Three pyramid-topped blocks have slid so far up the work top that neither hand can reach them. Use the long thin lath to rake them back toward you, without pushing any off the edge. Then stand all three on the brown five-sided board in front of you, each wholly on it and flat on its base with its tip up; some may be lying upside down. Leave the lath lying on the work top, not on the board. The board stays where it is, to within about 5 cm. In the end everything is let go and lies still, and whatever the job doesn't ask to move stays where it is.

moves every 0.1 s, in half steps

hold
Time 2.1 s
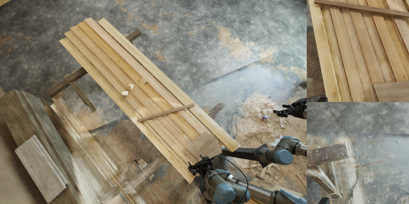C574 R731763313479589540589500545088 L567761224480588543589498546088

L496500503500498498500
L491502506497494494500
L483502509495490493500
L478502514494486491500
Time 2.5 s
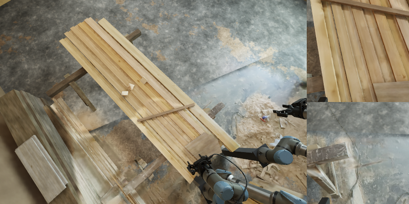C574 R731763313479589540589500545088 L565762225481589540586496550088

L473504519492484491500
L467506523492480489500
L462510528490478487500
L459512535490474487500
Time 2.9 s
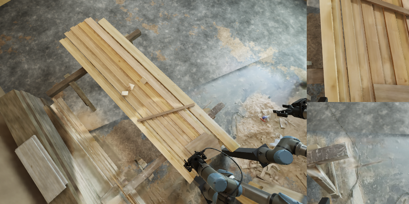C574 R731763313479589540589500545088 L561763228483592534580493560088

L456516543486474490500
L456520552486470490500
L453526560485468492500
L452532570485466494500
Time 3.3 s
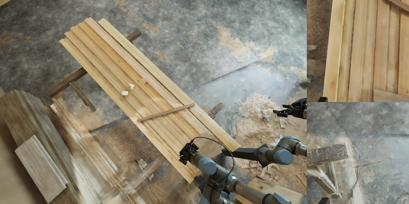C574 R731763313479589540589500545088 L552768239484596521565495576088

L454538578483466497500
L457542588484464499500
L463548595484464503500
L468556604485464506500
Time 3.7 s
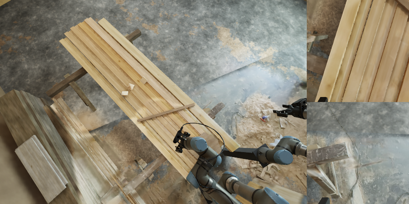C574 R731763313479589540589500545088 L544776255481598507546503589088

L475564611485464510500
L482568618486464514500
L493574623489464518500
L502578625491466520500
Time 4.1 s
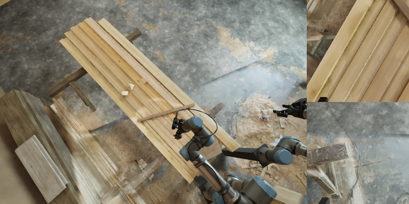C574 R731763313479589540589500545088 L542788276472596493524514596088

L512584628493468521500
L522586628496470523500
L532590625498470527500
L540592621500472528500
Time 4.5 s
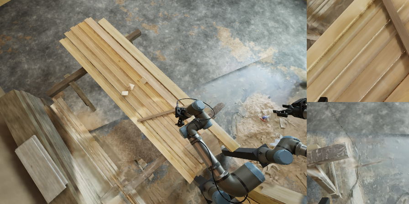C574 R731763313479589540589500545088 L546804299460590484502519598088

L547592616502474528500
L554590609504478528500
L560588600506480527500
L563586591508482527500
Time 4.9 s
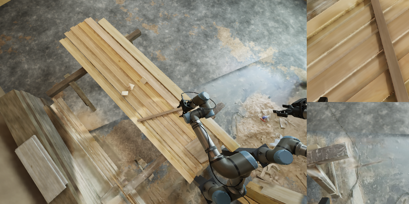C574 R731763313479589540589500545088 L556821318447582480485515598088

L564582583510484525500
L562576573510488523500
L559570564509490521500
L555562554509492519500
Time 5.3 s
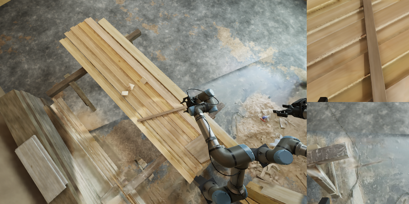C574 R731763313479589540589500545088 L567834331437575480476506597088

L548552545508492515500
L540542534508494513500
L528532524506496509500
L518520513503498506500
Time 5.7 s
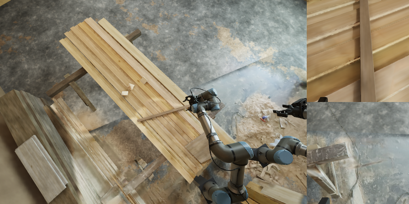C574 R731763313479589540589500545088 L574841336433571480472500596088

L507508507
L502502502
hold
hold
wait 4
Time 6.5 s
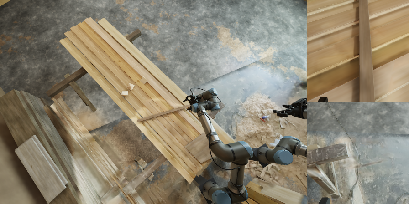C574 R731763313479589540589500545088 L575842337432571480472500596088

L496510501500500500465
L490520500500500500465
L484528499500500500465
L481530495500500500480
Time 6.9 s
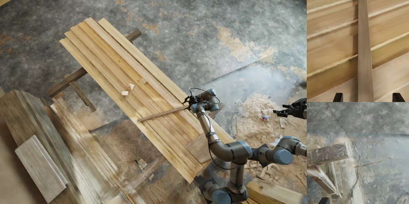C574 R731763313479589540589500545088 L573845337432571481472500596055

L481530495500500500495
L483526495
L483526495
L485528494
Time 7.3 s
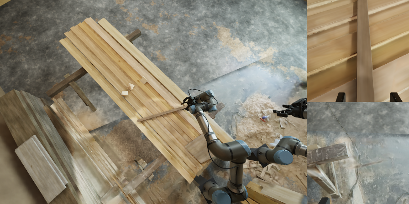C574 R731763313479589540589500545088 L570850336432571481472499596053

L483532495
L485528494
L485526494
L485528494
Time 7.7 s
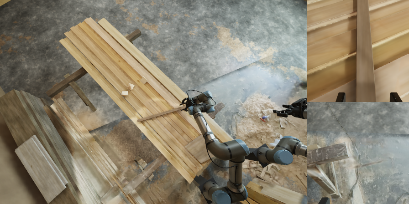C574 R731763313479589540589500545088 L568855336432571481472499596053

L483532495
L485528494
L491518495
L493512495
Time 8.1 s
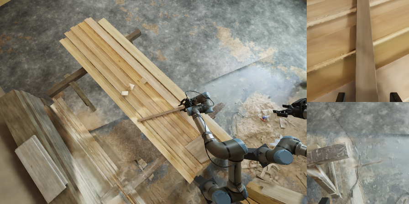C574 R731763313479589540589500545088 L566859335432571481472499596053

L495508497500500500460
L495504497500500500460
L498502498500500500460
L498502498500500500463
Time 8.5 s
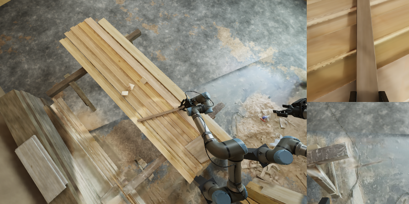C574 R731763313479589540589500545088 L566859335432571481472499596027

L498500498500500500474
L498502498500500500474
L499502496498500500474
hold
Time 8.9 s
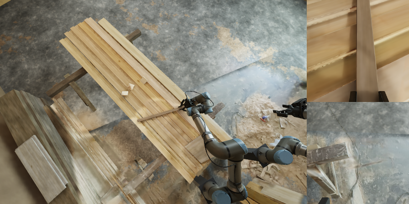C574 R731763313479589540589500545088 L565859335432571481473499596027

L499490496498500502490
L500482500499500506490
L481458495498504512490
L465438494499510516490
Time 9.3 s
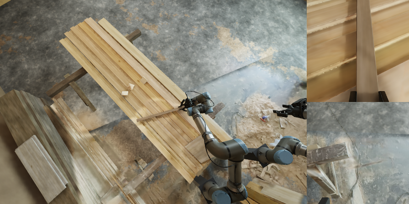C574 R731763313479589540589500545088 L564856334428567481474499597027

L441430485499520516490
L428434483498524514490
L420438480498526514490
L418438481500524514490
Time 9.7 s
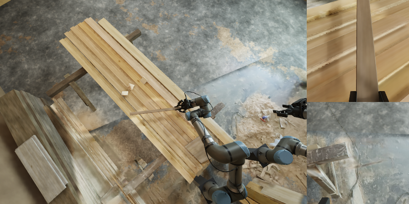C574 R731763313479589540589500545088 L551845332420560492489498599027

L418438479500526514490
L418436479500526514490
L420438480501526516490
L420438480500526514490
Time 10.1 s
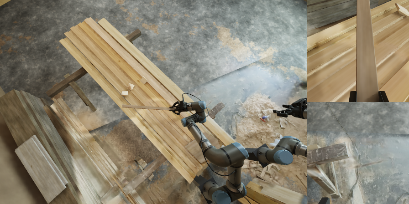C574 R731763313479589540589500545088 L536834328415552506505498600027

L420440480500526514490
L420438480500526514490
L437450484500520512490
L453460487499514508490
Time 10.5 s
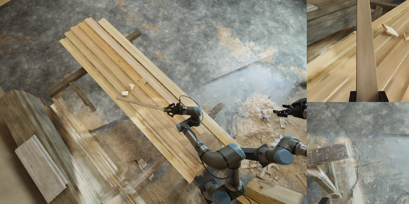C574 R731763313479589540589500545088 L524825325413546518519499598027

L479478493501506504490
L489488498
L500496500
L500496500
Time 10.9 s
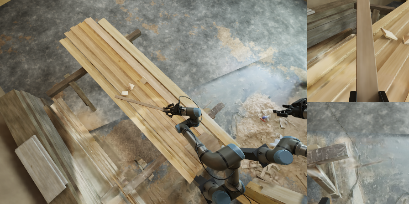C574 R731763313479589540589500545088 L521823324413544520522499598027

hold
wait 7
L494502501498502498490
L476512500497506496490
L449522500495514493490
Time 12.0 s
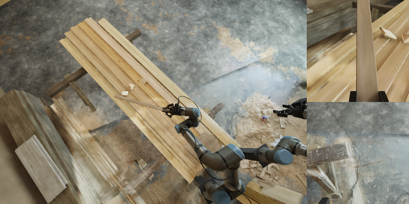C574 R731763313479589540589500545088 L519824324414546522524500597027

L423532498496520490490
L406542495494526489490
L393544491494530489490
L386540486494534491490
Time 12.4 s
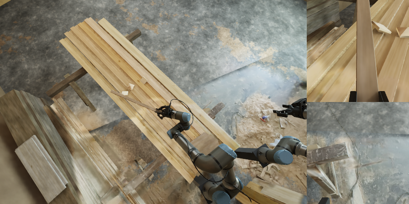C574 R731763313479589540589500545088 L501830323422552534540500592027

L385534480497536494490
L388524473500538498490
L395516466500538502490
L405510463501536504490
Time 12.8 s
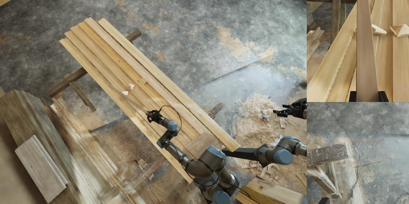C574 R731763313479589540589500545088 L481833318432552552561500579027

L419506460501532506490
L435502464501528506490
L453498469501520508490
L471502480501512504490
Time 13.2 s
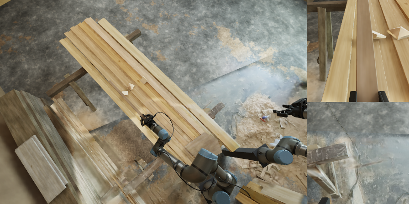C574 R731763313479589540589500545088 L470832312439549563573502569027

L486504490
L497506496
L500504500
L500504500
L500504500
L500504500
L500504500
hold
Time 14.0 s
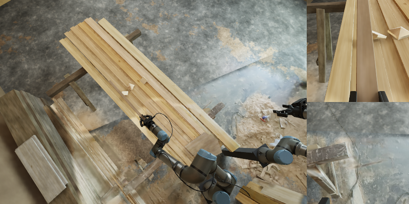C574 R731763313479589540589500545088 L469833311440549563574502568027

hold
L492504501498502500490
L475512506494506499490
L449524510489514498490
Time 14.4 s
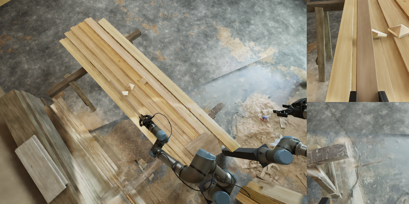C574 R731763313479589540589500545088 L466834312442551563575504566027

L425536512487520496490
L406544509485526494490
L393548503483530493490
L388548494485534492490
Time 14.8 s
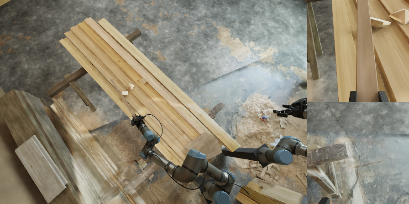C574 R731763313479589540589500545088 L449842313455559567585506552027

L388546483489534492490
L394540472492536491490
L401532463495534493490
L412522455499534494490
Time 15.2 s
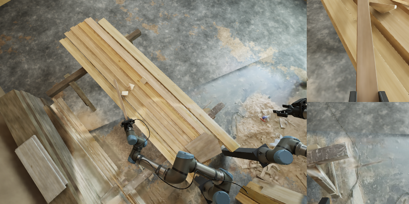C574 R731763313479589540589500545088 L430849308474565571595504531027

L425514451503530493490
L440508451505526495490
L452504455507520495490
L466500465506514497490
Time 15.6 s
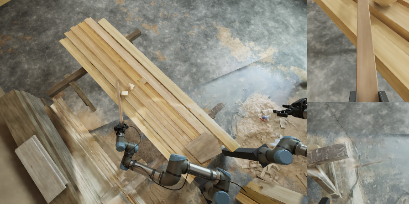C574 R731763313479589540589500545088 L420851300487563576599500516027

L480498477506508497490
L492500491
L497500496
hold
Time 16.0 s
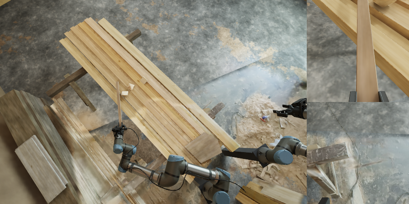C574 R731763313479589540589500545088 L418851298490562578599499514027

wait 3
L500506500496500501490
L500514500
L500526500492500499490
L502532502489500498490
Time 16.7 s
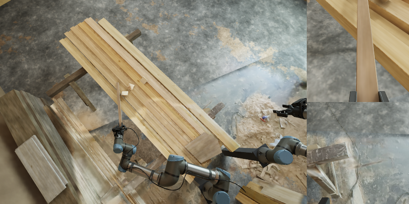C574 R731763313479589540589500545088 L418854298490564576599499514027

L500524502492500499490
L500524502492500499490
L502530502492500499490
L502524502494500499490
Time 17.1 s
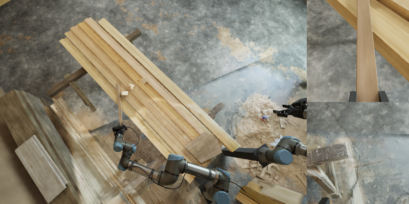C574 R731763313479589540589500545088 L417858298490569572599499514027

L508518501496504499490
L512514502496506499490
L518512499496510499490
L522508500496512501490
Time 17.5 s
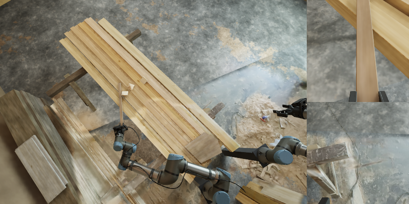C574 R731763313479589540589500545088 L420861297494570571599499510027

L520502489498514500490
L515496477498514500490
L507496481498510500490
L501496480498508500490
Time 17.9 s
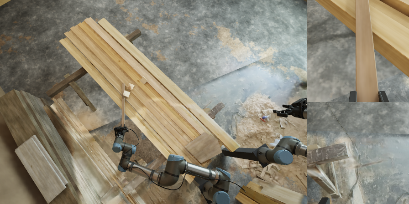C574 R731763313479589540589500545088 L422861294499571570600499502027

L498496476498506500490
L497498468500508500490
L498496472500508500490
L498496472500508500490
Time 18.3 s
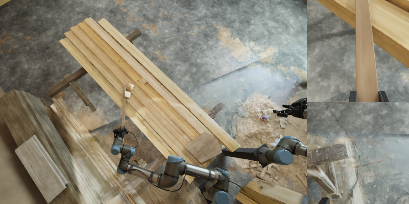C574 R731763313479589540589500545088 L422861289503572570600499498027

L497494470498508500490
L497498466498508500490
L498496472498506500490
L498494474500506502490
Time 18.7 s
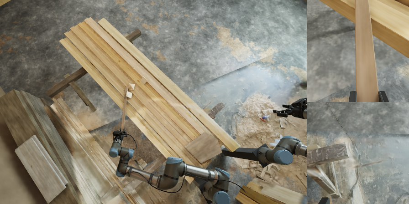C574 R731763313479589540589500545088 L421861284506572569600499493027

L500494472500508500490
L501496467500510500490
L500494472500508500490
L502502471498506500490
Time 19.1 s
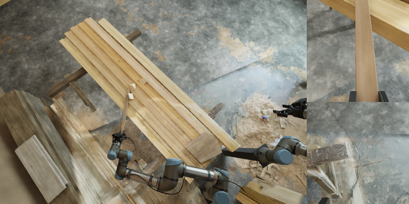C574 R731763313479589540589500545088 L421861279509572568599499488027

L501496469498506500490
L501496465498508500490
L501496469500508500490
L502496471500508502490
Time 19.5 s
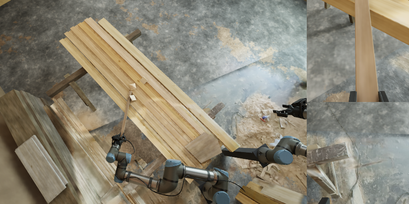C574 R731763313479589540589500545088 L421861274512573567599499484027

L503500471500508500490
L502498477
L500486488502502500490
L500484498506500499490
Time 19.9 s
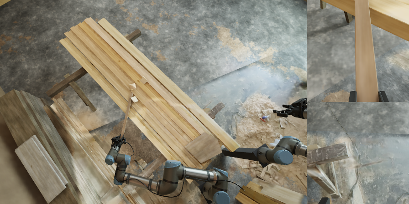C574 R731763313479589540589500545088 L422860270514572567598499480027

L502462510514498498490
L503446522520496497490
L507442543518492497490
L509446559514490500490
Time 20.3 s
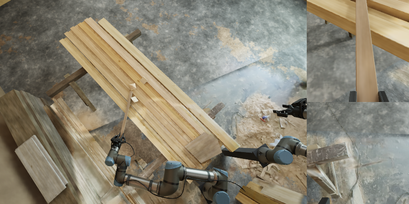C574 R731763313479589540589500545088 L422852274513565575599499484027

L511450571512488498490
L514450573512486498490
L509458557510488498490
L509468543506492499490
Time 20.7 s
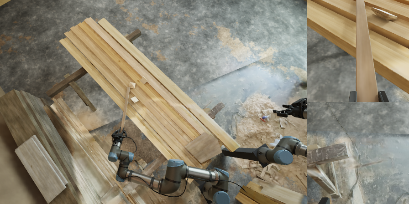C574 R731763313479589540589500545088 L424844286508560580600499491027

L503482522
L504490510
L500496502
hold
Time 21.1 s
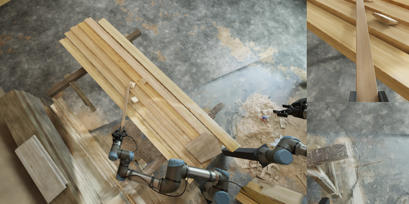C574 R731763313479589540589500545088 L425843287507559580600498492027

L500496502
hold
hold
L504510499502496502490
L507522495502494502490
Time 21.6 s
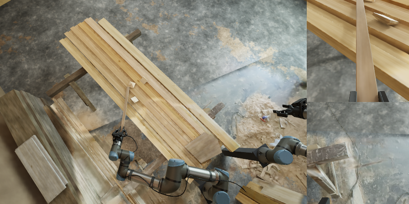C574 R731763313479589540589500545088 L425843288507559581600499493027

L509526492502492500490
L509522492502492500490
L509524494502488500490
L512526496502488500490
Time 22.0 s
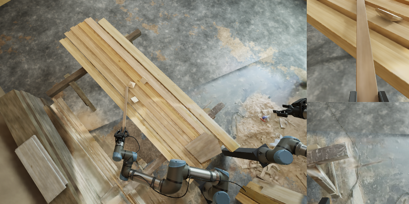C574 R731763313479589540589500545088 L427849287501557582600499499027

L512526496500488500490
L512522498500490500490
L515518506500490502490
L518514513502490502490
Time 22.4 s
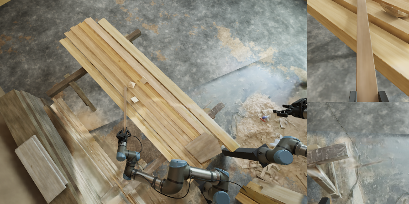C574 R731763313479589540589500545088 L429853287496557582600499506027

L523514519502488502490
L523514517502488500490
L519512515500490500490
L519510515500490500490
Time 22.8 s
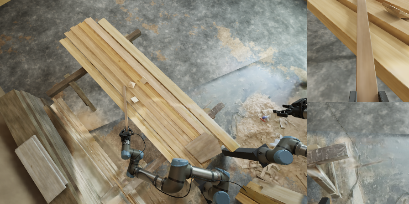C574 R731763313479589540589500545088 L433856290490556582599499513027

L519510519500490500490
L523510519502488500490
L522510521502488500490
L519508517502490500490
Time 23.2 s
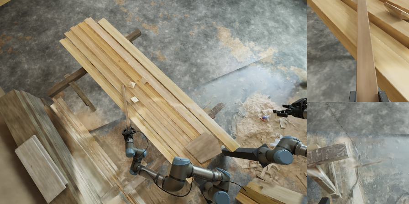C574 R731763313479589540589500545088 L437858293484555582598499520027

L519506519500490502490
L519506519500490502490
L522508523500490502490
L520508521502490500490
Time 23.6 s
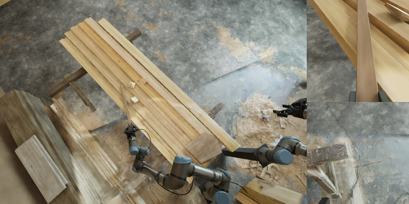C574 R731763313479589540589500545088 L440859296480555581597499525027

L520506521500490500490
L520506523500490500490
L520504525500492500490
L513502516
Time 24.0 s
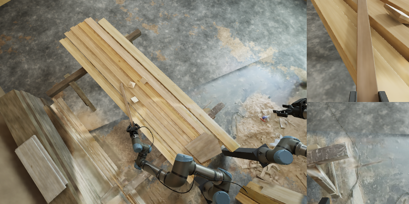C574 R731763313479589540589500545088 L445860301475554580595499531027

L512502514500494500490
L513502516500492500490
L512506514500494500490
L505504507
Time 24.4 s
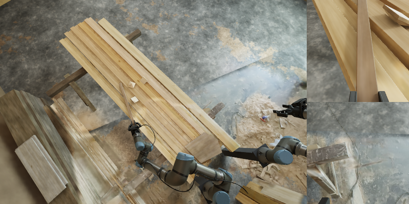C574 R731763313479589540589500545088 L447861304472554579594499534027

L500504500500500500526
L500504500500500500526
L500504500500500500526
L500504500500500500520
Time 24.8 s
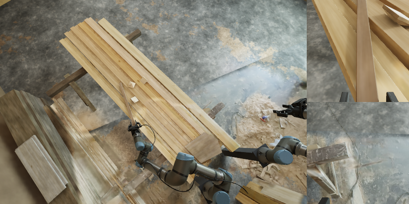C574 R731763313479589540589500545088 L447861304472554579594499534049

L497502507500500500508
L494502513
L490500524
L488502528
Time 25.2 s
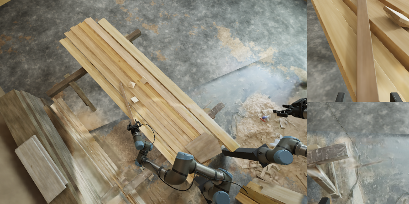C574 R731763313479589540589500545088 L445861307472554579594499534053

L492502524
L492502524
L492502526
L492500524
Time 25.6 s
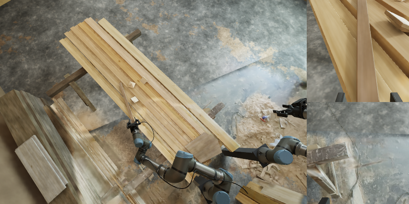C574 R731763313479589540589500545088 L444861311472554579594499534053

L496504513
L498506502
L500506500500500500460
L500504500500500500460
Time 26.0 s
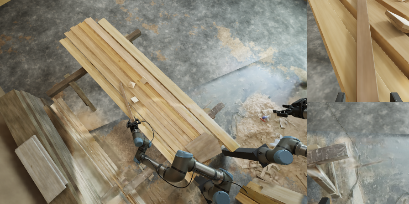C574 R731763313479589540589500545088 L444861312472554579594499534046

L500502500500500500460
L500502500500500500462
L500500500500500500474
L500500500500500500474
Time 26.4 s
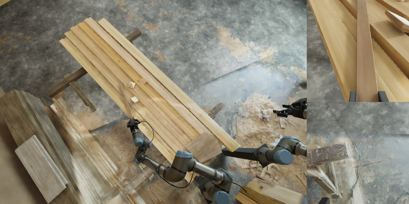C574 R731763313479589540589500545088 L444862312472554579594499534027

L500500500500500500474
hold
L500492500
L500484500502500502490
L495466507506504501490
L488450516509506503490
L479456522507510503490
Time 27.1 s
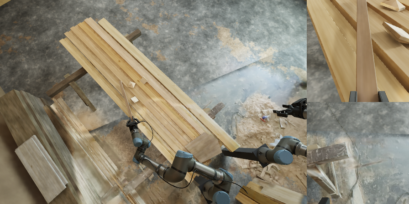C574 R731763313479589540589500545088 L442856314474551582595499531027

L481480521502510502490
L481494521502512500490
L483494519502510500490
L484494517502508502490
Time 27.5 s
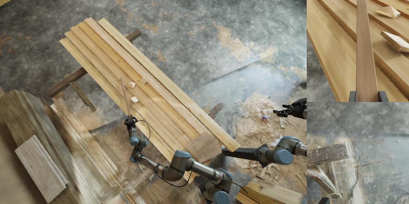C574 R731763313479589540589500545088 L440854318479550584597499525027

L488494514500506502490
L488496514500506500490
L490496514500508500490
L490496514500506500490
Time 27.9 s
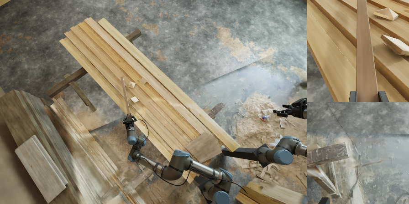C574 R731763313479589540589500545088 L437853321482550585598499521027

L492496511500506500490
L491496509
L495498509500506500490
L493498507
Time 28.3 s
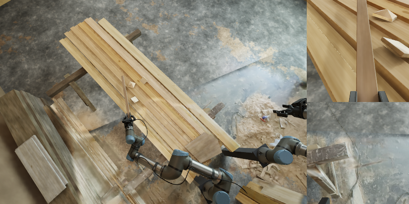C574 R731763313479589540589500545088 L436853322485550585598499518027

L495498509500504500490
L495498507502502500490
L497498505
L497498505500504500490
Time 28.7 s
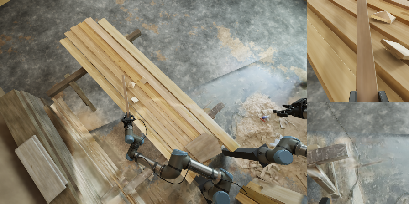C574 R731763313479589540589500545088 L435852324486549586599499516027

L497498505
L497498505
L496498503
L497498505500502500490
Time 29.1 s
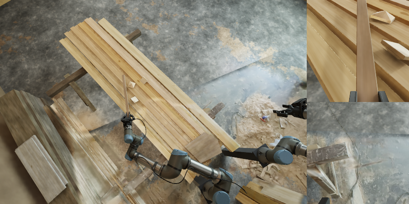C574 R731763313479589540589500545088 L434852324487550586599499515027

L497498505
L497498507502504502490
L497498505
L497498505
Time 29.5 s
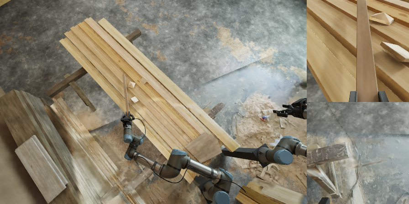C574 R731763313479589540589500545088 L434852325489549587599499513027

L496498503
L496498503500502500490
L497500505
hold
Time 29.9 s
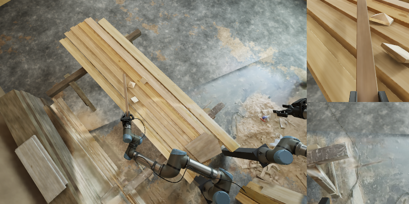C574 R731763313479589540589500545088 L433852326489549587599499512027

hold
hold
hold
L500506500496502499490
L500512500494502499490
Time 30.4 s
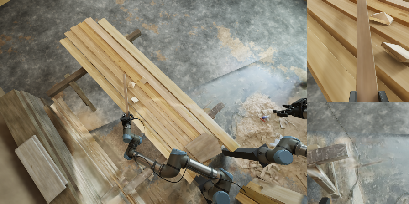C574 R731763313479589540589500545088 L433852326490550586599499512027

L500524500492502499490
L500530500490500500490
L500522500492500499490
L502520500494500499490
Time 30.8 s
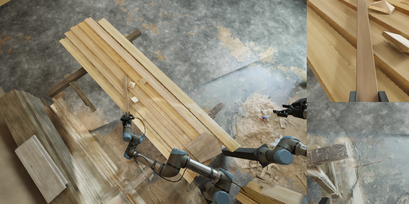C574 R731763313479589540589500545088 L433857326491554583599499512027

L504524499494502499490
L509520491494508499490
L511510480496512501490
L505500471498514500490
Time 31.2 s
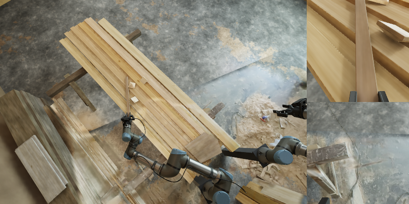C574 R731763313479589540589500545088 L435860325495557582600499508027

L495494468498512500490
L491492467498510500490
L491494471498508500490
L493494471498508502490
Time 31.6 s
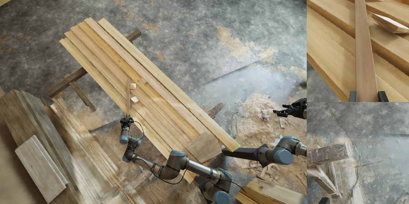C574 R731763313479589540589500545088 L434860319501558581600499500027

L491494471500508502490
L493494467500510500490
L494494473500508500490
L494492473498508500490
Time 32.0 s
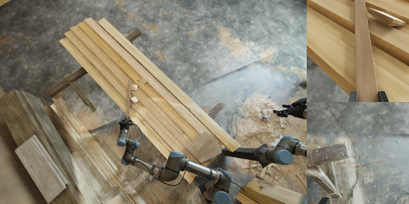C574 R731763313479589540589500545088 L433860314505559581600499495027

L493494471500508502490
L494494464500510500490
L495492470500508502490
L496494472498508500490
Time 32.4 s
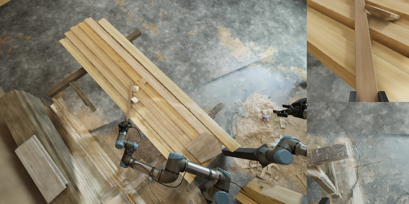C574 R731763313479589540589500545088 L433860308510559580599499489027

L495494470500508500490
L497494466500510500490
L498498472500508500490
L500494472498508502490
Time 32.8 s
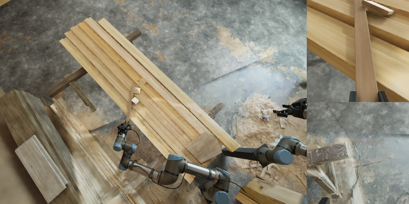C574 R731763313479589540589500545088 L433860303514560579599499484027

L499492470500508502490
L500496464500510500490
L498494472500508500490
L500494472498508500490
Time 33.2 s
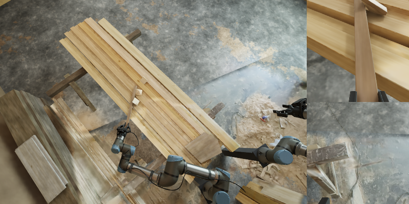C574 R731763313479589540589500545088 L433860298518560578598499478027

L501500469498508500490
L503496465498508502490
L500492472500508502490
L502494471500508502490
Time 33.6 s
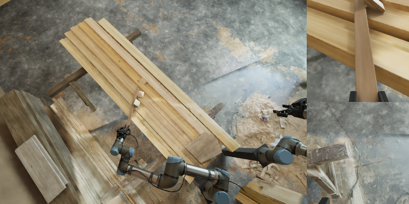C574 R731763313479589540589500545088 L433860293522561576596499473027

L501494469500508500490
L505500465498508500490
L503496469498508500490
L505496469500508502490
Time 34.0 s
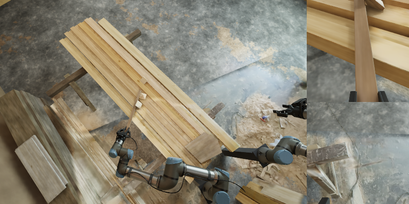C574 R731763313479589540589500545088 L434860287526561575595499468027

L505494469500508502490
L506498465500508500490
L503494471498508500490
L503494469498508502490
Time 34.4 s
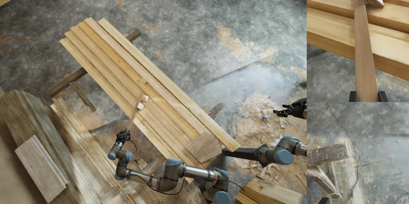C574 R731763313479589540589500545088 L436860282530561573593499463027

L505496469498508502490
L506498475500506500490
L502486488504504499490
L499476496508500497490
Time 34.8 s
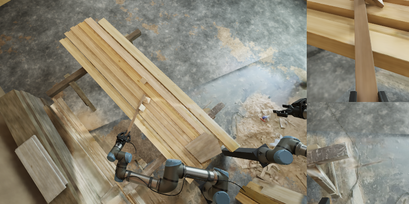C574 R731763313479589540589500545088 L437859279533561573592499460027

L500458512515498496490
L504444524519496493490
L508436549519492495490
L512440563515488496490
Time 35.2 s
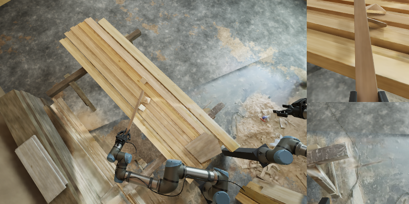C574 R731763313479589540589500545088 L438850284532551580593499463027

L516442576514486496490
L516440576514488496490
L516442576514488496490
L516442574514488496490
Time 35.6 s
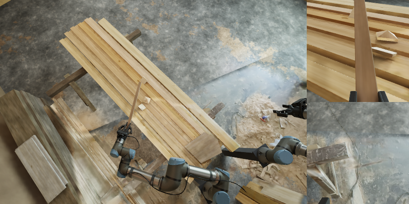C574 R731763313479589540589500545088 L440841298527543586596499471027

L518442574514488496490
L516442574514488496490
L514452561512490496490
L509464545510492498490
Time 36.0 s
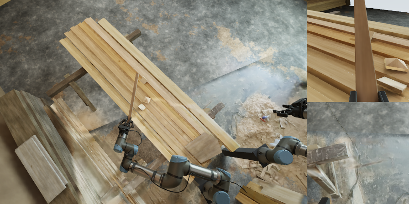C574 R731763313479589540589500545088 L443831310521536591597499478027

L505488521
L504498510
hold
hold
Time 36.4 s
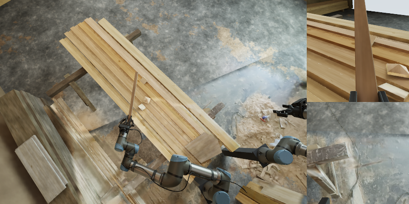C574 R731763313479589540589500545088 L444830312520534592598500479027

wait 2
L501506506498500500490
L502514512494498501490
L503522518492498501490
L505524519492496501490
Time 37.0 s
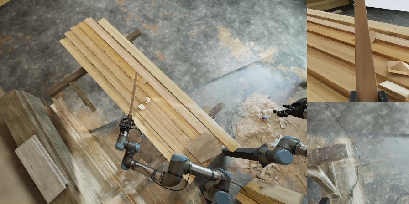C574 R731763313479589540589500545088 L444833315519537591598499480027

L505524519492498501490
L505524519492496501490
L503526520492498501490
L503526520492496501490
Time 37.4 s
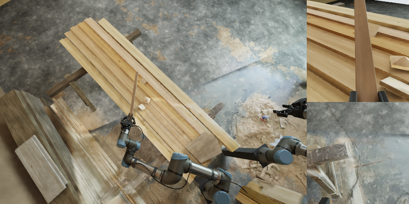C574 R731763313479589540589500545088 L445837318517542589598499482027

L505526521492496501490
L505524521492496501490
L505526519492498501490
L503526520492498501490
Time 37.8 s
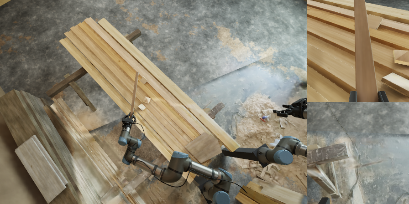C574 R731763313479589540589500545088 L446841321515546588599499483027

L505526519492496501490
L505526521492496501490
L503524520492496501490
L503526520492498501490
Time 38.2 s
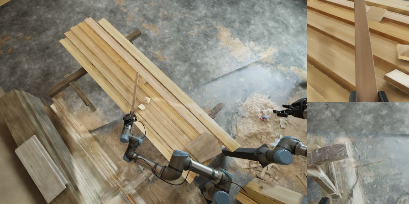C574 R731763313479589540589500545088 L447846325513551585599499486027

L503524520492496501490
L505526521492498501490
L505526521492496501490
L505526519492498501490
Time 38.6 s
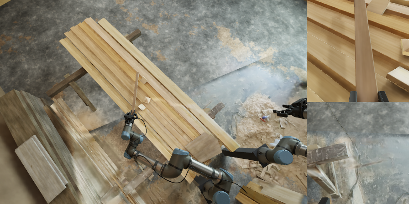C574 R731763313479589540589500545088 L448851329511555583599499487027

L503528518492496501490
L502528514492498501490
L502524510494498499490
L501524506492500501490
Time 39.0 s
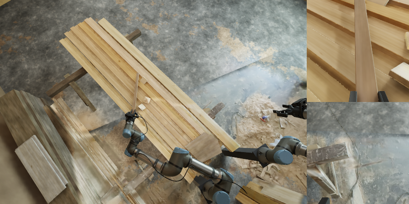C574 R731763313479589540589500545088 L448855332510559581599499489027

L500528502492500501490
L500522500492500501490
L505514491494504501490
L508508487496508501490
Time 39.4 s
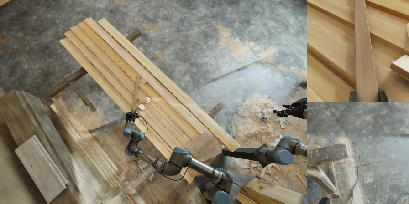C574 R731763313479589540589500545088 L449859331510562578599499487027

L506506477496510501490
L499496470498510500490
L495494468498510500490
L495496468498510500490
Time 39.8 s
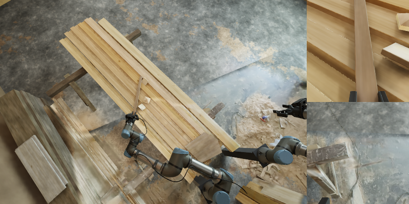C574 R731763313479589540589500545088 L450860326516563576598499481027

L495494468498510500490
L495498466498510500490
L497494468498512502490
L497494468498512502490
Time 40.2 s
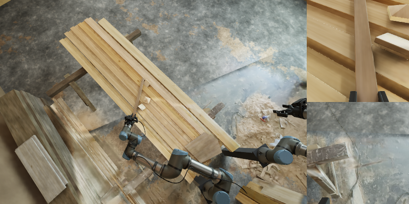C574 R731763313479589540589500545088 L449860321521564574597499474027

L497494468500510502490
L497492468500510500490
L499492466500510500490
L501494467498510500490
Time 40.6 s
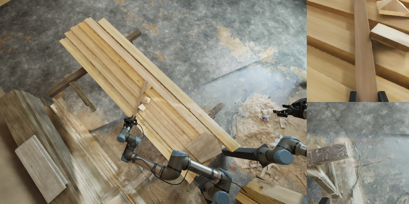C574 R731763313479589540589500545088 L449860315526565572595499467027

L501498467498510500490
L503496467498510502490
L501494465500512502490
L505498465498510500490
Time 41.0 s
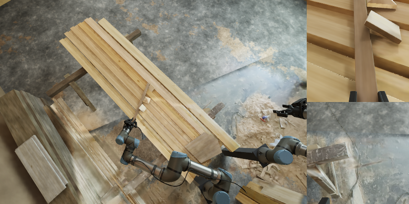C574 R731763313479589540589500545088 L450860309530565570592499461027

L503494467498512500490
L506500465498510500490
L505496467500512502490
L506500465498512500490
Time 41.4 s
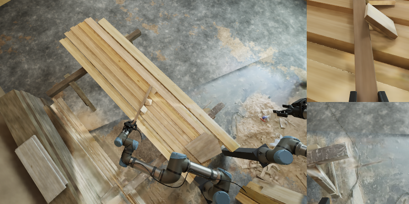C574 R731763313479589540589500545088 L451860304534566567590499456027

L507494467498512502490
L504498477498508500490
L506502477500506500490
L504496475500508502490
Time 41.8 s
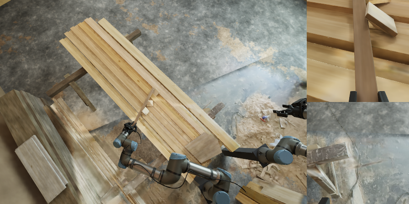C574 R731763313479589540589500545088 L453860299538566564586499450027

L511502466498512502490
L509494466498512502490
L511496466498512500490
L509494468498512500490
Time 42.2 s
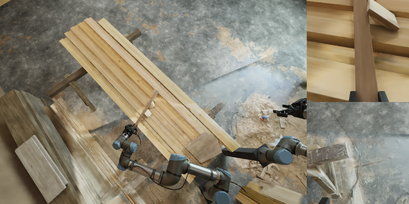C574 R731763313479589540589500545088 L455860294543567561582499443027

L511496468498512502490
L511498468498512502490
L513502470498512500490
L512494472498512500490
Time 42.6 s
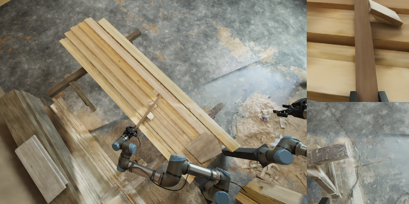C574 R731763313479589540589500545088 L457860289547568557578499438027

L514498471498514502490
L514500471498512502490
L514496473500512502490
L514494471500512500490
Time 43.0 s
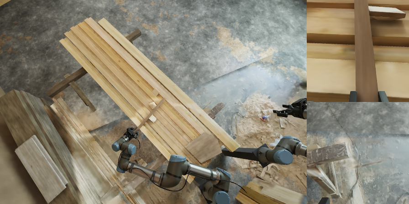C574 R731763313479589540589500545088 L460860284551568552572499431027

L512496476500512500490
L512494476498510502490
L518500475498508502490
L522500472498508502490
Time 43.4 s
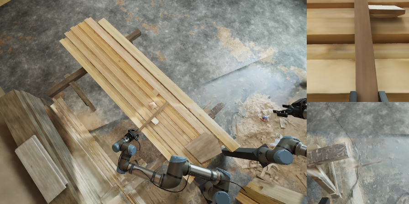C574 R731763313479589540589500545088 L464860280554569549568499426027

L516496475498506502490
L516496475
L518496475
L520494474
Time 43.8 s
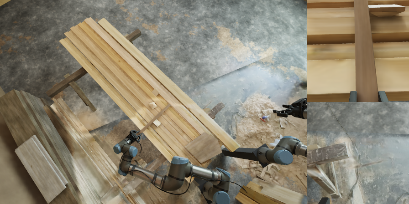C574 R731763313479589540589500545088 L467860276554569547566499425027

L520496474
L520496473500502500490
L518496475
L518496475
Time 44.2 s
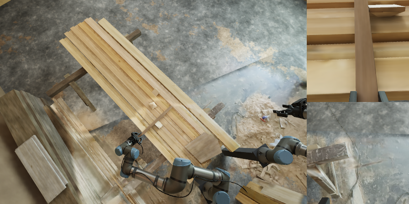C574 R731763313479589540589500545088 L471860271555569547566499425027

L520496474
L520496474
L518494475
L511496482
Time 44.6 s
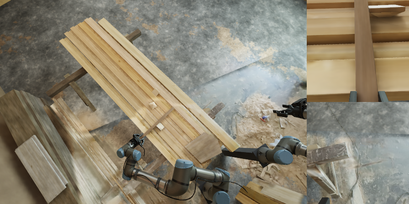C574 R731763313479589540589500545088 L475860267555569547566499425027

L505488491502500500490
L498482498505500495490
L501460504512500488490
L502448510517500481490
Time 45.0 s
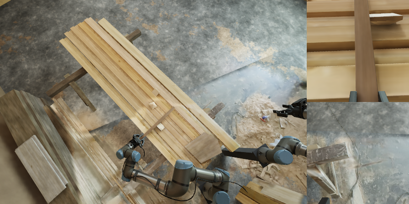C574 R731763313479589540589500545088 L476855267558564550565499424027

L509450517515500481490
L511460520512500486490
L508478513505500495490
L503492508
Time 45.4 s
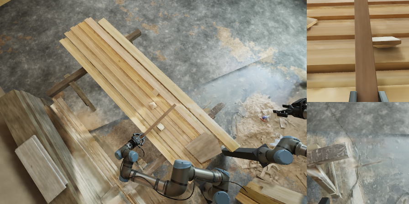C574 R731763313479589540589500545088 L477849270563556554565499424027

hold
hold
hold
L495498509498494500490
L491498518498490500490
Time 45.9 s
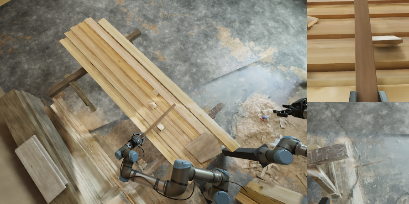C574 R731763313479589540589500545088 L477850271562557555567499426027

L486498527498484500490
L484496529498484502490
L485496531496484503490
L491496522498490502490
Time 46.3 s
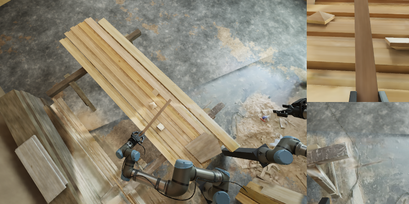C574 R731763313479589540589500545088 L474850276556558559574499432027

L491498522498490500490
L489498522498486502490
L484498529498482502490
L491496520498488502490
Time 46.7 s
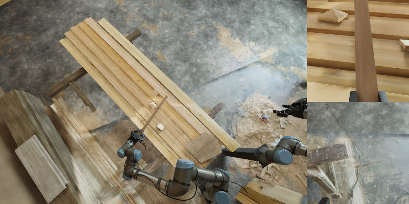C574 R731763313479589540589500545088 L472850280550560563579499439027

L489496522498490500490
L490496524498488500490
L485498531498484502490
L491500520498488502490
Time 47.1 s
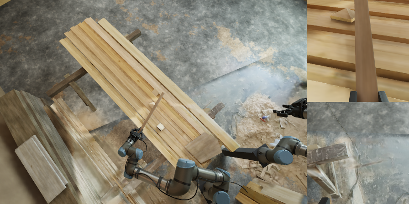C574 R731763313479589540589500545088 L470850284544561566584498445027

L489496520498488502490
L489496522498488500490
L485496531498484500490
L489498522498488502490
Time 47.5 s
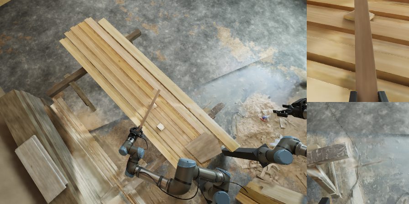C574 R731763313479589540589500545088 L467849289538562568588499452026

L491502522498488502490
L492500524496488503490
L487500530496484503490
L488506528494484503490
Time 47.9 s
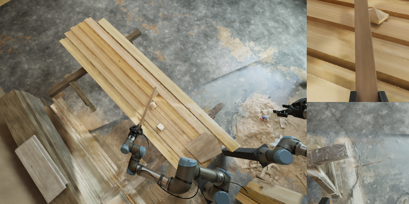C574 R731763313479589540589500545088 L466850293532564570591499459026

L490510528494484503490
L494510523494488501490
L497518521492488501490
L501524520490488502490
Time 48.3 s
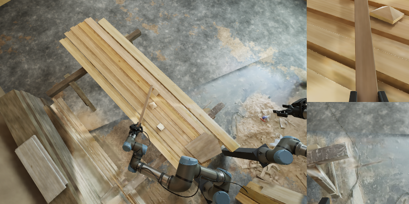C574 R731763313479589540589500545088 L464852298524568570595499468026

L501522516492490503490
L502524510492494503490
L501530504490498504490
L502534502488498502490
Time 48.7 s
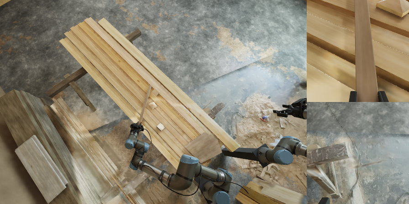C574 R731763313479589540589500545088 L464856299520572566596499472026

L502532498488500502490
L511518490492500501490
L520510483
L527504477
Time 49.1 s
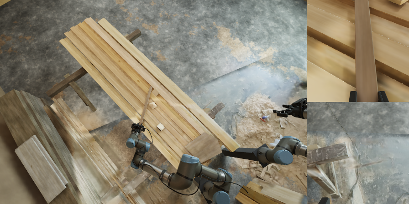C574 R731763313479589540589500545088 L467860298520575563596498472027

L523498476498500502490
L514498484
L516496483
L517498481
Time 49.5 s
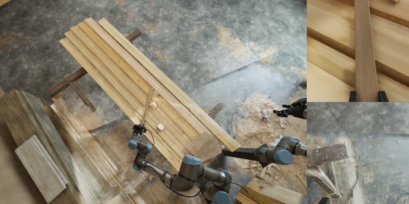C574 R731763313479589540589500545088 L470860295519576563596499472027

L524498476498498500490
L523498476
L517498481
L517498481
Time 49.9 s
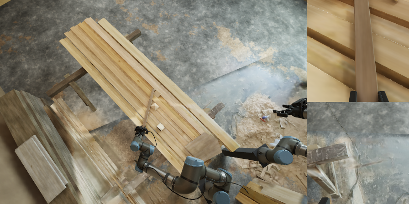C574 R731763313479589540589500545088 L474860291519576562596499473027

L517498481
L523498476500498500490
L523498476
L519498481498496500490
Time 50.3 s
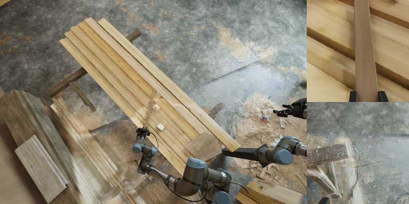C574 R731763313479589540589500545088 L478860287518576562596499473027

L519498481
L519498481
L525498478
L523498476
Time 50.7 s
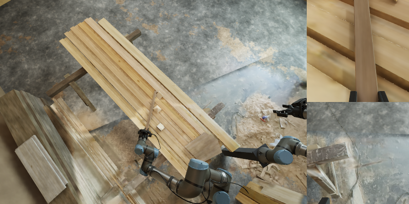C574 R731763313479589540589500545088 L482860284517577562597499474027

L521498478
L521498478500498502490
L521498478
L524498476
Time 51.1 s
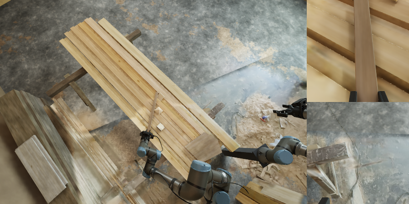C574 R731763313479589540589500545088 L487860280516577562597499475027

L523498476500498500490
L523498478
L523498478498498500490
L525498478
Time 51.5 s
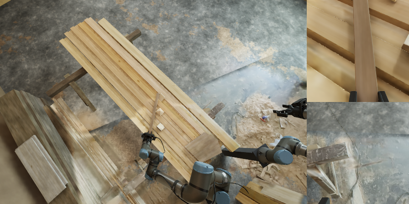C574 R731763313479589540589500545088 L491860276516577562597499476027

L524498476498498500490
L523500476
L523498476
L518500483
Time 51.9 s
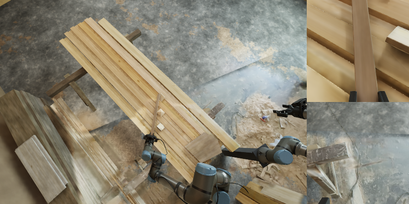C574 R731763313479589540589500545088 L495860272515577561597499477027

L518498483500498500490
L517500481
L523498476
L523498476500498500490
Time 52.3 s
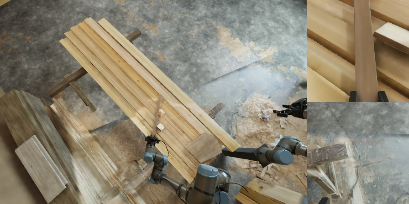C574 R731763313479589540589500545088 L498860270515577561597499478027

L525498478
L520498483
L520498483498498502490
L519498481
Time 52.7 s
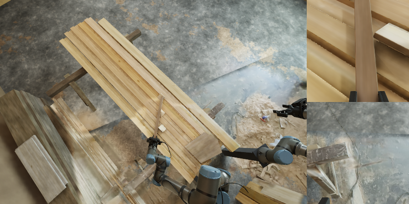C574 R731763313479589540589500545088 L503860266514578561598499479027

L523500476
L523500476500498500490
L524498476
L521498480
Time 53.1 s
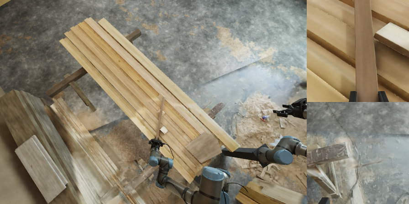C574 R731763313479589540589500545088 L507860262513578561598499480027

L521498480
L521498480500498500490
L523498476
L523498478
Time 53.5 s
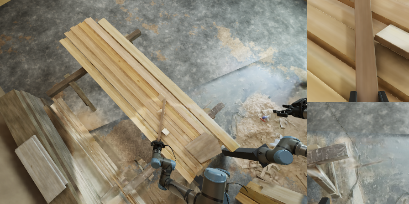C574 R731763313479589540589500545088 L511860258513578561598499481027

L523498476500498500490
L521498480
L521498478
L523500480498498500490
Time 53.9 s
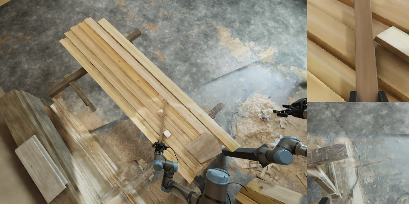C574 R731763313479589540589500545088 L516860255512578561598499481027

L525500478
L518500483
L504490489504498499490
L495480497506498499490
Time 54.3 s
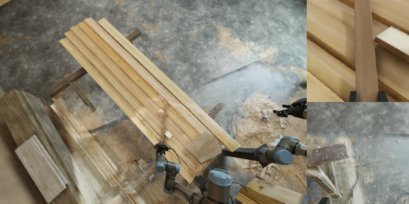C574 R731763313479589540589500545088 L518859252512578562598499483027

L485460510512500498490
L479448522516502497490
L478460530514502500490
L485480531508502499490
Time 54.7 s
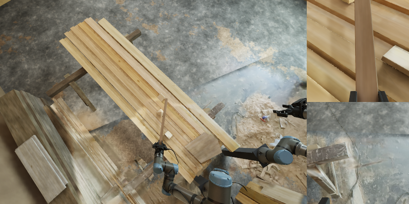C574 R731763313479589540589500545088 L515852256513573567598499482027

L491498532
L491498532500504500490
L495500531
L493498532500504500490
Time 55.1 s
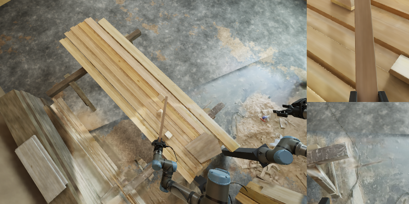C574 R731763313479589540589500545088 L514852262514572567598499480027

L495500531
L493500532502502500490
L493500533
L493500533502504500490
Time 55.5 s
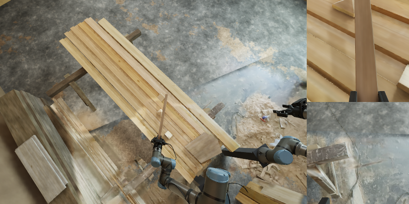C574 R731763313479589540589500545088 L513851267515572568598499479027

L493500533
L495500531
L493500533500502500490
L493500533
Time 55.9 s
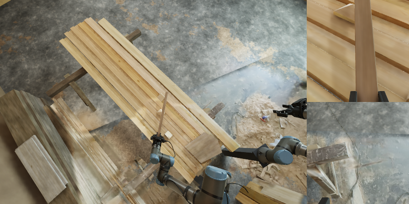C574 R731763313479589540589500545088 L511851273517572568597499477027

L495500521
L495502521500502500490
L494500523
L493500533502504500490
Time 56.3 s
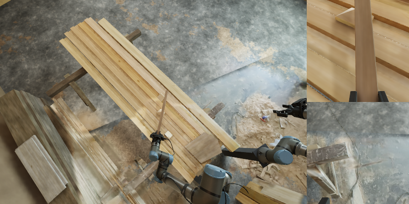C574 R731763313479589540589500545088 L511851277517572568597500476027

L495500531
L493502533502504498490
L493502532
L493500533500504500490
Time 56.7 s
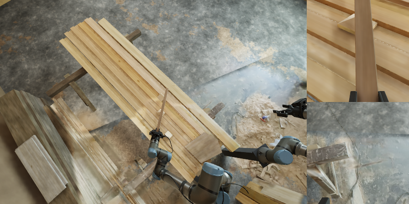C574 R731763313479589540589500545088 L509851284519571568596499474026

L498500523
L496502523
L496502523500502498490
L493500532
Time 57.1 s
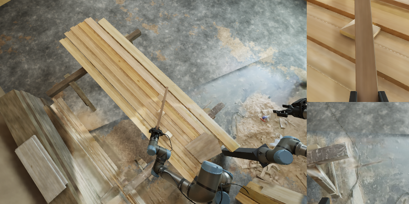C574 R731763313479589540589500545088 L508851288520571567596499472026

L493500532500504500490
L493502533
L493502533
L495502531502502498490
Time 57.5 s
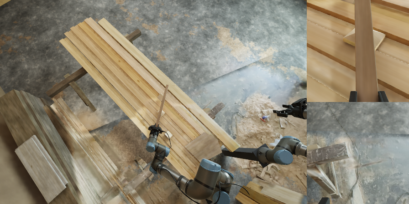C574 R731763313479589540589500545088 L507851294521571567596499471026

L495500521
L495500521
L496500525500502500490
L495502531
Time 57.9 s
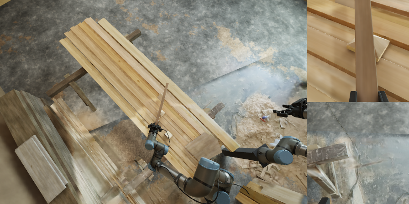C574 R731763313479589540589500545088 L506851299522570568595499469026

L494502527500504500490
L496502525
L496502523
L497502521
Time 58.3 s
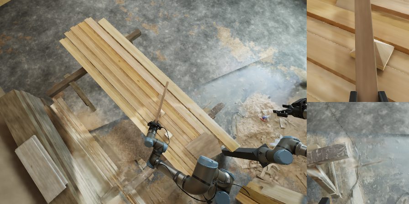C574 R731763313479589540589500545088 L506851303523570567595499468026

L495500519500502500490
L497500517
L496502515
L498502511
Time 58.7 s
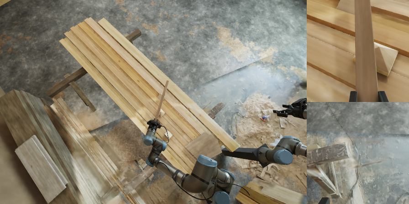C574 R731763313479589540589500545088 L505851306524570567594499467026

L498502511
L500502510
L498502511500502500490
L497500509
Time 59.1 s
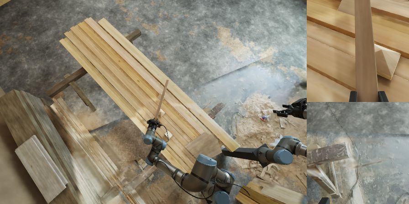C574 R731763313479589540589500545088 L504851308524570567594499467026

L497500509
L499502508
L499502508
L499502506
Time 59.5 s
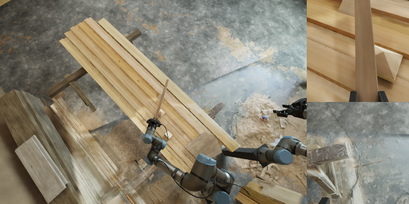C574 R731763313479589540589500545088 L504851309524570567594499466026

L499500506
L499502504
L499502504
L499502504500502500490
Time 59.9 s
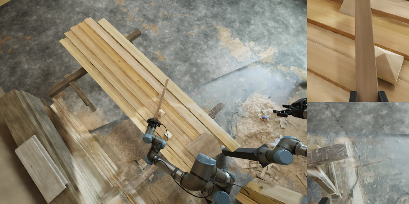C574 R731763313479589540589500545088 L504851310524570567594499466026

L499500506
L499500506
L499500506
L499502506
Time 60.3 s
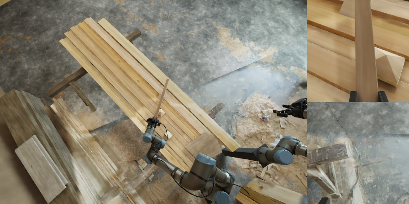C574 R731763313479589540589500545088 L504851311525570567594500466026

L499502506
L501502504
hold
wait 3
L489500498500502500490
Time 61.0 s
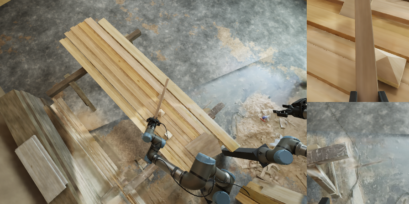C574 R731763313479589540589500545088 L504851312525570567594499465026

L477500496500504500490
L467500493498506500490
L471500495
L473500494498504500490
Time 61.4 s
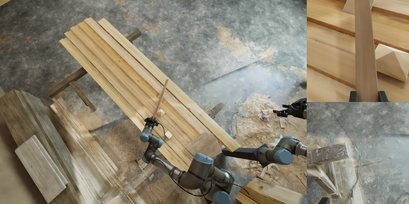C574 R731763313479589540589500545088 L499851311527571565593499463026

L470500493498506500490
L464498492498506502490
L464498492498506502490
L466498491498504502490
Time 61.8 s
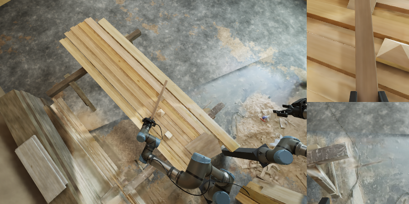C574 R731763313479589540589500545088 L494851310529572564591499459026

L466500491498506500490
L475500494
L473500494498504500490
L473500494498504502490
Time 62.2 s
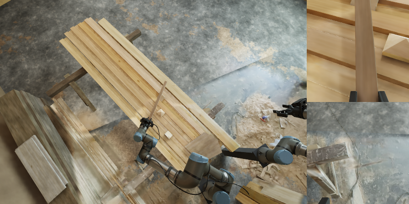C574 R731763313479589540589500545088 L489851309530572562590499457026

L464500492498506502490
L466500491498506502490
L464498492498506500490
L466498491498504500490
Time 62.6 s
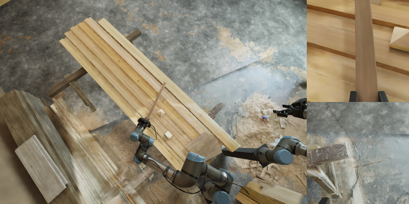C574 R731763313479589540589500545088 L483851308532573560588499453026

L475500494
L475500494498504502490
L473500494496506503490
L464500492496506503490
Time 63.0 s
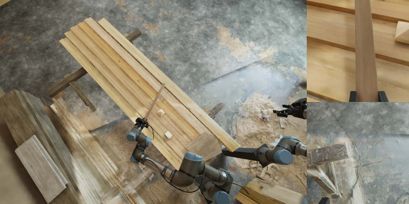C574 R731763313479589540589500545088 L478851307533575558587499451026

L466502491498504500490
L464502492498504500490
L464500492498506500490
L477500494
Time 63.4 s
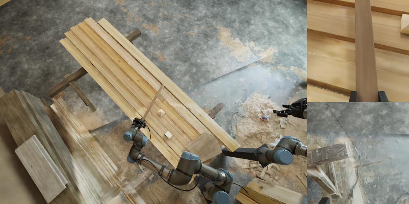C574 R731763313479589540589500545088 L472851306535575556585499448026

L477504498498504502490
L476508500
L466510501496504503490
L467510499
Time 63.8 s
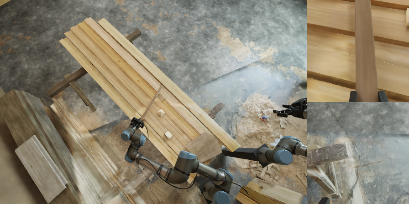C574 R731763313479589540589500545088 L469852306535576554585499447026

L467510499496504503490
L472512500496504503490
L472516502496504503490
L472518504496504503490
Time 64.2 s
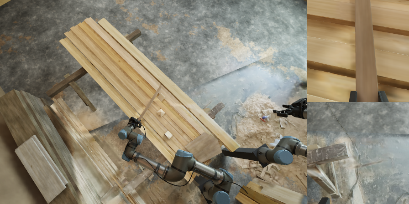C574 R731763313479589540589500545088 L463855307535578551583499444026

L480514503
L488516500494502503490
L496522499493502505490
L497524496491504506490
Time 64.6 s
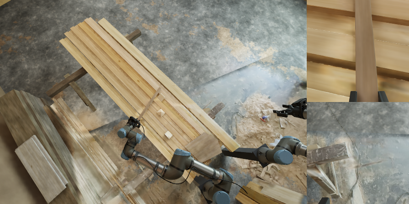C574 R731763313479589540589500545088 L461858307534581548582499443026

L501520494493506505490
L506512487496508503490
L509506482496512503490
L509498478498514502490
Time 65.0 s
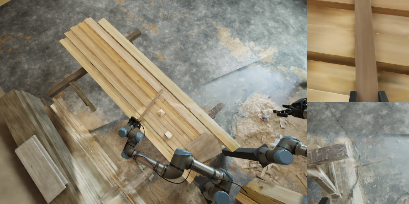C574 R731763313479589540589500545088 L462860305535583544579499438026

L506494475498514502490
L508500476498512502490
L508496476498514502490
L509496478498514502490
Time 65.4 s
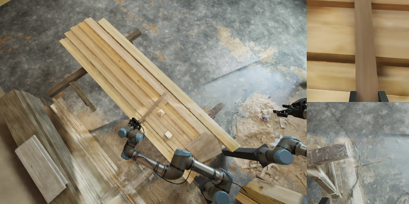C574 R731763313479589540589500545088 L464860301538584540573499432027

L509496480500514500490
L509500480498514500490
L509496480500514502490
L511500482498514502490
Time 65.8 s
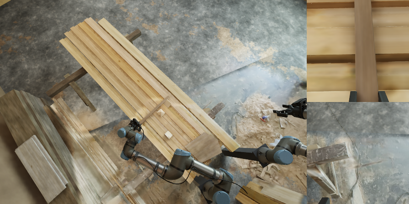C574 R731763313479589540589500545088 L466860298541584536567499425027

L514500484500514500490
L510494486498512500490
L509500491500510500490
L505492495502504498490
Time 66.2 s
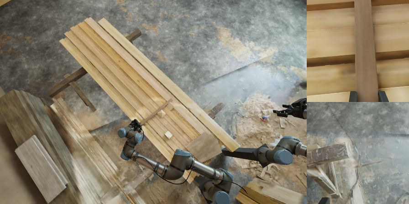C574 R731763313479589540589500545088 L468860296543584532561499421027

L502480498504500497490
L509466517507492493490
L515460530509486491490
L518468540507488493490
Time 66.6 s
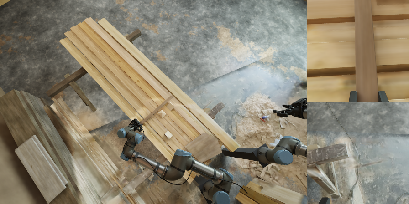C574 R731763313479589540589500545088 L470855299545581538565499424027

L518484534504492497490
L515496530
L517496528502494500490
L515494530
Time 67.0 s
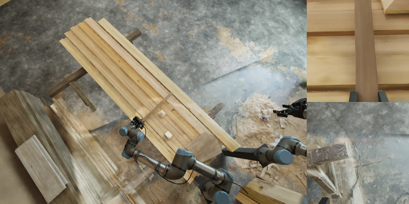C574 R731763313479589540589500545088 L473854304545580540568499426027

L517496530500494498490
L509494521
L511498518
L511500520502496500490
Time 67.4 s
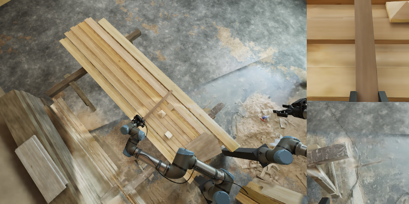C574 R731763313479589540589500545088 L475854308544580541569499428027

L515500530
L517500530502494500490
L515494530
L517498528500494500490
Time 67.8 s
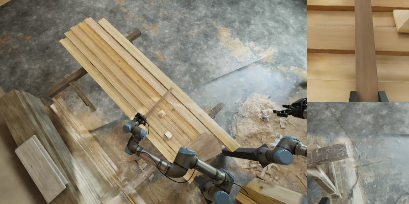C574 R731763313479589540589500545088 L478854314543579543571499430027

L509494519
L509498519
L509494519502498500490
L512494524
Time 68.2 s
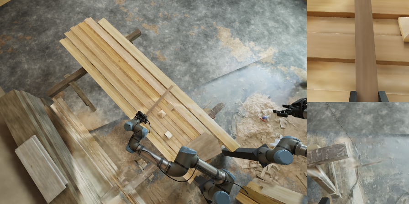C574 R731763313479589540589500545088 L480854317542579544573499431027

L511500520502496498490
L509496521
L509498519500496500490
L509500517
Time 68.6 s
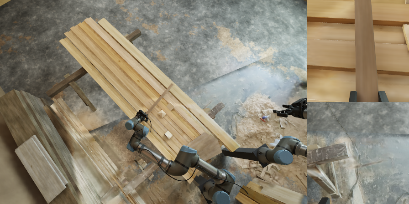C574 R731763313479589540589500545088 L482854321542579545574499433027

L508500513500496500490
L506496511
L506498511
L504494510
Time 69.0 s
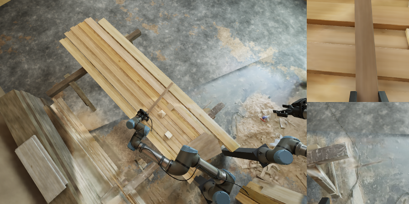C574 R731763313479589540589500545088 L483854323541579546575499434027

L504496510
L503500508502498500490
L504500510
L503500508
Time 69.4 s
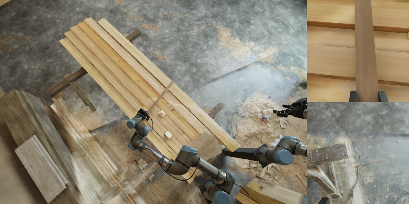C574 R731763313479589540589500545088 L484854324541578547576499435026

L503494508
L503494506
L503496506
L501496506500498500490
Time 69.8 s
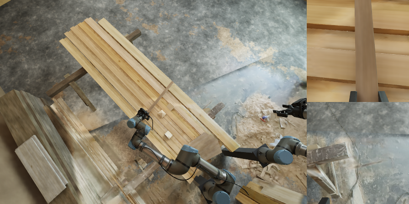C574 R731763313479589540589500545088 L484854325541578547576499435026

L501496506
L501496506
L503498506
L503498506
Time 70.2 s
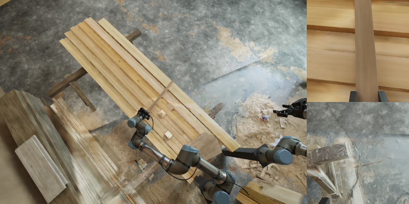C574 R731763313479589540589500545088 L485854326541578547576499435026

L503500506
L503498506
L501498506500498500490
L501498506
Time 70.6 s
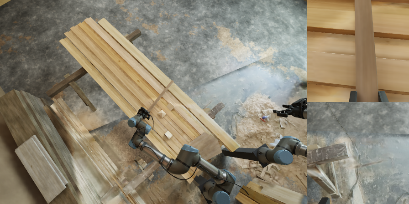C574 R731763313479589540589500545088 L485853327540578547577499436026

hold
hold
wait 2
L500506500
L500510500496500503490
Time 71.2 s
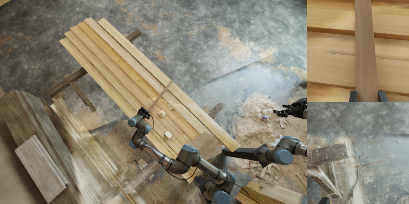C574 R731763313479589540589500545088 L485854327540579547577499436026

L500520498493500505490
L500526498491500508490
L500530498491500508490
L500532500491502508490
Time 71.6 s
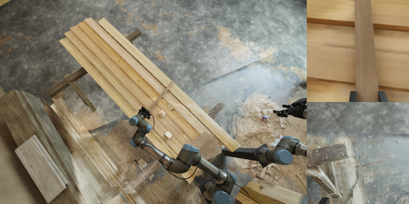C574 R731763313479589540589500545088 L485858327537582543577499436026

L500522500493502505490
L498514500
L500506498500500500527
L500504498500500500527
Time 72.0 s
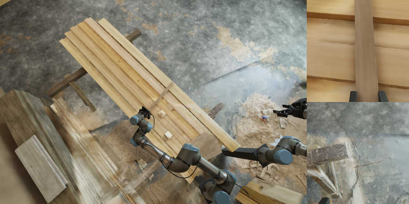C574 R731763313479589540589500545088 L485860327536584541576499435030

L500502498500500500527
L498498498500500500520
L498496498500500500508
L497496496
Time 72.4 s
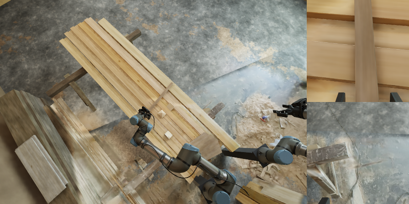C574 R731763313479589540589500545088 L485860327536584541576499435053

L497478496500500500535
L495458495500500500535
L504420485495500505535
L512400474491500508523
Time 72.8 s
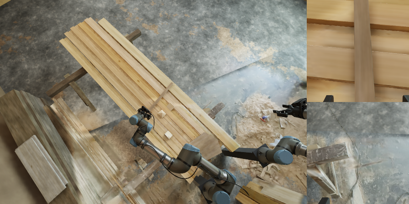C574 R731763313479589540589500545088 L485852326535585540576499435083

L521410468489498510511
L522434474491500508500
L514468486495500505500
L505482495
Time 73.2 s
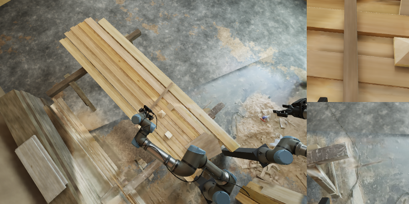C574 R731763313479589540589500545088 L488841322531588536576499436088

hold
hold
L508502501496500503500
L533510505487504508500
L565522512474508516500
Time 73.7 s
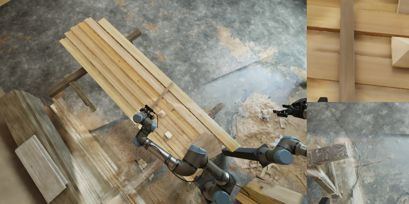C574 R731763313479589540589500545088 L492842322529591531576498435088

L591526514464510526500
L603526514459510533500
L607516509460512539500
L600506506462512541500
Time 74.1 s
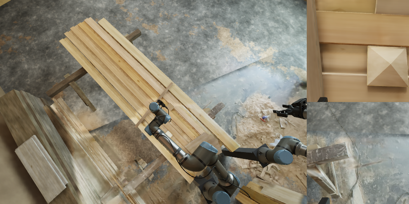C574 R731763313479589540589500545088 L510847324510599505571496430088

L587496502468510538500
L567490501477508532500
L543490501487504520500
L518494501494502511500
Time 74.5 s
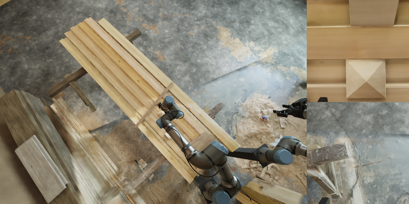C574 R731763313479589540589500545088 L522845325492599491569499427088

L504498499
hold
hold
hold
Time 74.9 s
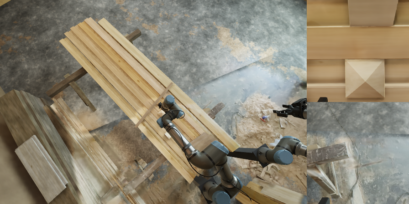C574 R731763313479589540589500545088 L522845325491599491569499427088

hold
L500510500498500502500
L500522500497500505500
L500532500493500505500
L500538498493500505500
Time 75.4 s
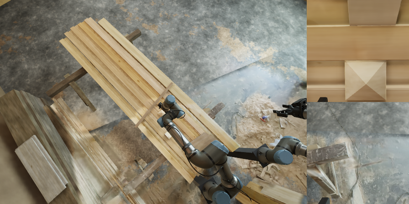C574 R731763313479589540589500545088 L522849324488599488569499427088

L500536498493500505500
L500534500493500505500
L500536498493500505500
L498536498494500503500
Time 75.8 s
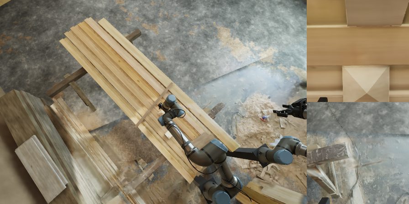C574 R731763313479589540589500545088 L521854324485598484569499427088

L497536496496498503500
L500536498496498503500
L498532498
L497536494
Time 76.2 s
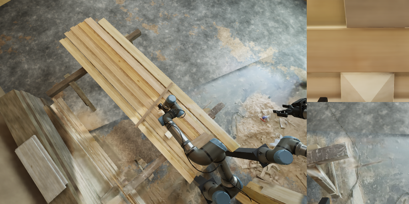C574 R731763313479589540589500545088 L521860324483597483569499428088

L495538493
L493536493
L495526495
L497518496
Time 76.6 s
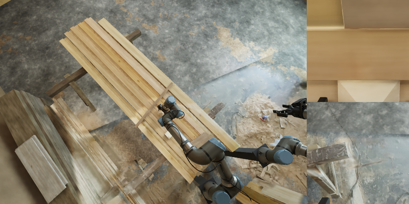C574 R731763313479589540589500545088 L520865323483597483569499428088

L499508496498500500460
L498506498498500500460
L500502498498500500460
L500502500500500500460
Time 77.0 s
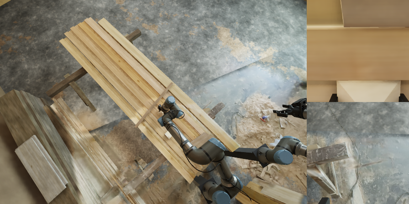C574 R731763313479589540589500545088 L520865323483597482569499428065

L502500500500500498460
L502498500500500500460
L504488501500500498460
L505480503
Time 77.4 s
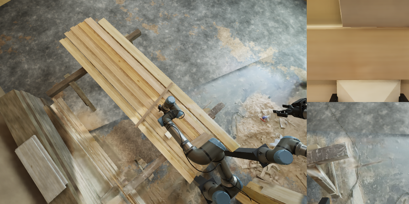C574 R731763313479589540589500545088 L520865323483597482569498428065

L505446505
L505418507
L503416506
L503436504
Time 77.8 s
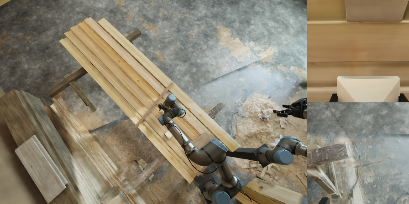C574 R731763313479589540589500545088 L521852324484597482569498428065

L500466502
L500484502
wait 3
L504498499
L509494492500504500490
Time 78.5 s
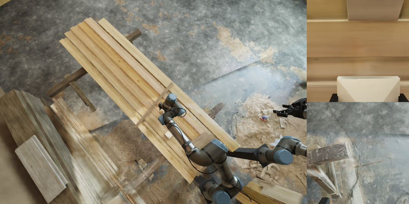C574 R731763313479589540589500545088 L521849324484597482569498428065

L520488483502506498490
L530482471501510496490
L540476461501512494490
L548474448501514494490
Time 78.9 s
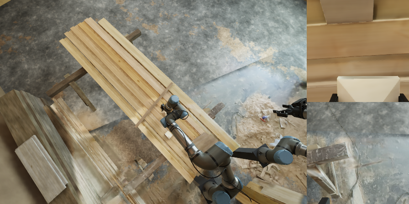C574 R731763313479589540589500545088 L527846318485598483564497423065

L559472438503516493490
L571474426503518491490
L580474414505520491490
L588480403505522491490
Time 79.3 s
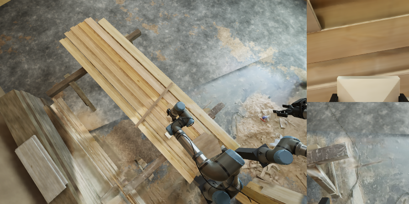C574 R731763313479589540589500545088 L539841307489598486556495417065

L596484393505522491490
L603492386503524491490
L610498379505524491490
L614506375505524491490
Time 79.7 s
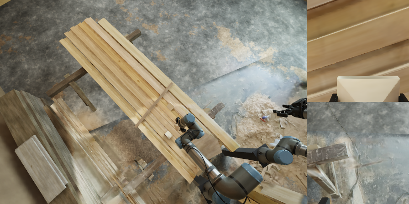C574 R731763313479589540589500545088 L557839287492599491543495410065

L615512372505522491490
L613520373505522493490
L610526375507522493490
L606530380505520495490
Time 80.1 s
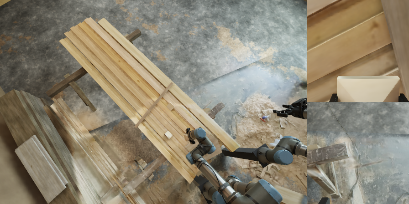C574 R731763313479589540589500545088 L581843261497600496528497404065

L598532389505518495490
L589534401503516495490
L578532415505516495490
L562528429504512497490
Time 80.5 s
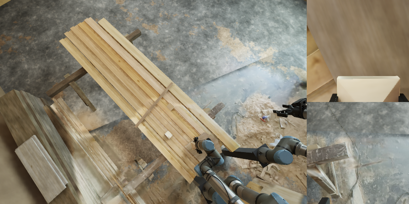C574 R731763313479589540589500545088 L597849243499600499517499402065

L544522448502510498490
L528514469
L512508486
L505504495
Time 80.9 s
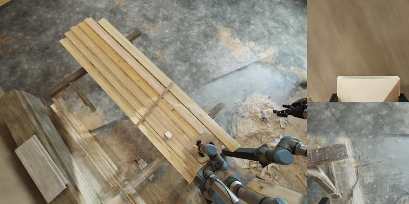C574 R731763313479589540589500545088 L601851238500600499514499401065

hold
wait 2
L500506498
L500510498
L500518500
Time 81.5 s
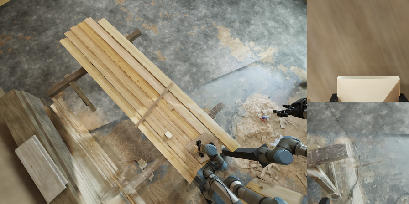C574 R731763313479589540589500545088 L601852238500600499514499401065

L500522500
L500524500
L500524498
L500522500
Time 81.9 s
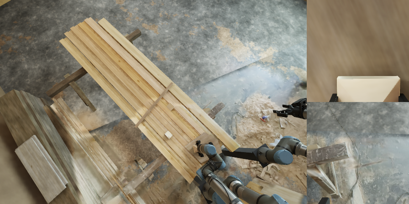C574 R731763313479589540589500545088 L601856238500600499514499401065

L500520500
L500514500
L502510498
L502504498500500500523
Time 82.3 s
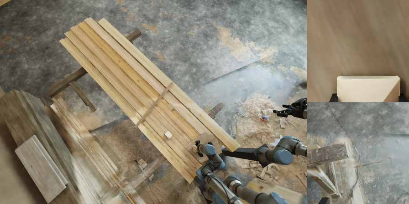C574 R731763313479589540589500545088 L601858238500600499514499401065

L500502500500500500523
L500500500500500500523
L500498500500500500518
L500478500500500500506
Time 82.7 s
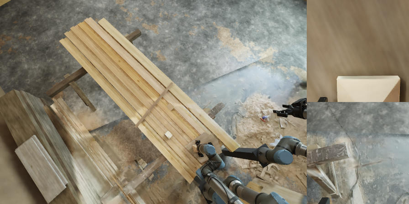C574 R731763313479589540589500545088 L602858238500600499514499401088

L500460500
L500428500
L500410500
L498412502
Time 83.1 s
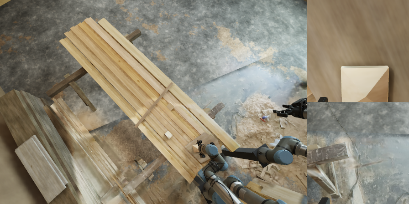C574 R731763313479589540589500545088 L602845238500600499514499401088

L498432502
L498466500
L500484500
hold
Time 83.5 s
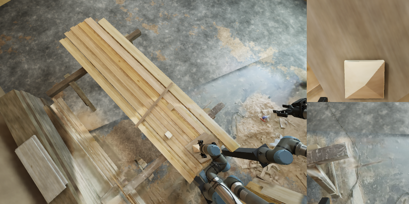C574 R731763313479589540589500545088 L602839238500600499514499401088

hold
L497496507
L487490520502496500500
L474482541500494500500
L459472561500490500500
L446464582500488500500
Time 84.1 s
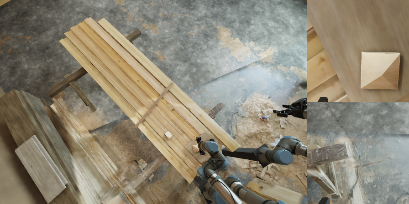C574 R731763313479589540589500545088 L596835246500600499518499402088

L435462598500486500500
L425462615500484500500
L419464626500482500500
L415468637500478500500
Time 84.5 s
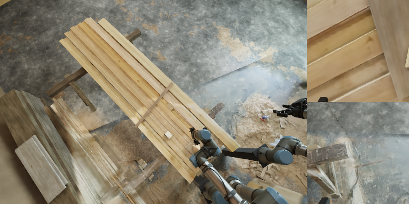C574 R731763313479589540589500545088 L583828267500600500529500404088

L412474644500478500500
L411484650498476500500
L411494650498478500500
L414504647500476498500
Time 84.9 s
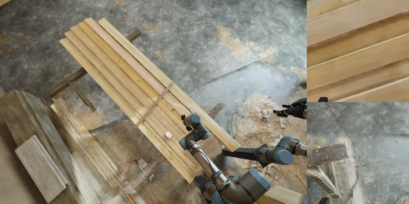C574 R731763313479589540589500545088 L566825294500600499543499410088

L417514643500476500500
L425524638500476500500
L431534628498478500500
L439540615500480500500
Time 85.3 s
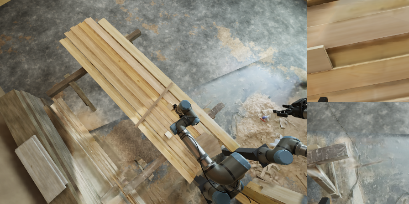C574 R731763313479589540589500545088 L552829319500600499555499417088

L448544604500480500500
L456544590500482500500
L462544577500482500500
L470542564500486500500
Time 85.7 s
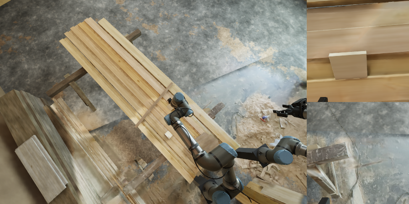C574 R731763313479589540589500545088 L544837335500600500565500424088

L477538548500488500500
L485528535498492500500
L493518519
L497510509
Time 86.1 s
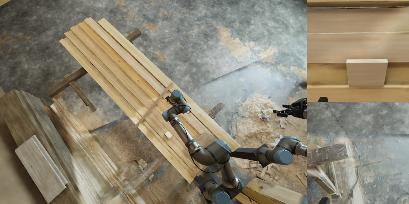C574 R731763313479589540589500545088 L542841341500600499568500427088

L500506502
hold
hold
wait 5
L500510498505500493500
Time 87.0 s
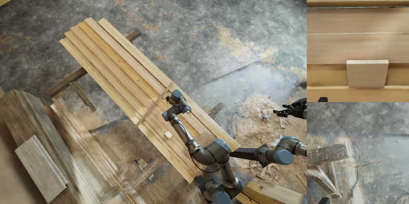C574 R731763313479589540589500545088 L542842341500600499568499427088

L500520498510500488500
L497528496514500484500
L495524497516500485500
L497526496516500483500
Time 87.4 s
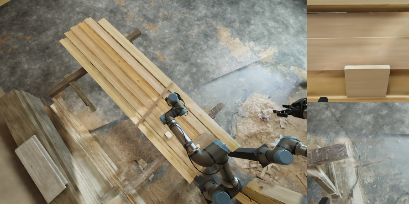C574 R731763313479589540589500545088 L542847341510599507568499427088

L499520496512500488500
L497520496512500488500
L497522496512500488500
L495526497516500483500
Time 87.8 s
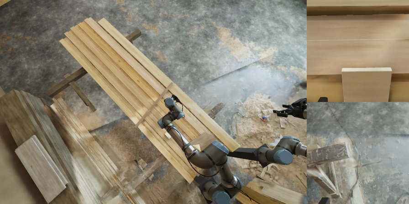C574 R731763313479589540589500545088 L542851340517598514568499427088

L498518498512500488500
L500520498509500491500
L502522500507500493500
L502528502507500493500
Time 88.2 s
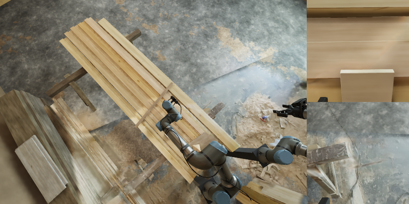C574 R731763313479589540589500545088 L542856340524595521568499427088

L502526502505500495500
L505526503
L505526505
L507534505
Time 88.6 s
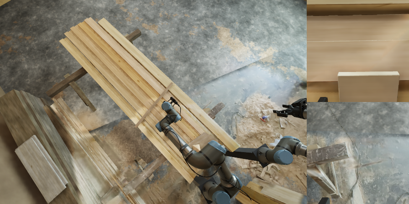C574 R731763313479589540589500545088 L543860341525594522568499427088

L507524505
L505516503
L504508501
L502506502500500498460
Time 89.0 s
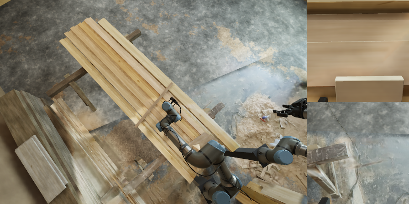C574 R731763313479589540589500545088 L543864342525594522568499427088

L502502500500500500460
L500500500500500500460
L500498498500500500460
L498494498500500500460
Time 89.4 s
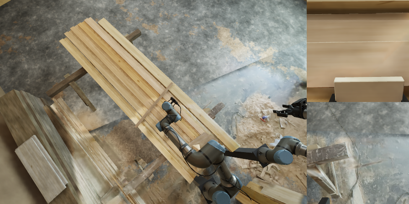C574 R731763313479589540589500545088 L544864341526594522568498427066

L498494498500500500460
L496478499500500500460
L496462499
L491424483503500493490
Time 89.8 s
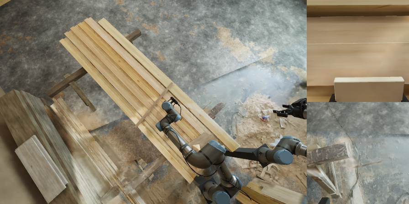C574 R731763313479589540589500545088 L544860341527594521568497427066

L491400467504500485490
L491400443505498471490
L497420432506498463490
L498432423507498456490
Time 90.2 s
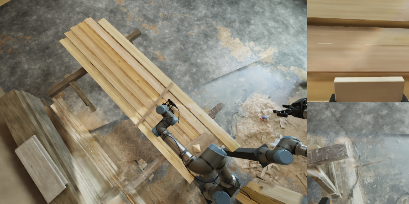C574 R731763313479589540589500545088 L543844331543587525567487427066

L500432425507498456490
L498432423507498456490
L498430425508498458490
L498432423507498456490
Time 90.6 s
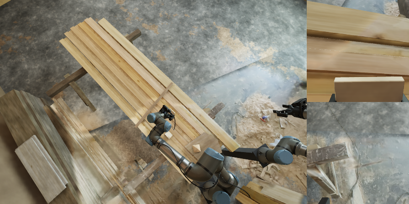C574 R731763313479589540589500545088 L543832317565570528562472427066

L498432425507498456490
L496430426508496458490
L498430425508498458490
L498430423508498458490
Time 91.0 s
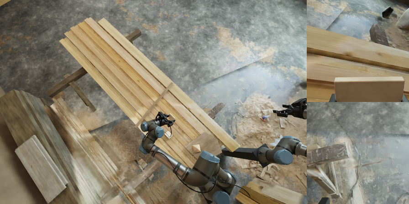C574 R731763313479589540589500545088 L543820303581549532553459426066

L496430424507498456490
L496436424505496457490
L494434426507498456490
L496436426508498458490
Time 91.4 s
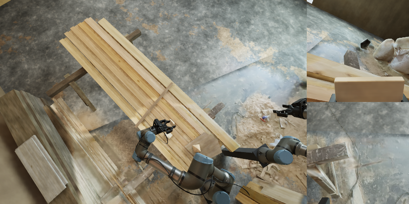C574 R731763313479589540589500545088 L543807289591523534541448425066

L494434426507498456490
L496436424505498457490
L494436424507498456490
L496448436506498465490
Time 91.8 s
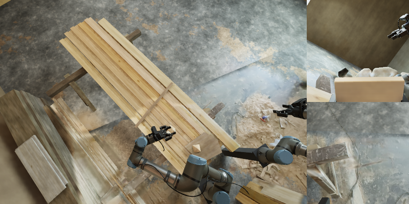C574 R731763313479589540589500545088 L542796277593499536529442424066

L496460450504498473490
L498482474502498486490
L500494488
hold
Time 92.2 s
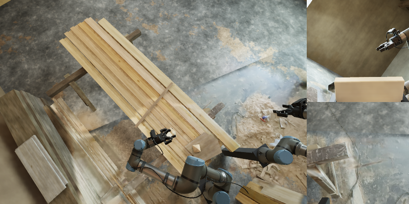C574 R731763313479589540589500545088 L542791271592487537522441423066

hold
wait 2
R490498504500498500500
R459492513502488502500
R413480526503474506500
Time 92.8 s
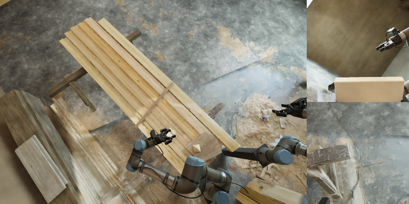C574 R730763314479589540588500547088 L542791271592487537523441423066

R364472538506460509500
R323466546510450513500
R283466547515440516500
R249466542517430520500
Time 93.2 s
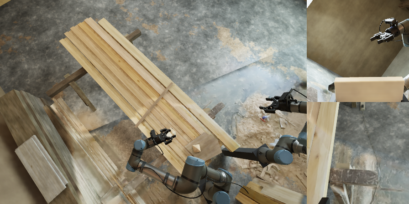C574 R700757321461584536571502571088 L542791271592487537523441423066

R222472532522422521500
R203482517528416522500
R192496497532414525500
R190510475537412529500
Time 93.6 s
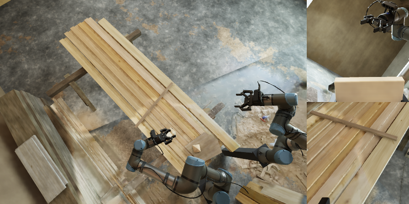C574 R640753325431570519520493598088 L542791271592487537523441423066

R198526451540412532500
R213544426544414535500
R236560406544416537500
R266574390545422539500
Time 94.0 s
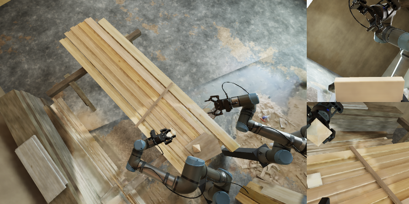C574 R588761311414550492472465589088 L542791271592487537523441423066

R299584380543428540500
R334592375541436540500
R367592377537442539500
R399586387532450535500
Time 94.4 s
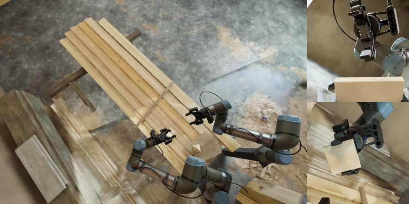C574 R559777289412533467453436561088 L542791271592487537523441423066

R428576404525460528500
R452560427520472521500
R472538454512484514500
R489518480505492507500
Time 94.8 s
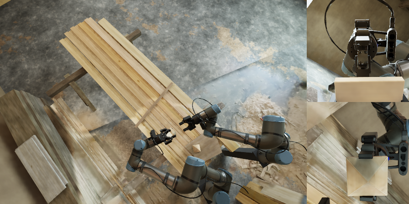C574 R551787276414526456454424545088 L542791271592487537523441423066

R497506494
hold
hold
hold
R491504497
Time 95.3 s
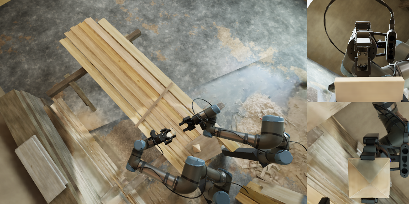C574 R550787276414526455454423544088 L542791271592487537523441423066

R482504491
R473506486
R471506482500502500500
R471506482
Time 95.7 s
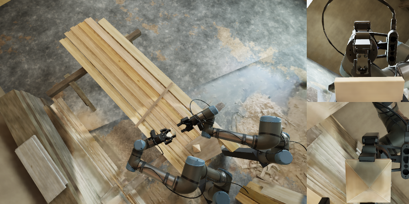C574 R546788274414526456454423545088 L542791271592487537523441423066

R477504483
R477504485
R475506484
R471508482500500502500
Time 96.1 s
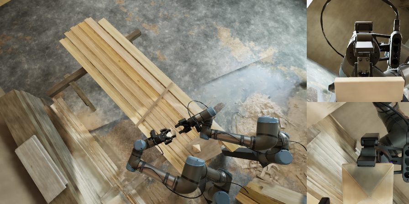C574 R542789271414526456454423545088 L542791271592487537523441423066

R477506485
R477506485
R475506484
R471508482
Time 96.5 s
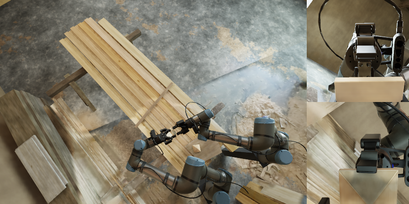C574 R537790269414525456455423545088 L542791271592487537523441423066

R477506485
R484504490
R491504491
R495502495500500500460
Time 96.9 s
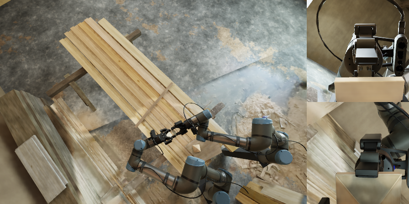C574 R535791268414525456455423545087 L542791271592487537523441423066

R497502496500500500460
R500500498500500500460
R500500498500500500460
R502498498500500500460
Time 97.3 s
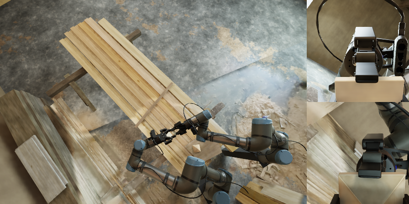C574 R535791267414525456455423545065 L542791271592487537523441423066

R502498498500500500460
R502498498500500500460 L500500500500502500523
L500500500500502500523
L500500500500500500523
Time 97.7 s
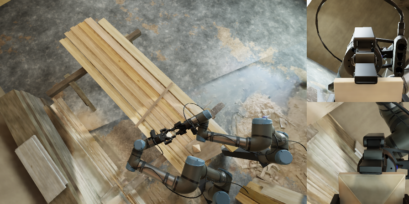C574 R535792267414525456455423545065 L542791271592487536522441422077

L500502502500500500518
R511486502 L498492502500500500505
R519474507 L498480500
R537446518 L500462500
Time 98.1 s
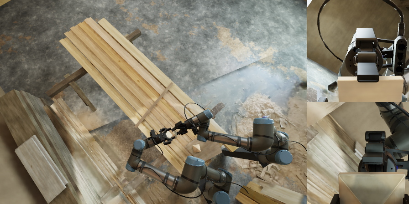C574 R537789268414525456455423545065 L542789271592487537522441423088

R551428526 L502448500
R553426528 L502442500
R546438523 L502450500
R525464514 L500470500
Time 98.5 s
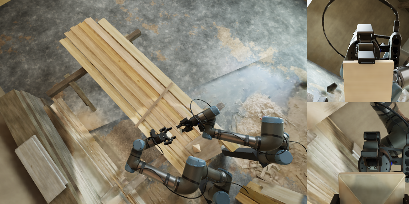C574 R545777272414525456455423545065 L542780271592487537522441423088

R511482506 L500486500
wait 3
R502502498497502496490
R504518487492506487490
R509542470483512472490
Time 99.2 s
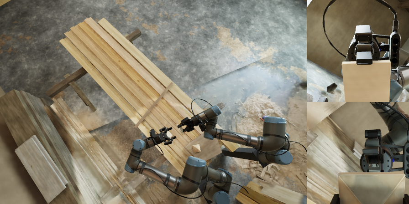C574 R546778272414528458452427548065 L542780271592487537522441422088

R520568448475516457490
R536590435471522444490
R557610426469528432490
R584628420470534424490
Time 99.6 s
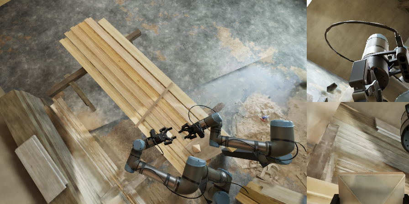C574 R554796261423551463439458567065 L542779271592487536522441422088

R614642417473540419490
R647650420481544418490
R675650428489546417490
R699644440497546419490
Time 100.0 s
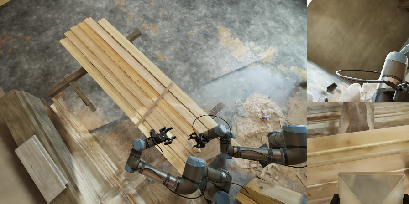C574 R581823247449582474450497586065 L542779271592487536522441422088

R711632454504544424490
R718616469513542431490
R710596485519538440490
R692576498520532450490
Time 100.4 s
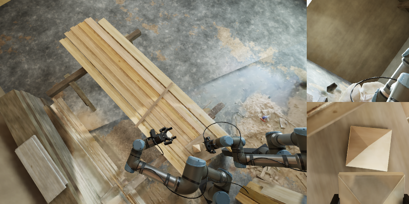C574 R620843242483598490475506597065 L542779271592487536522441422088

R663558504520526460490
R625540506518518471490
R578524506511510482490
R533510503505504491490
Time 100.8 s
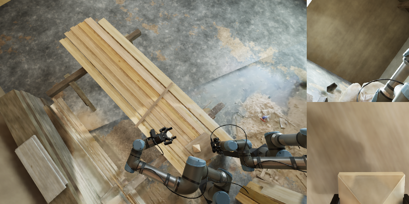C574 R640850243500600500486500599065 L542779271592487536522441422088

R508502501
hold
hold
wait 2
R500506500 L500502500497500509500
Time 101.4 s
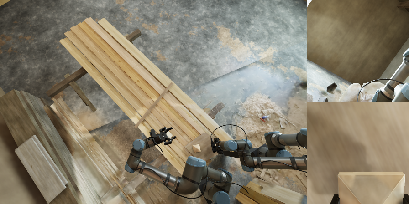C574 R641850244501600501486500599065 L542779271592487536522441422088

R500510500 L500502500495502517500
R500518500 L502502500493504530500
R502524500 L500504500490504538500
R502528500 L500504500489504544500
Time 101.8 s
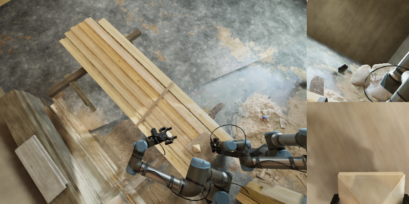C574 R641853244501600501486499599065 L542780271594507535532443425088

R502528500 L500506500489504542500
R502524500 L500504500489506542500
R502520500 L500504498489506542500
R502516500 L500504498489506544500
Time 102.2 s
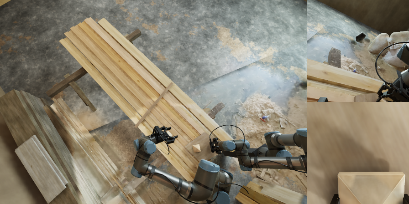C574 R641857243501600501486499599065 L541780271589535530545448427088

R502512500 L500506498489506542500
R502508500500500500523 L500506500489504542500
R502504500500500500523 L498504500489504542500
R504502499500500500523 L498504498489504544500
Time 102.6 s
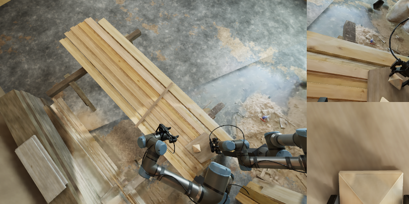C574 R641857243501600501486499599079 L541781271576560524556457429088

R504500499500500500516 L498504498489506544500
R507478503 L498494498489506542500
R507454507 L498480500489506542500
R529422528 L498458498489504542500
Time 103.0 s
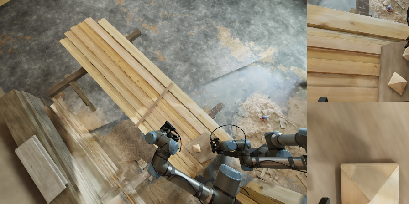C574 R642853244501600501486500599088 L541779270557580516564469430088

R546410545 L498444498489504544500
R548418547 L498448498490504536500
R538438536 L496460501493504532500
R519468519 L498482500497502517500
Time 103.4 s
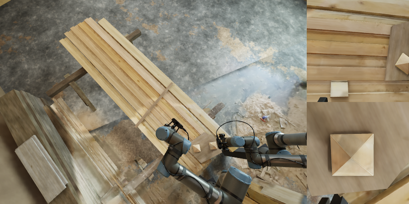C574 R650839251501600501486500599088 L540770270538592510568480429088

R508484509 L498492500499502506500
hold
hold
L498504502
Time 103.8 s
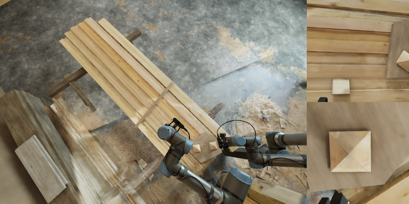C574 R650838252501600501486500599088 L540769270537592509568480429088

L498504502
hold
hold
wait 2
L498506500500500502500
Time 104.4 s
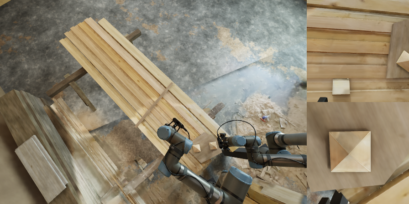C574 R650838252501600501486499599088 L540770270537592510568480429088

L490526504499500504500
L483556507497500509500
L478584512496502511500
L474610514494504515500
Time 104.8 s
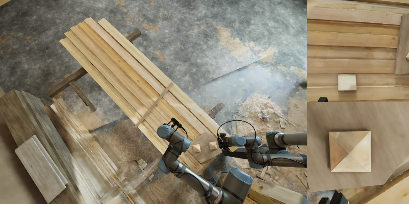C574 R650838252501600501486499599088 L536781272532594508568483429088

L474626514495504517500
L477642510493504519500
L485650504493504521500
L492652499493504521500
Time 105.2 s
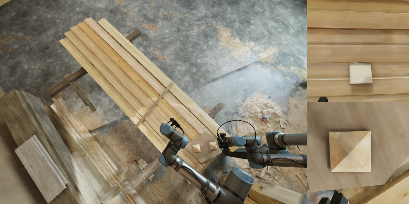C574 R650838252501600501486499599088 L532806274520598504568489428088

L499648494493502521500
L504636489495502521500
L512624484495502521500
L515606481497502517500
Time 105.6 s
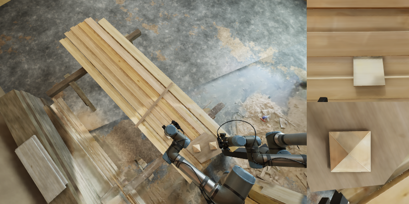C574 R650838252501600501486499599088 L533831272507600501568496427088

L517584481496500515500
L514564484498500511500
L510540488499500506500
L505518495
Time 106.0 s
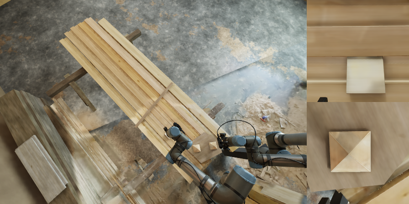C574 R650838252501600501486499599088 L535841269501600500569499427088

L504504497
hold
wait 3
R496500501502496502500 L502510502495500505500
R492500501503494504500 L502520502490500512500
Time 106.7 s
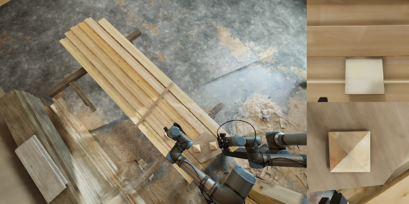C574 R650838252500600501486499599088 L535842269499600498569499427088

R486500498503490508500 L503530504486500514500
R483500497504490510500 L502534502486500514500
R481500495506488509500 L503534504486500514500
R483500497505490507500 L502528502488500512500
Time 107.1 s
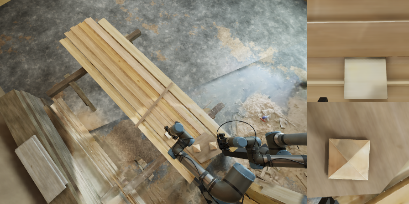C574 R647838252494600504480495598088 L536848270490599489569499427088

R483500497503490508500 L502528502488500512500
R483502497503490508500 L502530502488500512500
R481502495506488509500 L503534504486500516500
R483502495505490507500 L502528502488500512500
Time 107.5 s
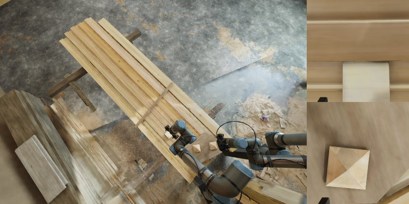C574 R644838251489599506474491596088 L536853270481597482569499427088

R483502497503490508500 L500528500491500509500
R481500497503490508500 L498530498493500507500
R481502497506488509500 L498534498493500509500
R485502496505490507500 L500528498493500507500
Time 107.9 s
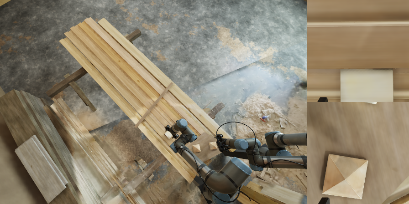C574 R640838251483598508468487594088 L536858270476594477569500427088

R485502496505490505500 L497528496
R481502495503490508500 L493528495
R479502495505488507500 L491534493
R483502497503490508500 L491526493
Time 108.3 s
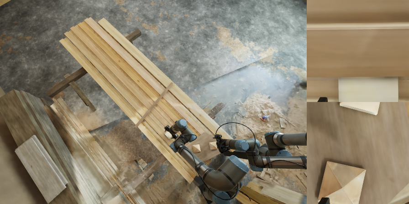C574 R637838251478597509463483591088 L535863269475594476569500427088

R485502496506486509500 L495520493
R483504497506484513500 L497512494
R481504495508480515500 L499508496500500500460
R481500495508480515500 L500502498500500500460
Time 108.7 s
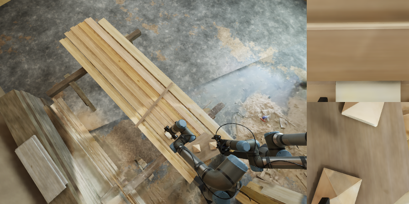C574 R634838250469594510456476587088 L535865269475594476569500427081

R481502495508480515500 L500500500500500500460
R481502497508480515500 L498498500500500500460
R481502497509480517500 L500498500500500500460
R481502497509478517500 L500496500500500500460
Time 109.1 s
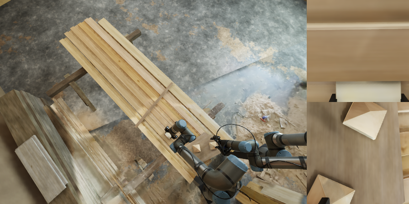C574 R631837250457590511449466579088 L535865268475594476569500427066

R479494495510480515500 L500480502500500500460
R475486494510480515500 L501464504
R460466492508480515500 L509430503505500493490
R446454490509480517500 L516410499512502484490
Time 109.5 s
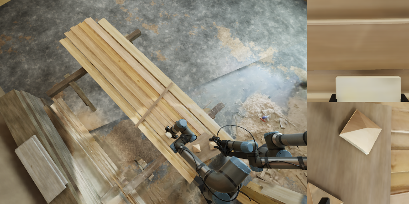C574 R625833249447584510443456570088 L536857269478595477568499427066

R448456492508480515500 L523418490520502473490
R459466494509480517500 L522444484525502468490
R468474493508478515500 L523462478527502463490
R468474493509480517500 L525462478527504463490
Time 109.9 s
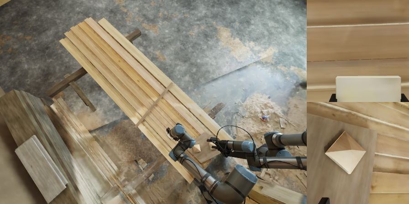C574 R618827248439579507440448561088 L540847266495599491567497426066

R469474495508480515500 L525460478527504463490
R469474495508480515500 L525462478527502465490
R469474497508480515500 L523462478527502463490
R469474495509480517500 L525462478527502463490
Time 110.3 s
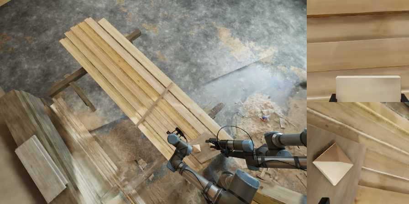C574 R612822247430571503439438549088 L545840262521597509564494423066

R469474495509480517500 L525460478527504463490
R468474493508480515500 L523458478527502465490
R469474495508480515500 L523460478527504465490
R467474495509480517500 L523460478527502463490
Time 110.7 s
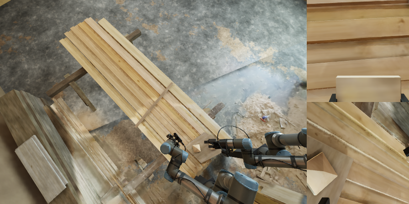C574 R607817246423564497440429538088 L550833258543587524561492421066

R469474495509480517500 L523460478527504463490
R469474495509480517500 L521458478527502463490
R469474495508480515500 L521458478527502465490
R469474495508480515500 L521460478527502463490
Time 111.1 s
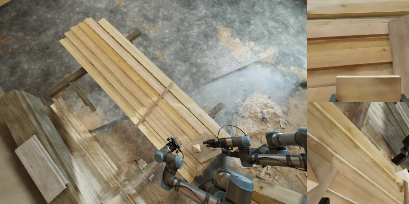C574 R602812245417555490444421526088 L554825254562570537558492419066

R468474493508480515500 L521458478527504465490
R469474495509480517500 L521460478527504463490
R469474495509480517500 L521460478527502465490
R469474495509480517500 L521460478527502463490
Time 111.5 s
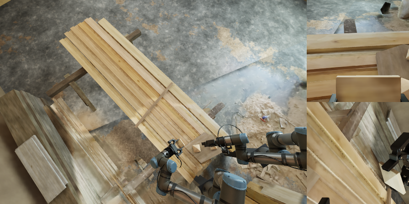C574 R596807244414547482450415515088 L559818250576547545554493416066

R469474495508480515500 L521458478527502463490
R469474495508480515500 L521458476527504463490
R469474495509480517500 L519460477527502463490
R469474495509480517500 L519460477527502465490
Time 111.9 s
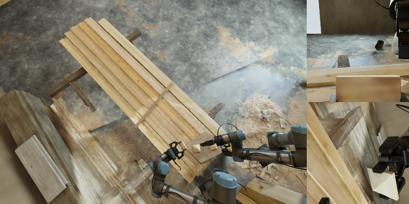C574 R591801243412540474458409504088 L563810246585519549551495414066

R469476495509480517500 L519460477527502463490
R471474495508480515500 L519458477527502465490
R471476495508480515500 L521460476527504463490
R469474495508480515500 L521460476527504463490
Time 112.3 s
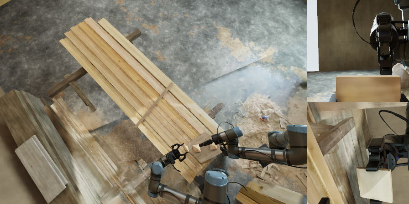C574 R587797242412533466466406496088 L567803242587495549549498413066

R469474495509480517500 L520460474527504463490
R469474495509480517500 L518460475527502463490
R475480496506486513500 L515468479522502470490
R481486497504490510500 L512476484517502477490
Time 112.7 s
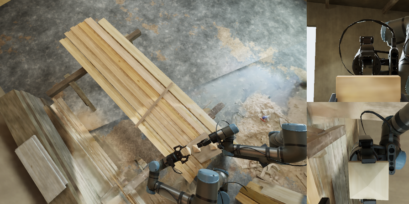C574 R581792241414526457477403487088 L570796237583466544547502412066

R489494498503496504500 L507486493508502489490
R494498499 L503494495
hold
hold
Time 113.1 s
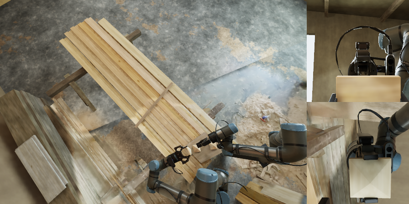C574 R580792241414526456478403486088 L571794237582462542547502412066

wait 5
R491502495
R484504490498500502500
R473508486
R473512486
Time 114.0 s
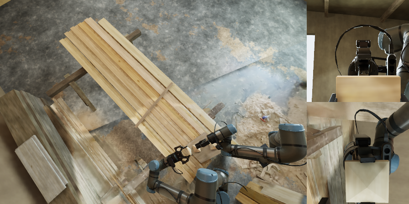C574 R577792239414524455480403486088 L571794237582462542547502412066

R471512484498500502500
R478512489
R476512490
R476512490500500502500
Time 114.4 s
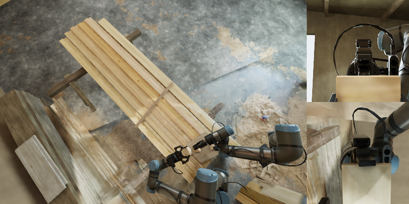C574 R574792237414523455481403487088 L571794237582462542547502412066

R471514484
R478510489
R478510489
R476512490
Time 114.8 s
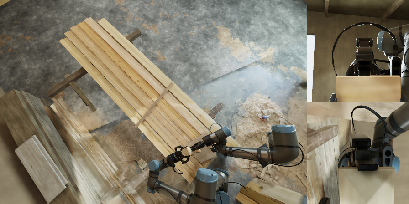C574 R569794235413522455482402487088 L571794237582462542547502412066

R471514484
R476512490
R485510492
R491508497
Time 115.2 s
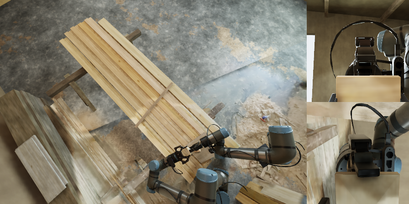C574 R565795233413522455482402487088 L571794237582462542547502412066

R495508497498502500460
R498506500498502500460
R500506500500500500460
R500504500500500500460
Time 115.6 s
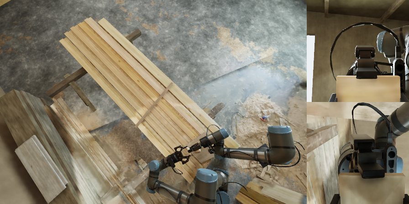C574 R565796232413522456482402488065 L571794236582462542547502412066

R502504502500500502460
R500504502500500500460
R502504502500500500460 L500502502500500500523
L500500502500500500523
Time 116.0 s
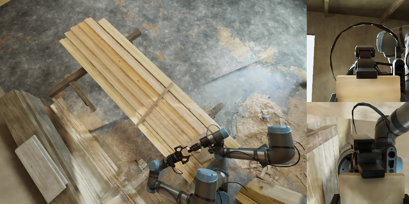C574 R565796232413521456482402488065 L571794236582462542546502411068

L500500502500500500523
L500498502498498500518
R509490507 L500490502500500500505
R518476511 L500480500
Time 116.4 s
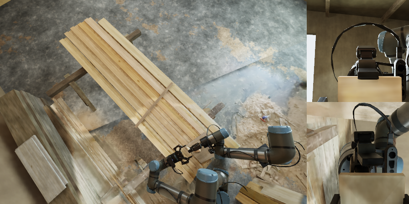C574 R566795233413522455482402488065 L571794237582462543547502412088

R538450522 L498460500
R551436528 L500446500
R553432528 L500442500
R544442523 L500450500
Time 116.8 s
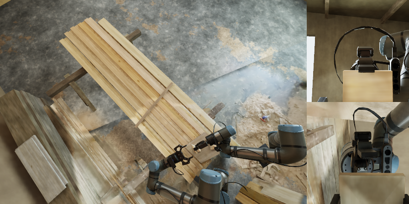C574 R574784237413521455482402488065 L571785237582461542547502412088

R525468514 L500472500
R511488508 L500488500
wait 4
R498506500502500500490
R496516499508500497490
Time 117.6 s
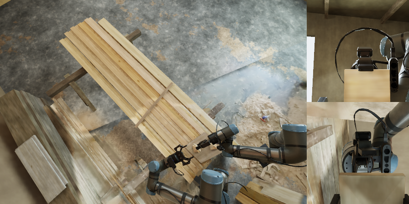C574 R576781239413522456482403487065 L571782237582462542547502412088

R493534497515498492490
R491552493522498486490
R493564493530496485490
R496578490538494482490
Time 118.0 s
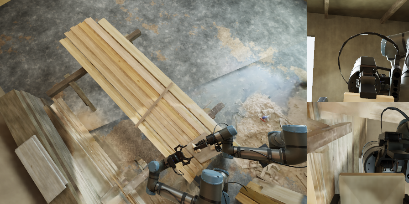C574 R575792238416536459474407472065 L571782237582462542547502412088

R504592489543488477490
R515602490548484472490
R527610490552478469490
R541614491553474467490
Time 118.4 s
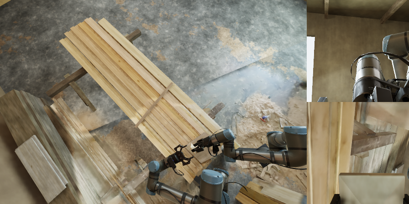C574 R578811237429562465464426443065 L571782237582462542547502412088

R555616491555468465490
R568612495555462465490
R581606497553456463490
R589598500549452462490
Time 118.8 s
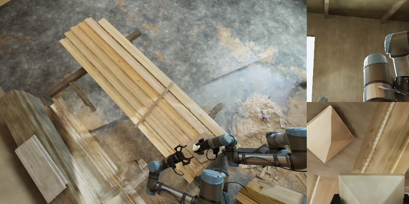C574 R591832236454586477469459414065 L571782237582462542547502412088

R596586503544450461490
R598572507540448461490
R597558511535450464490
R591546510529454467490
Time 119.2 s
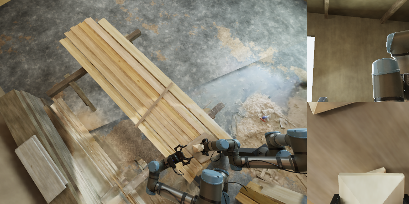C574 R607845237479597488489485402065 L571782237582462542547502412088

R579536512524458472490
R566524510518466475490
R550516508513474482490
R531506503508484489490
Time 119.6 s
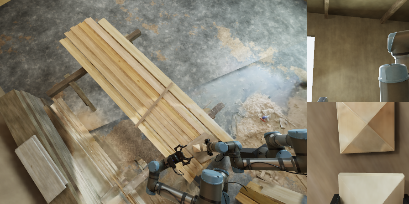C574 R621851240498600498511499401065 L571782237582462542547502412088

R512502502503492495490
hold
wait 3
R498504498
R498508498
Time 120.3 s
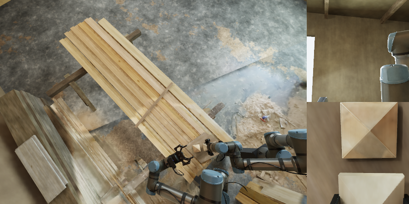C574 R622851240499600499514499401065 L571782237582462542547502412088

R498516498
R500522500
R502528500
R502528500
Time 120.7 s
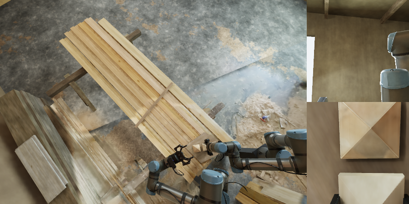C574 R621854240499600499514499401065 L571782237582462542547502412088

R502524500
R502520500
R502516500
R502514500
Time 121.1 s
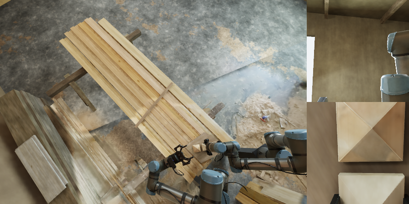C574 R621857240499600499514499401065 L571782237582462542547502412088

R502508500500500500523
R502504500500500500523
R502500500500500500523
R500498500500500500516
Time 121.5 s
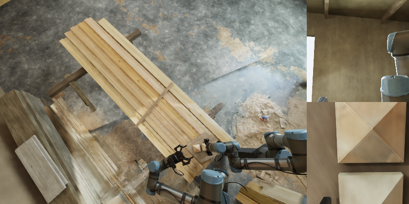C574 R621858240499600499514499401086 L571782237582462542547502412088

R500480500
R500462500
R500426500
R500408500
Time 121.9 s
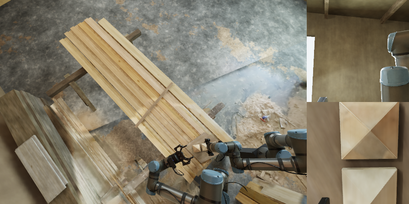C574 R622850240499600499514499401088 L571782237582462542547502412088

R498412498
R498432498
R500466500
R500484500
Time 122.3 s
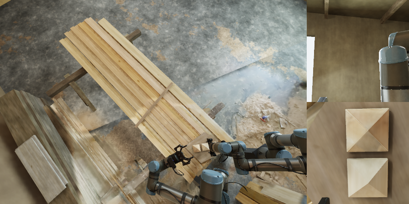C574 R621839240499600499514499401088 L571782237582462542547502412088

hold
hold
hold
hold
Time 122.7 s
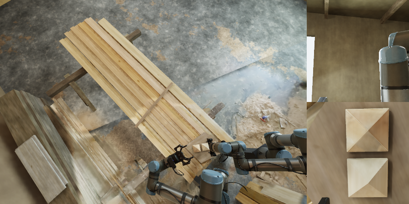C574 R621839240499600499514499401088 L571782237582462542547502412088

hold
hold
hold
hold
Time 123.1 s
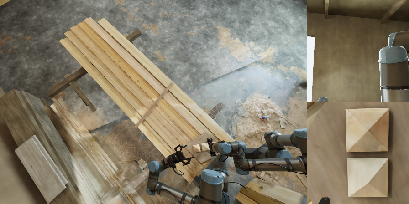C574 R621839240499600499514499401088 L571782237582462542547502412088

hold
hold
hold
hold
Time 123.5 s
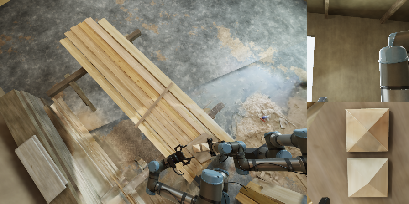C574 R621839240499600499514499401088 L571782237582462542547502412088

done
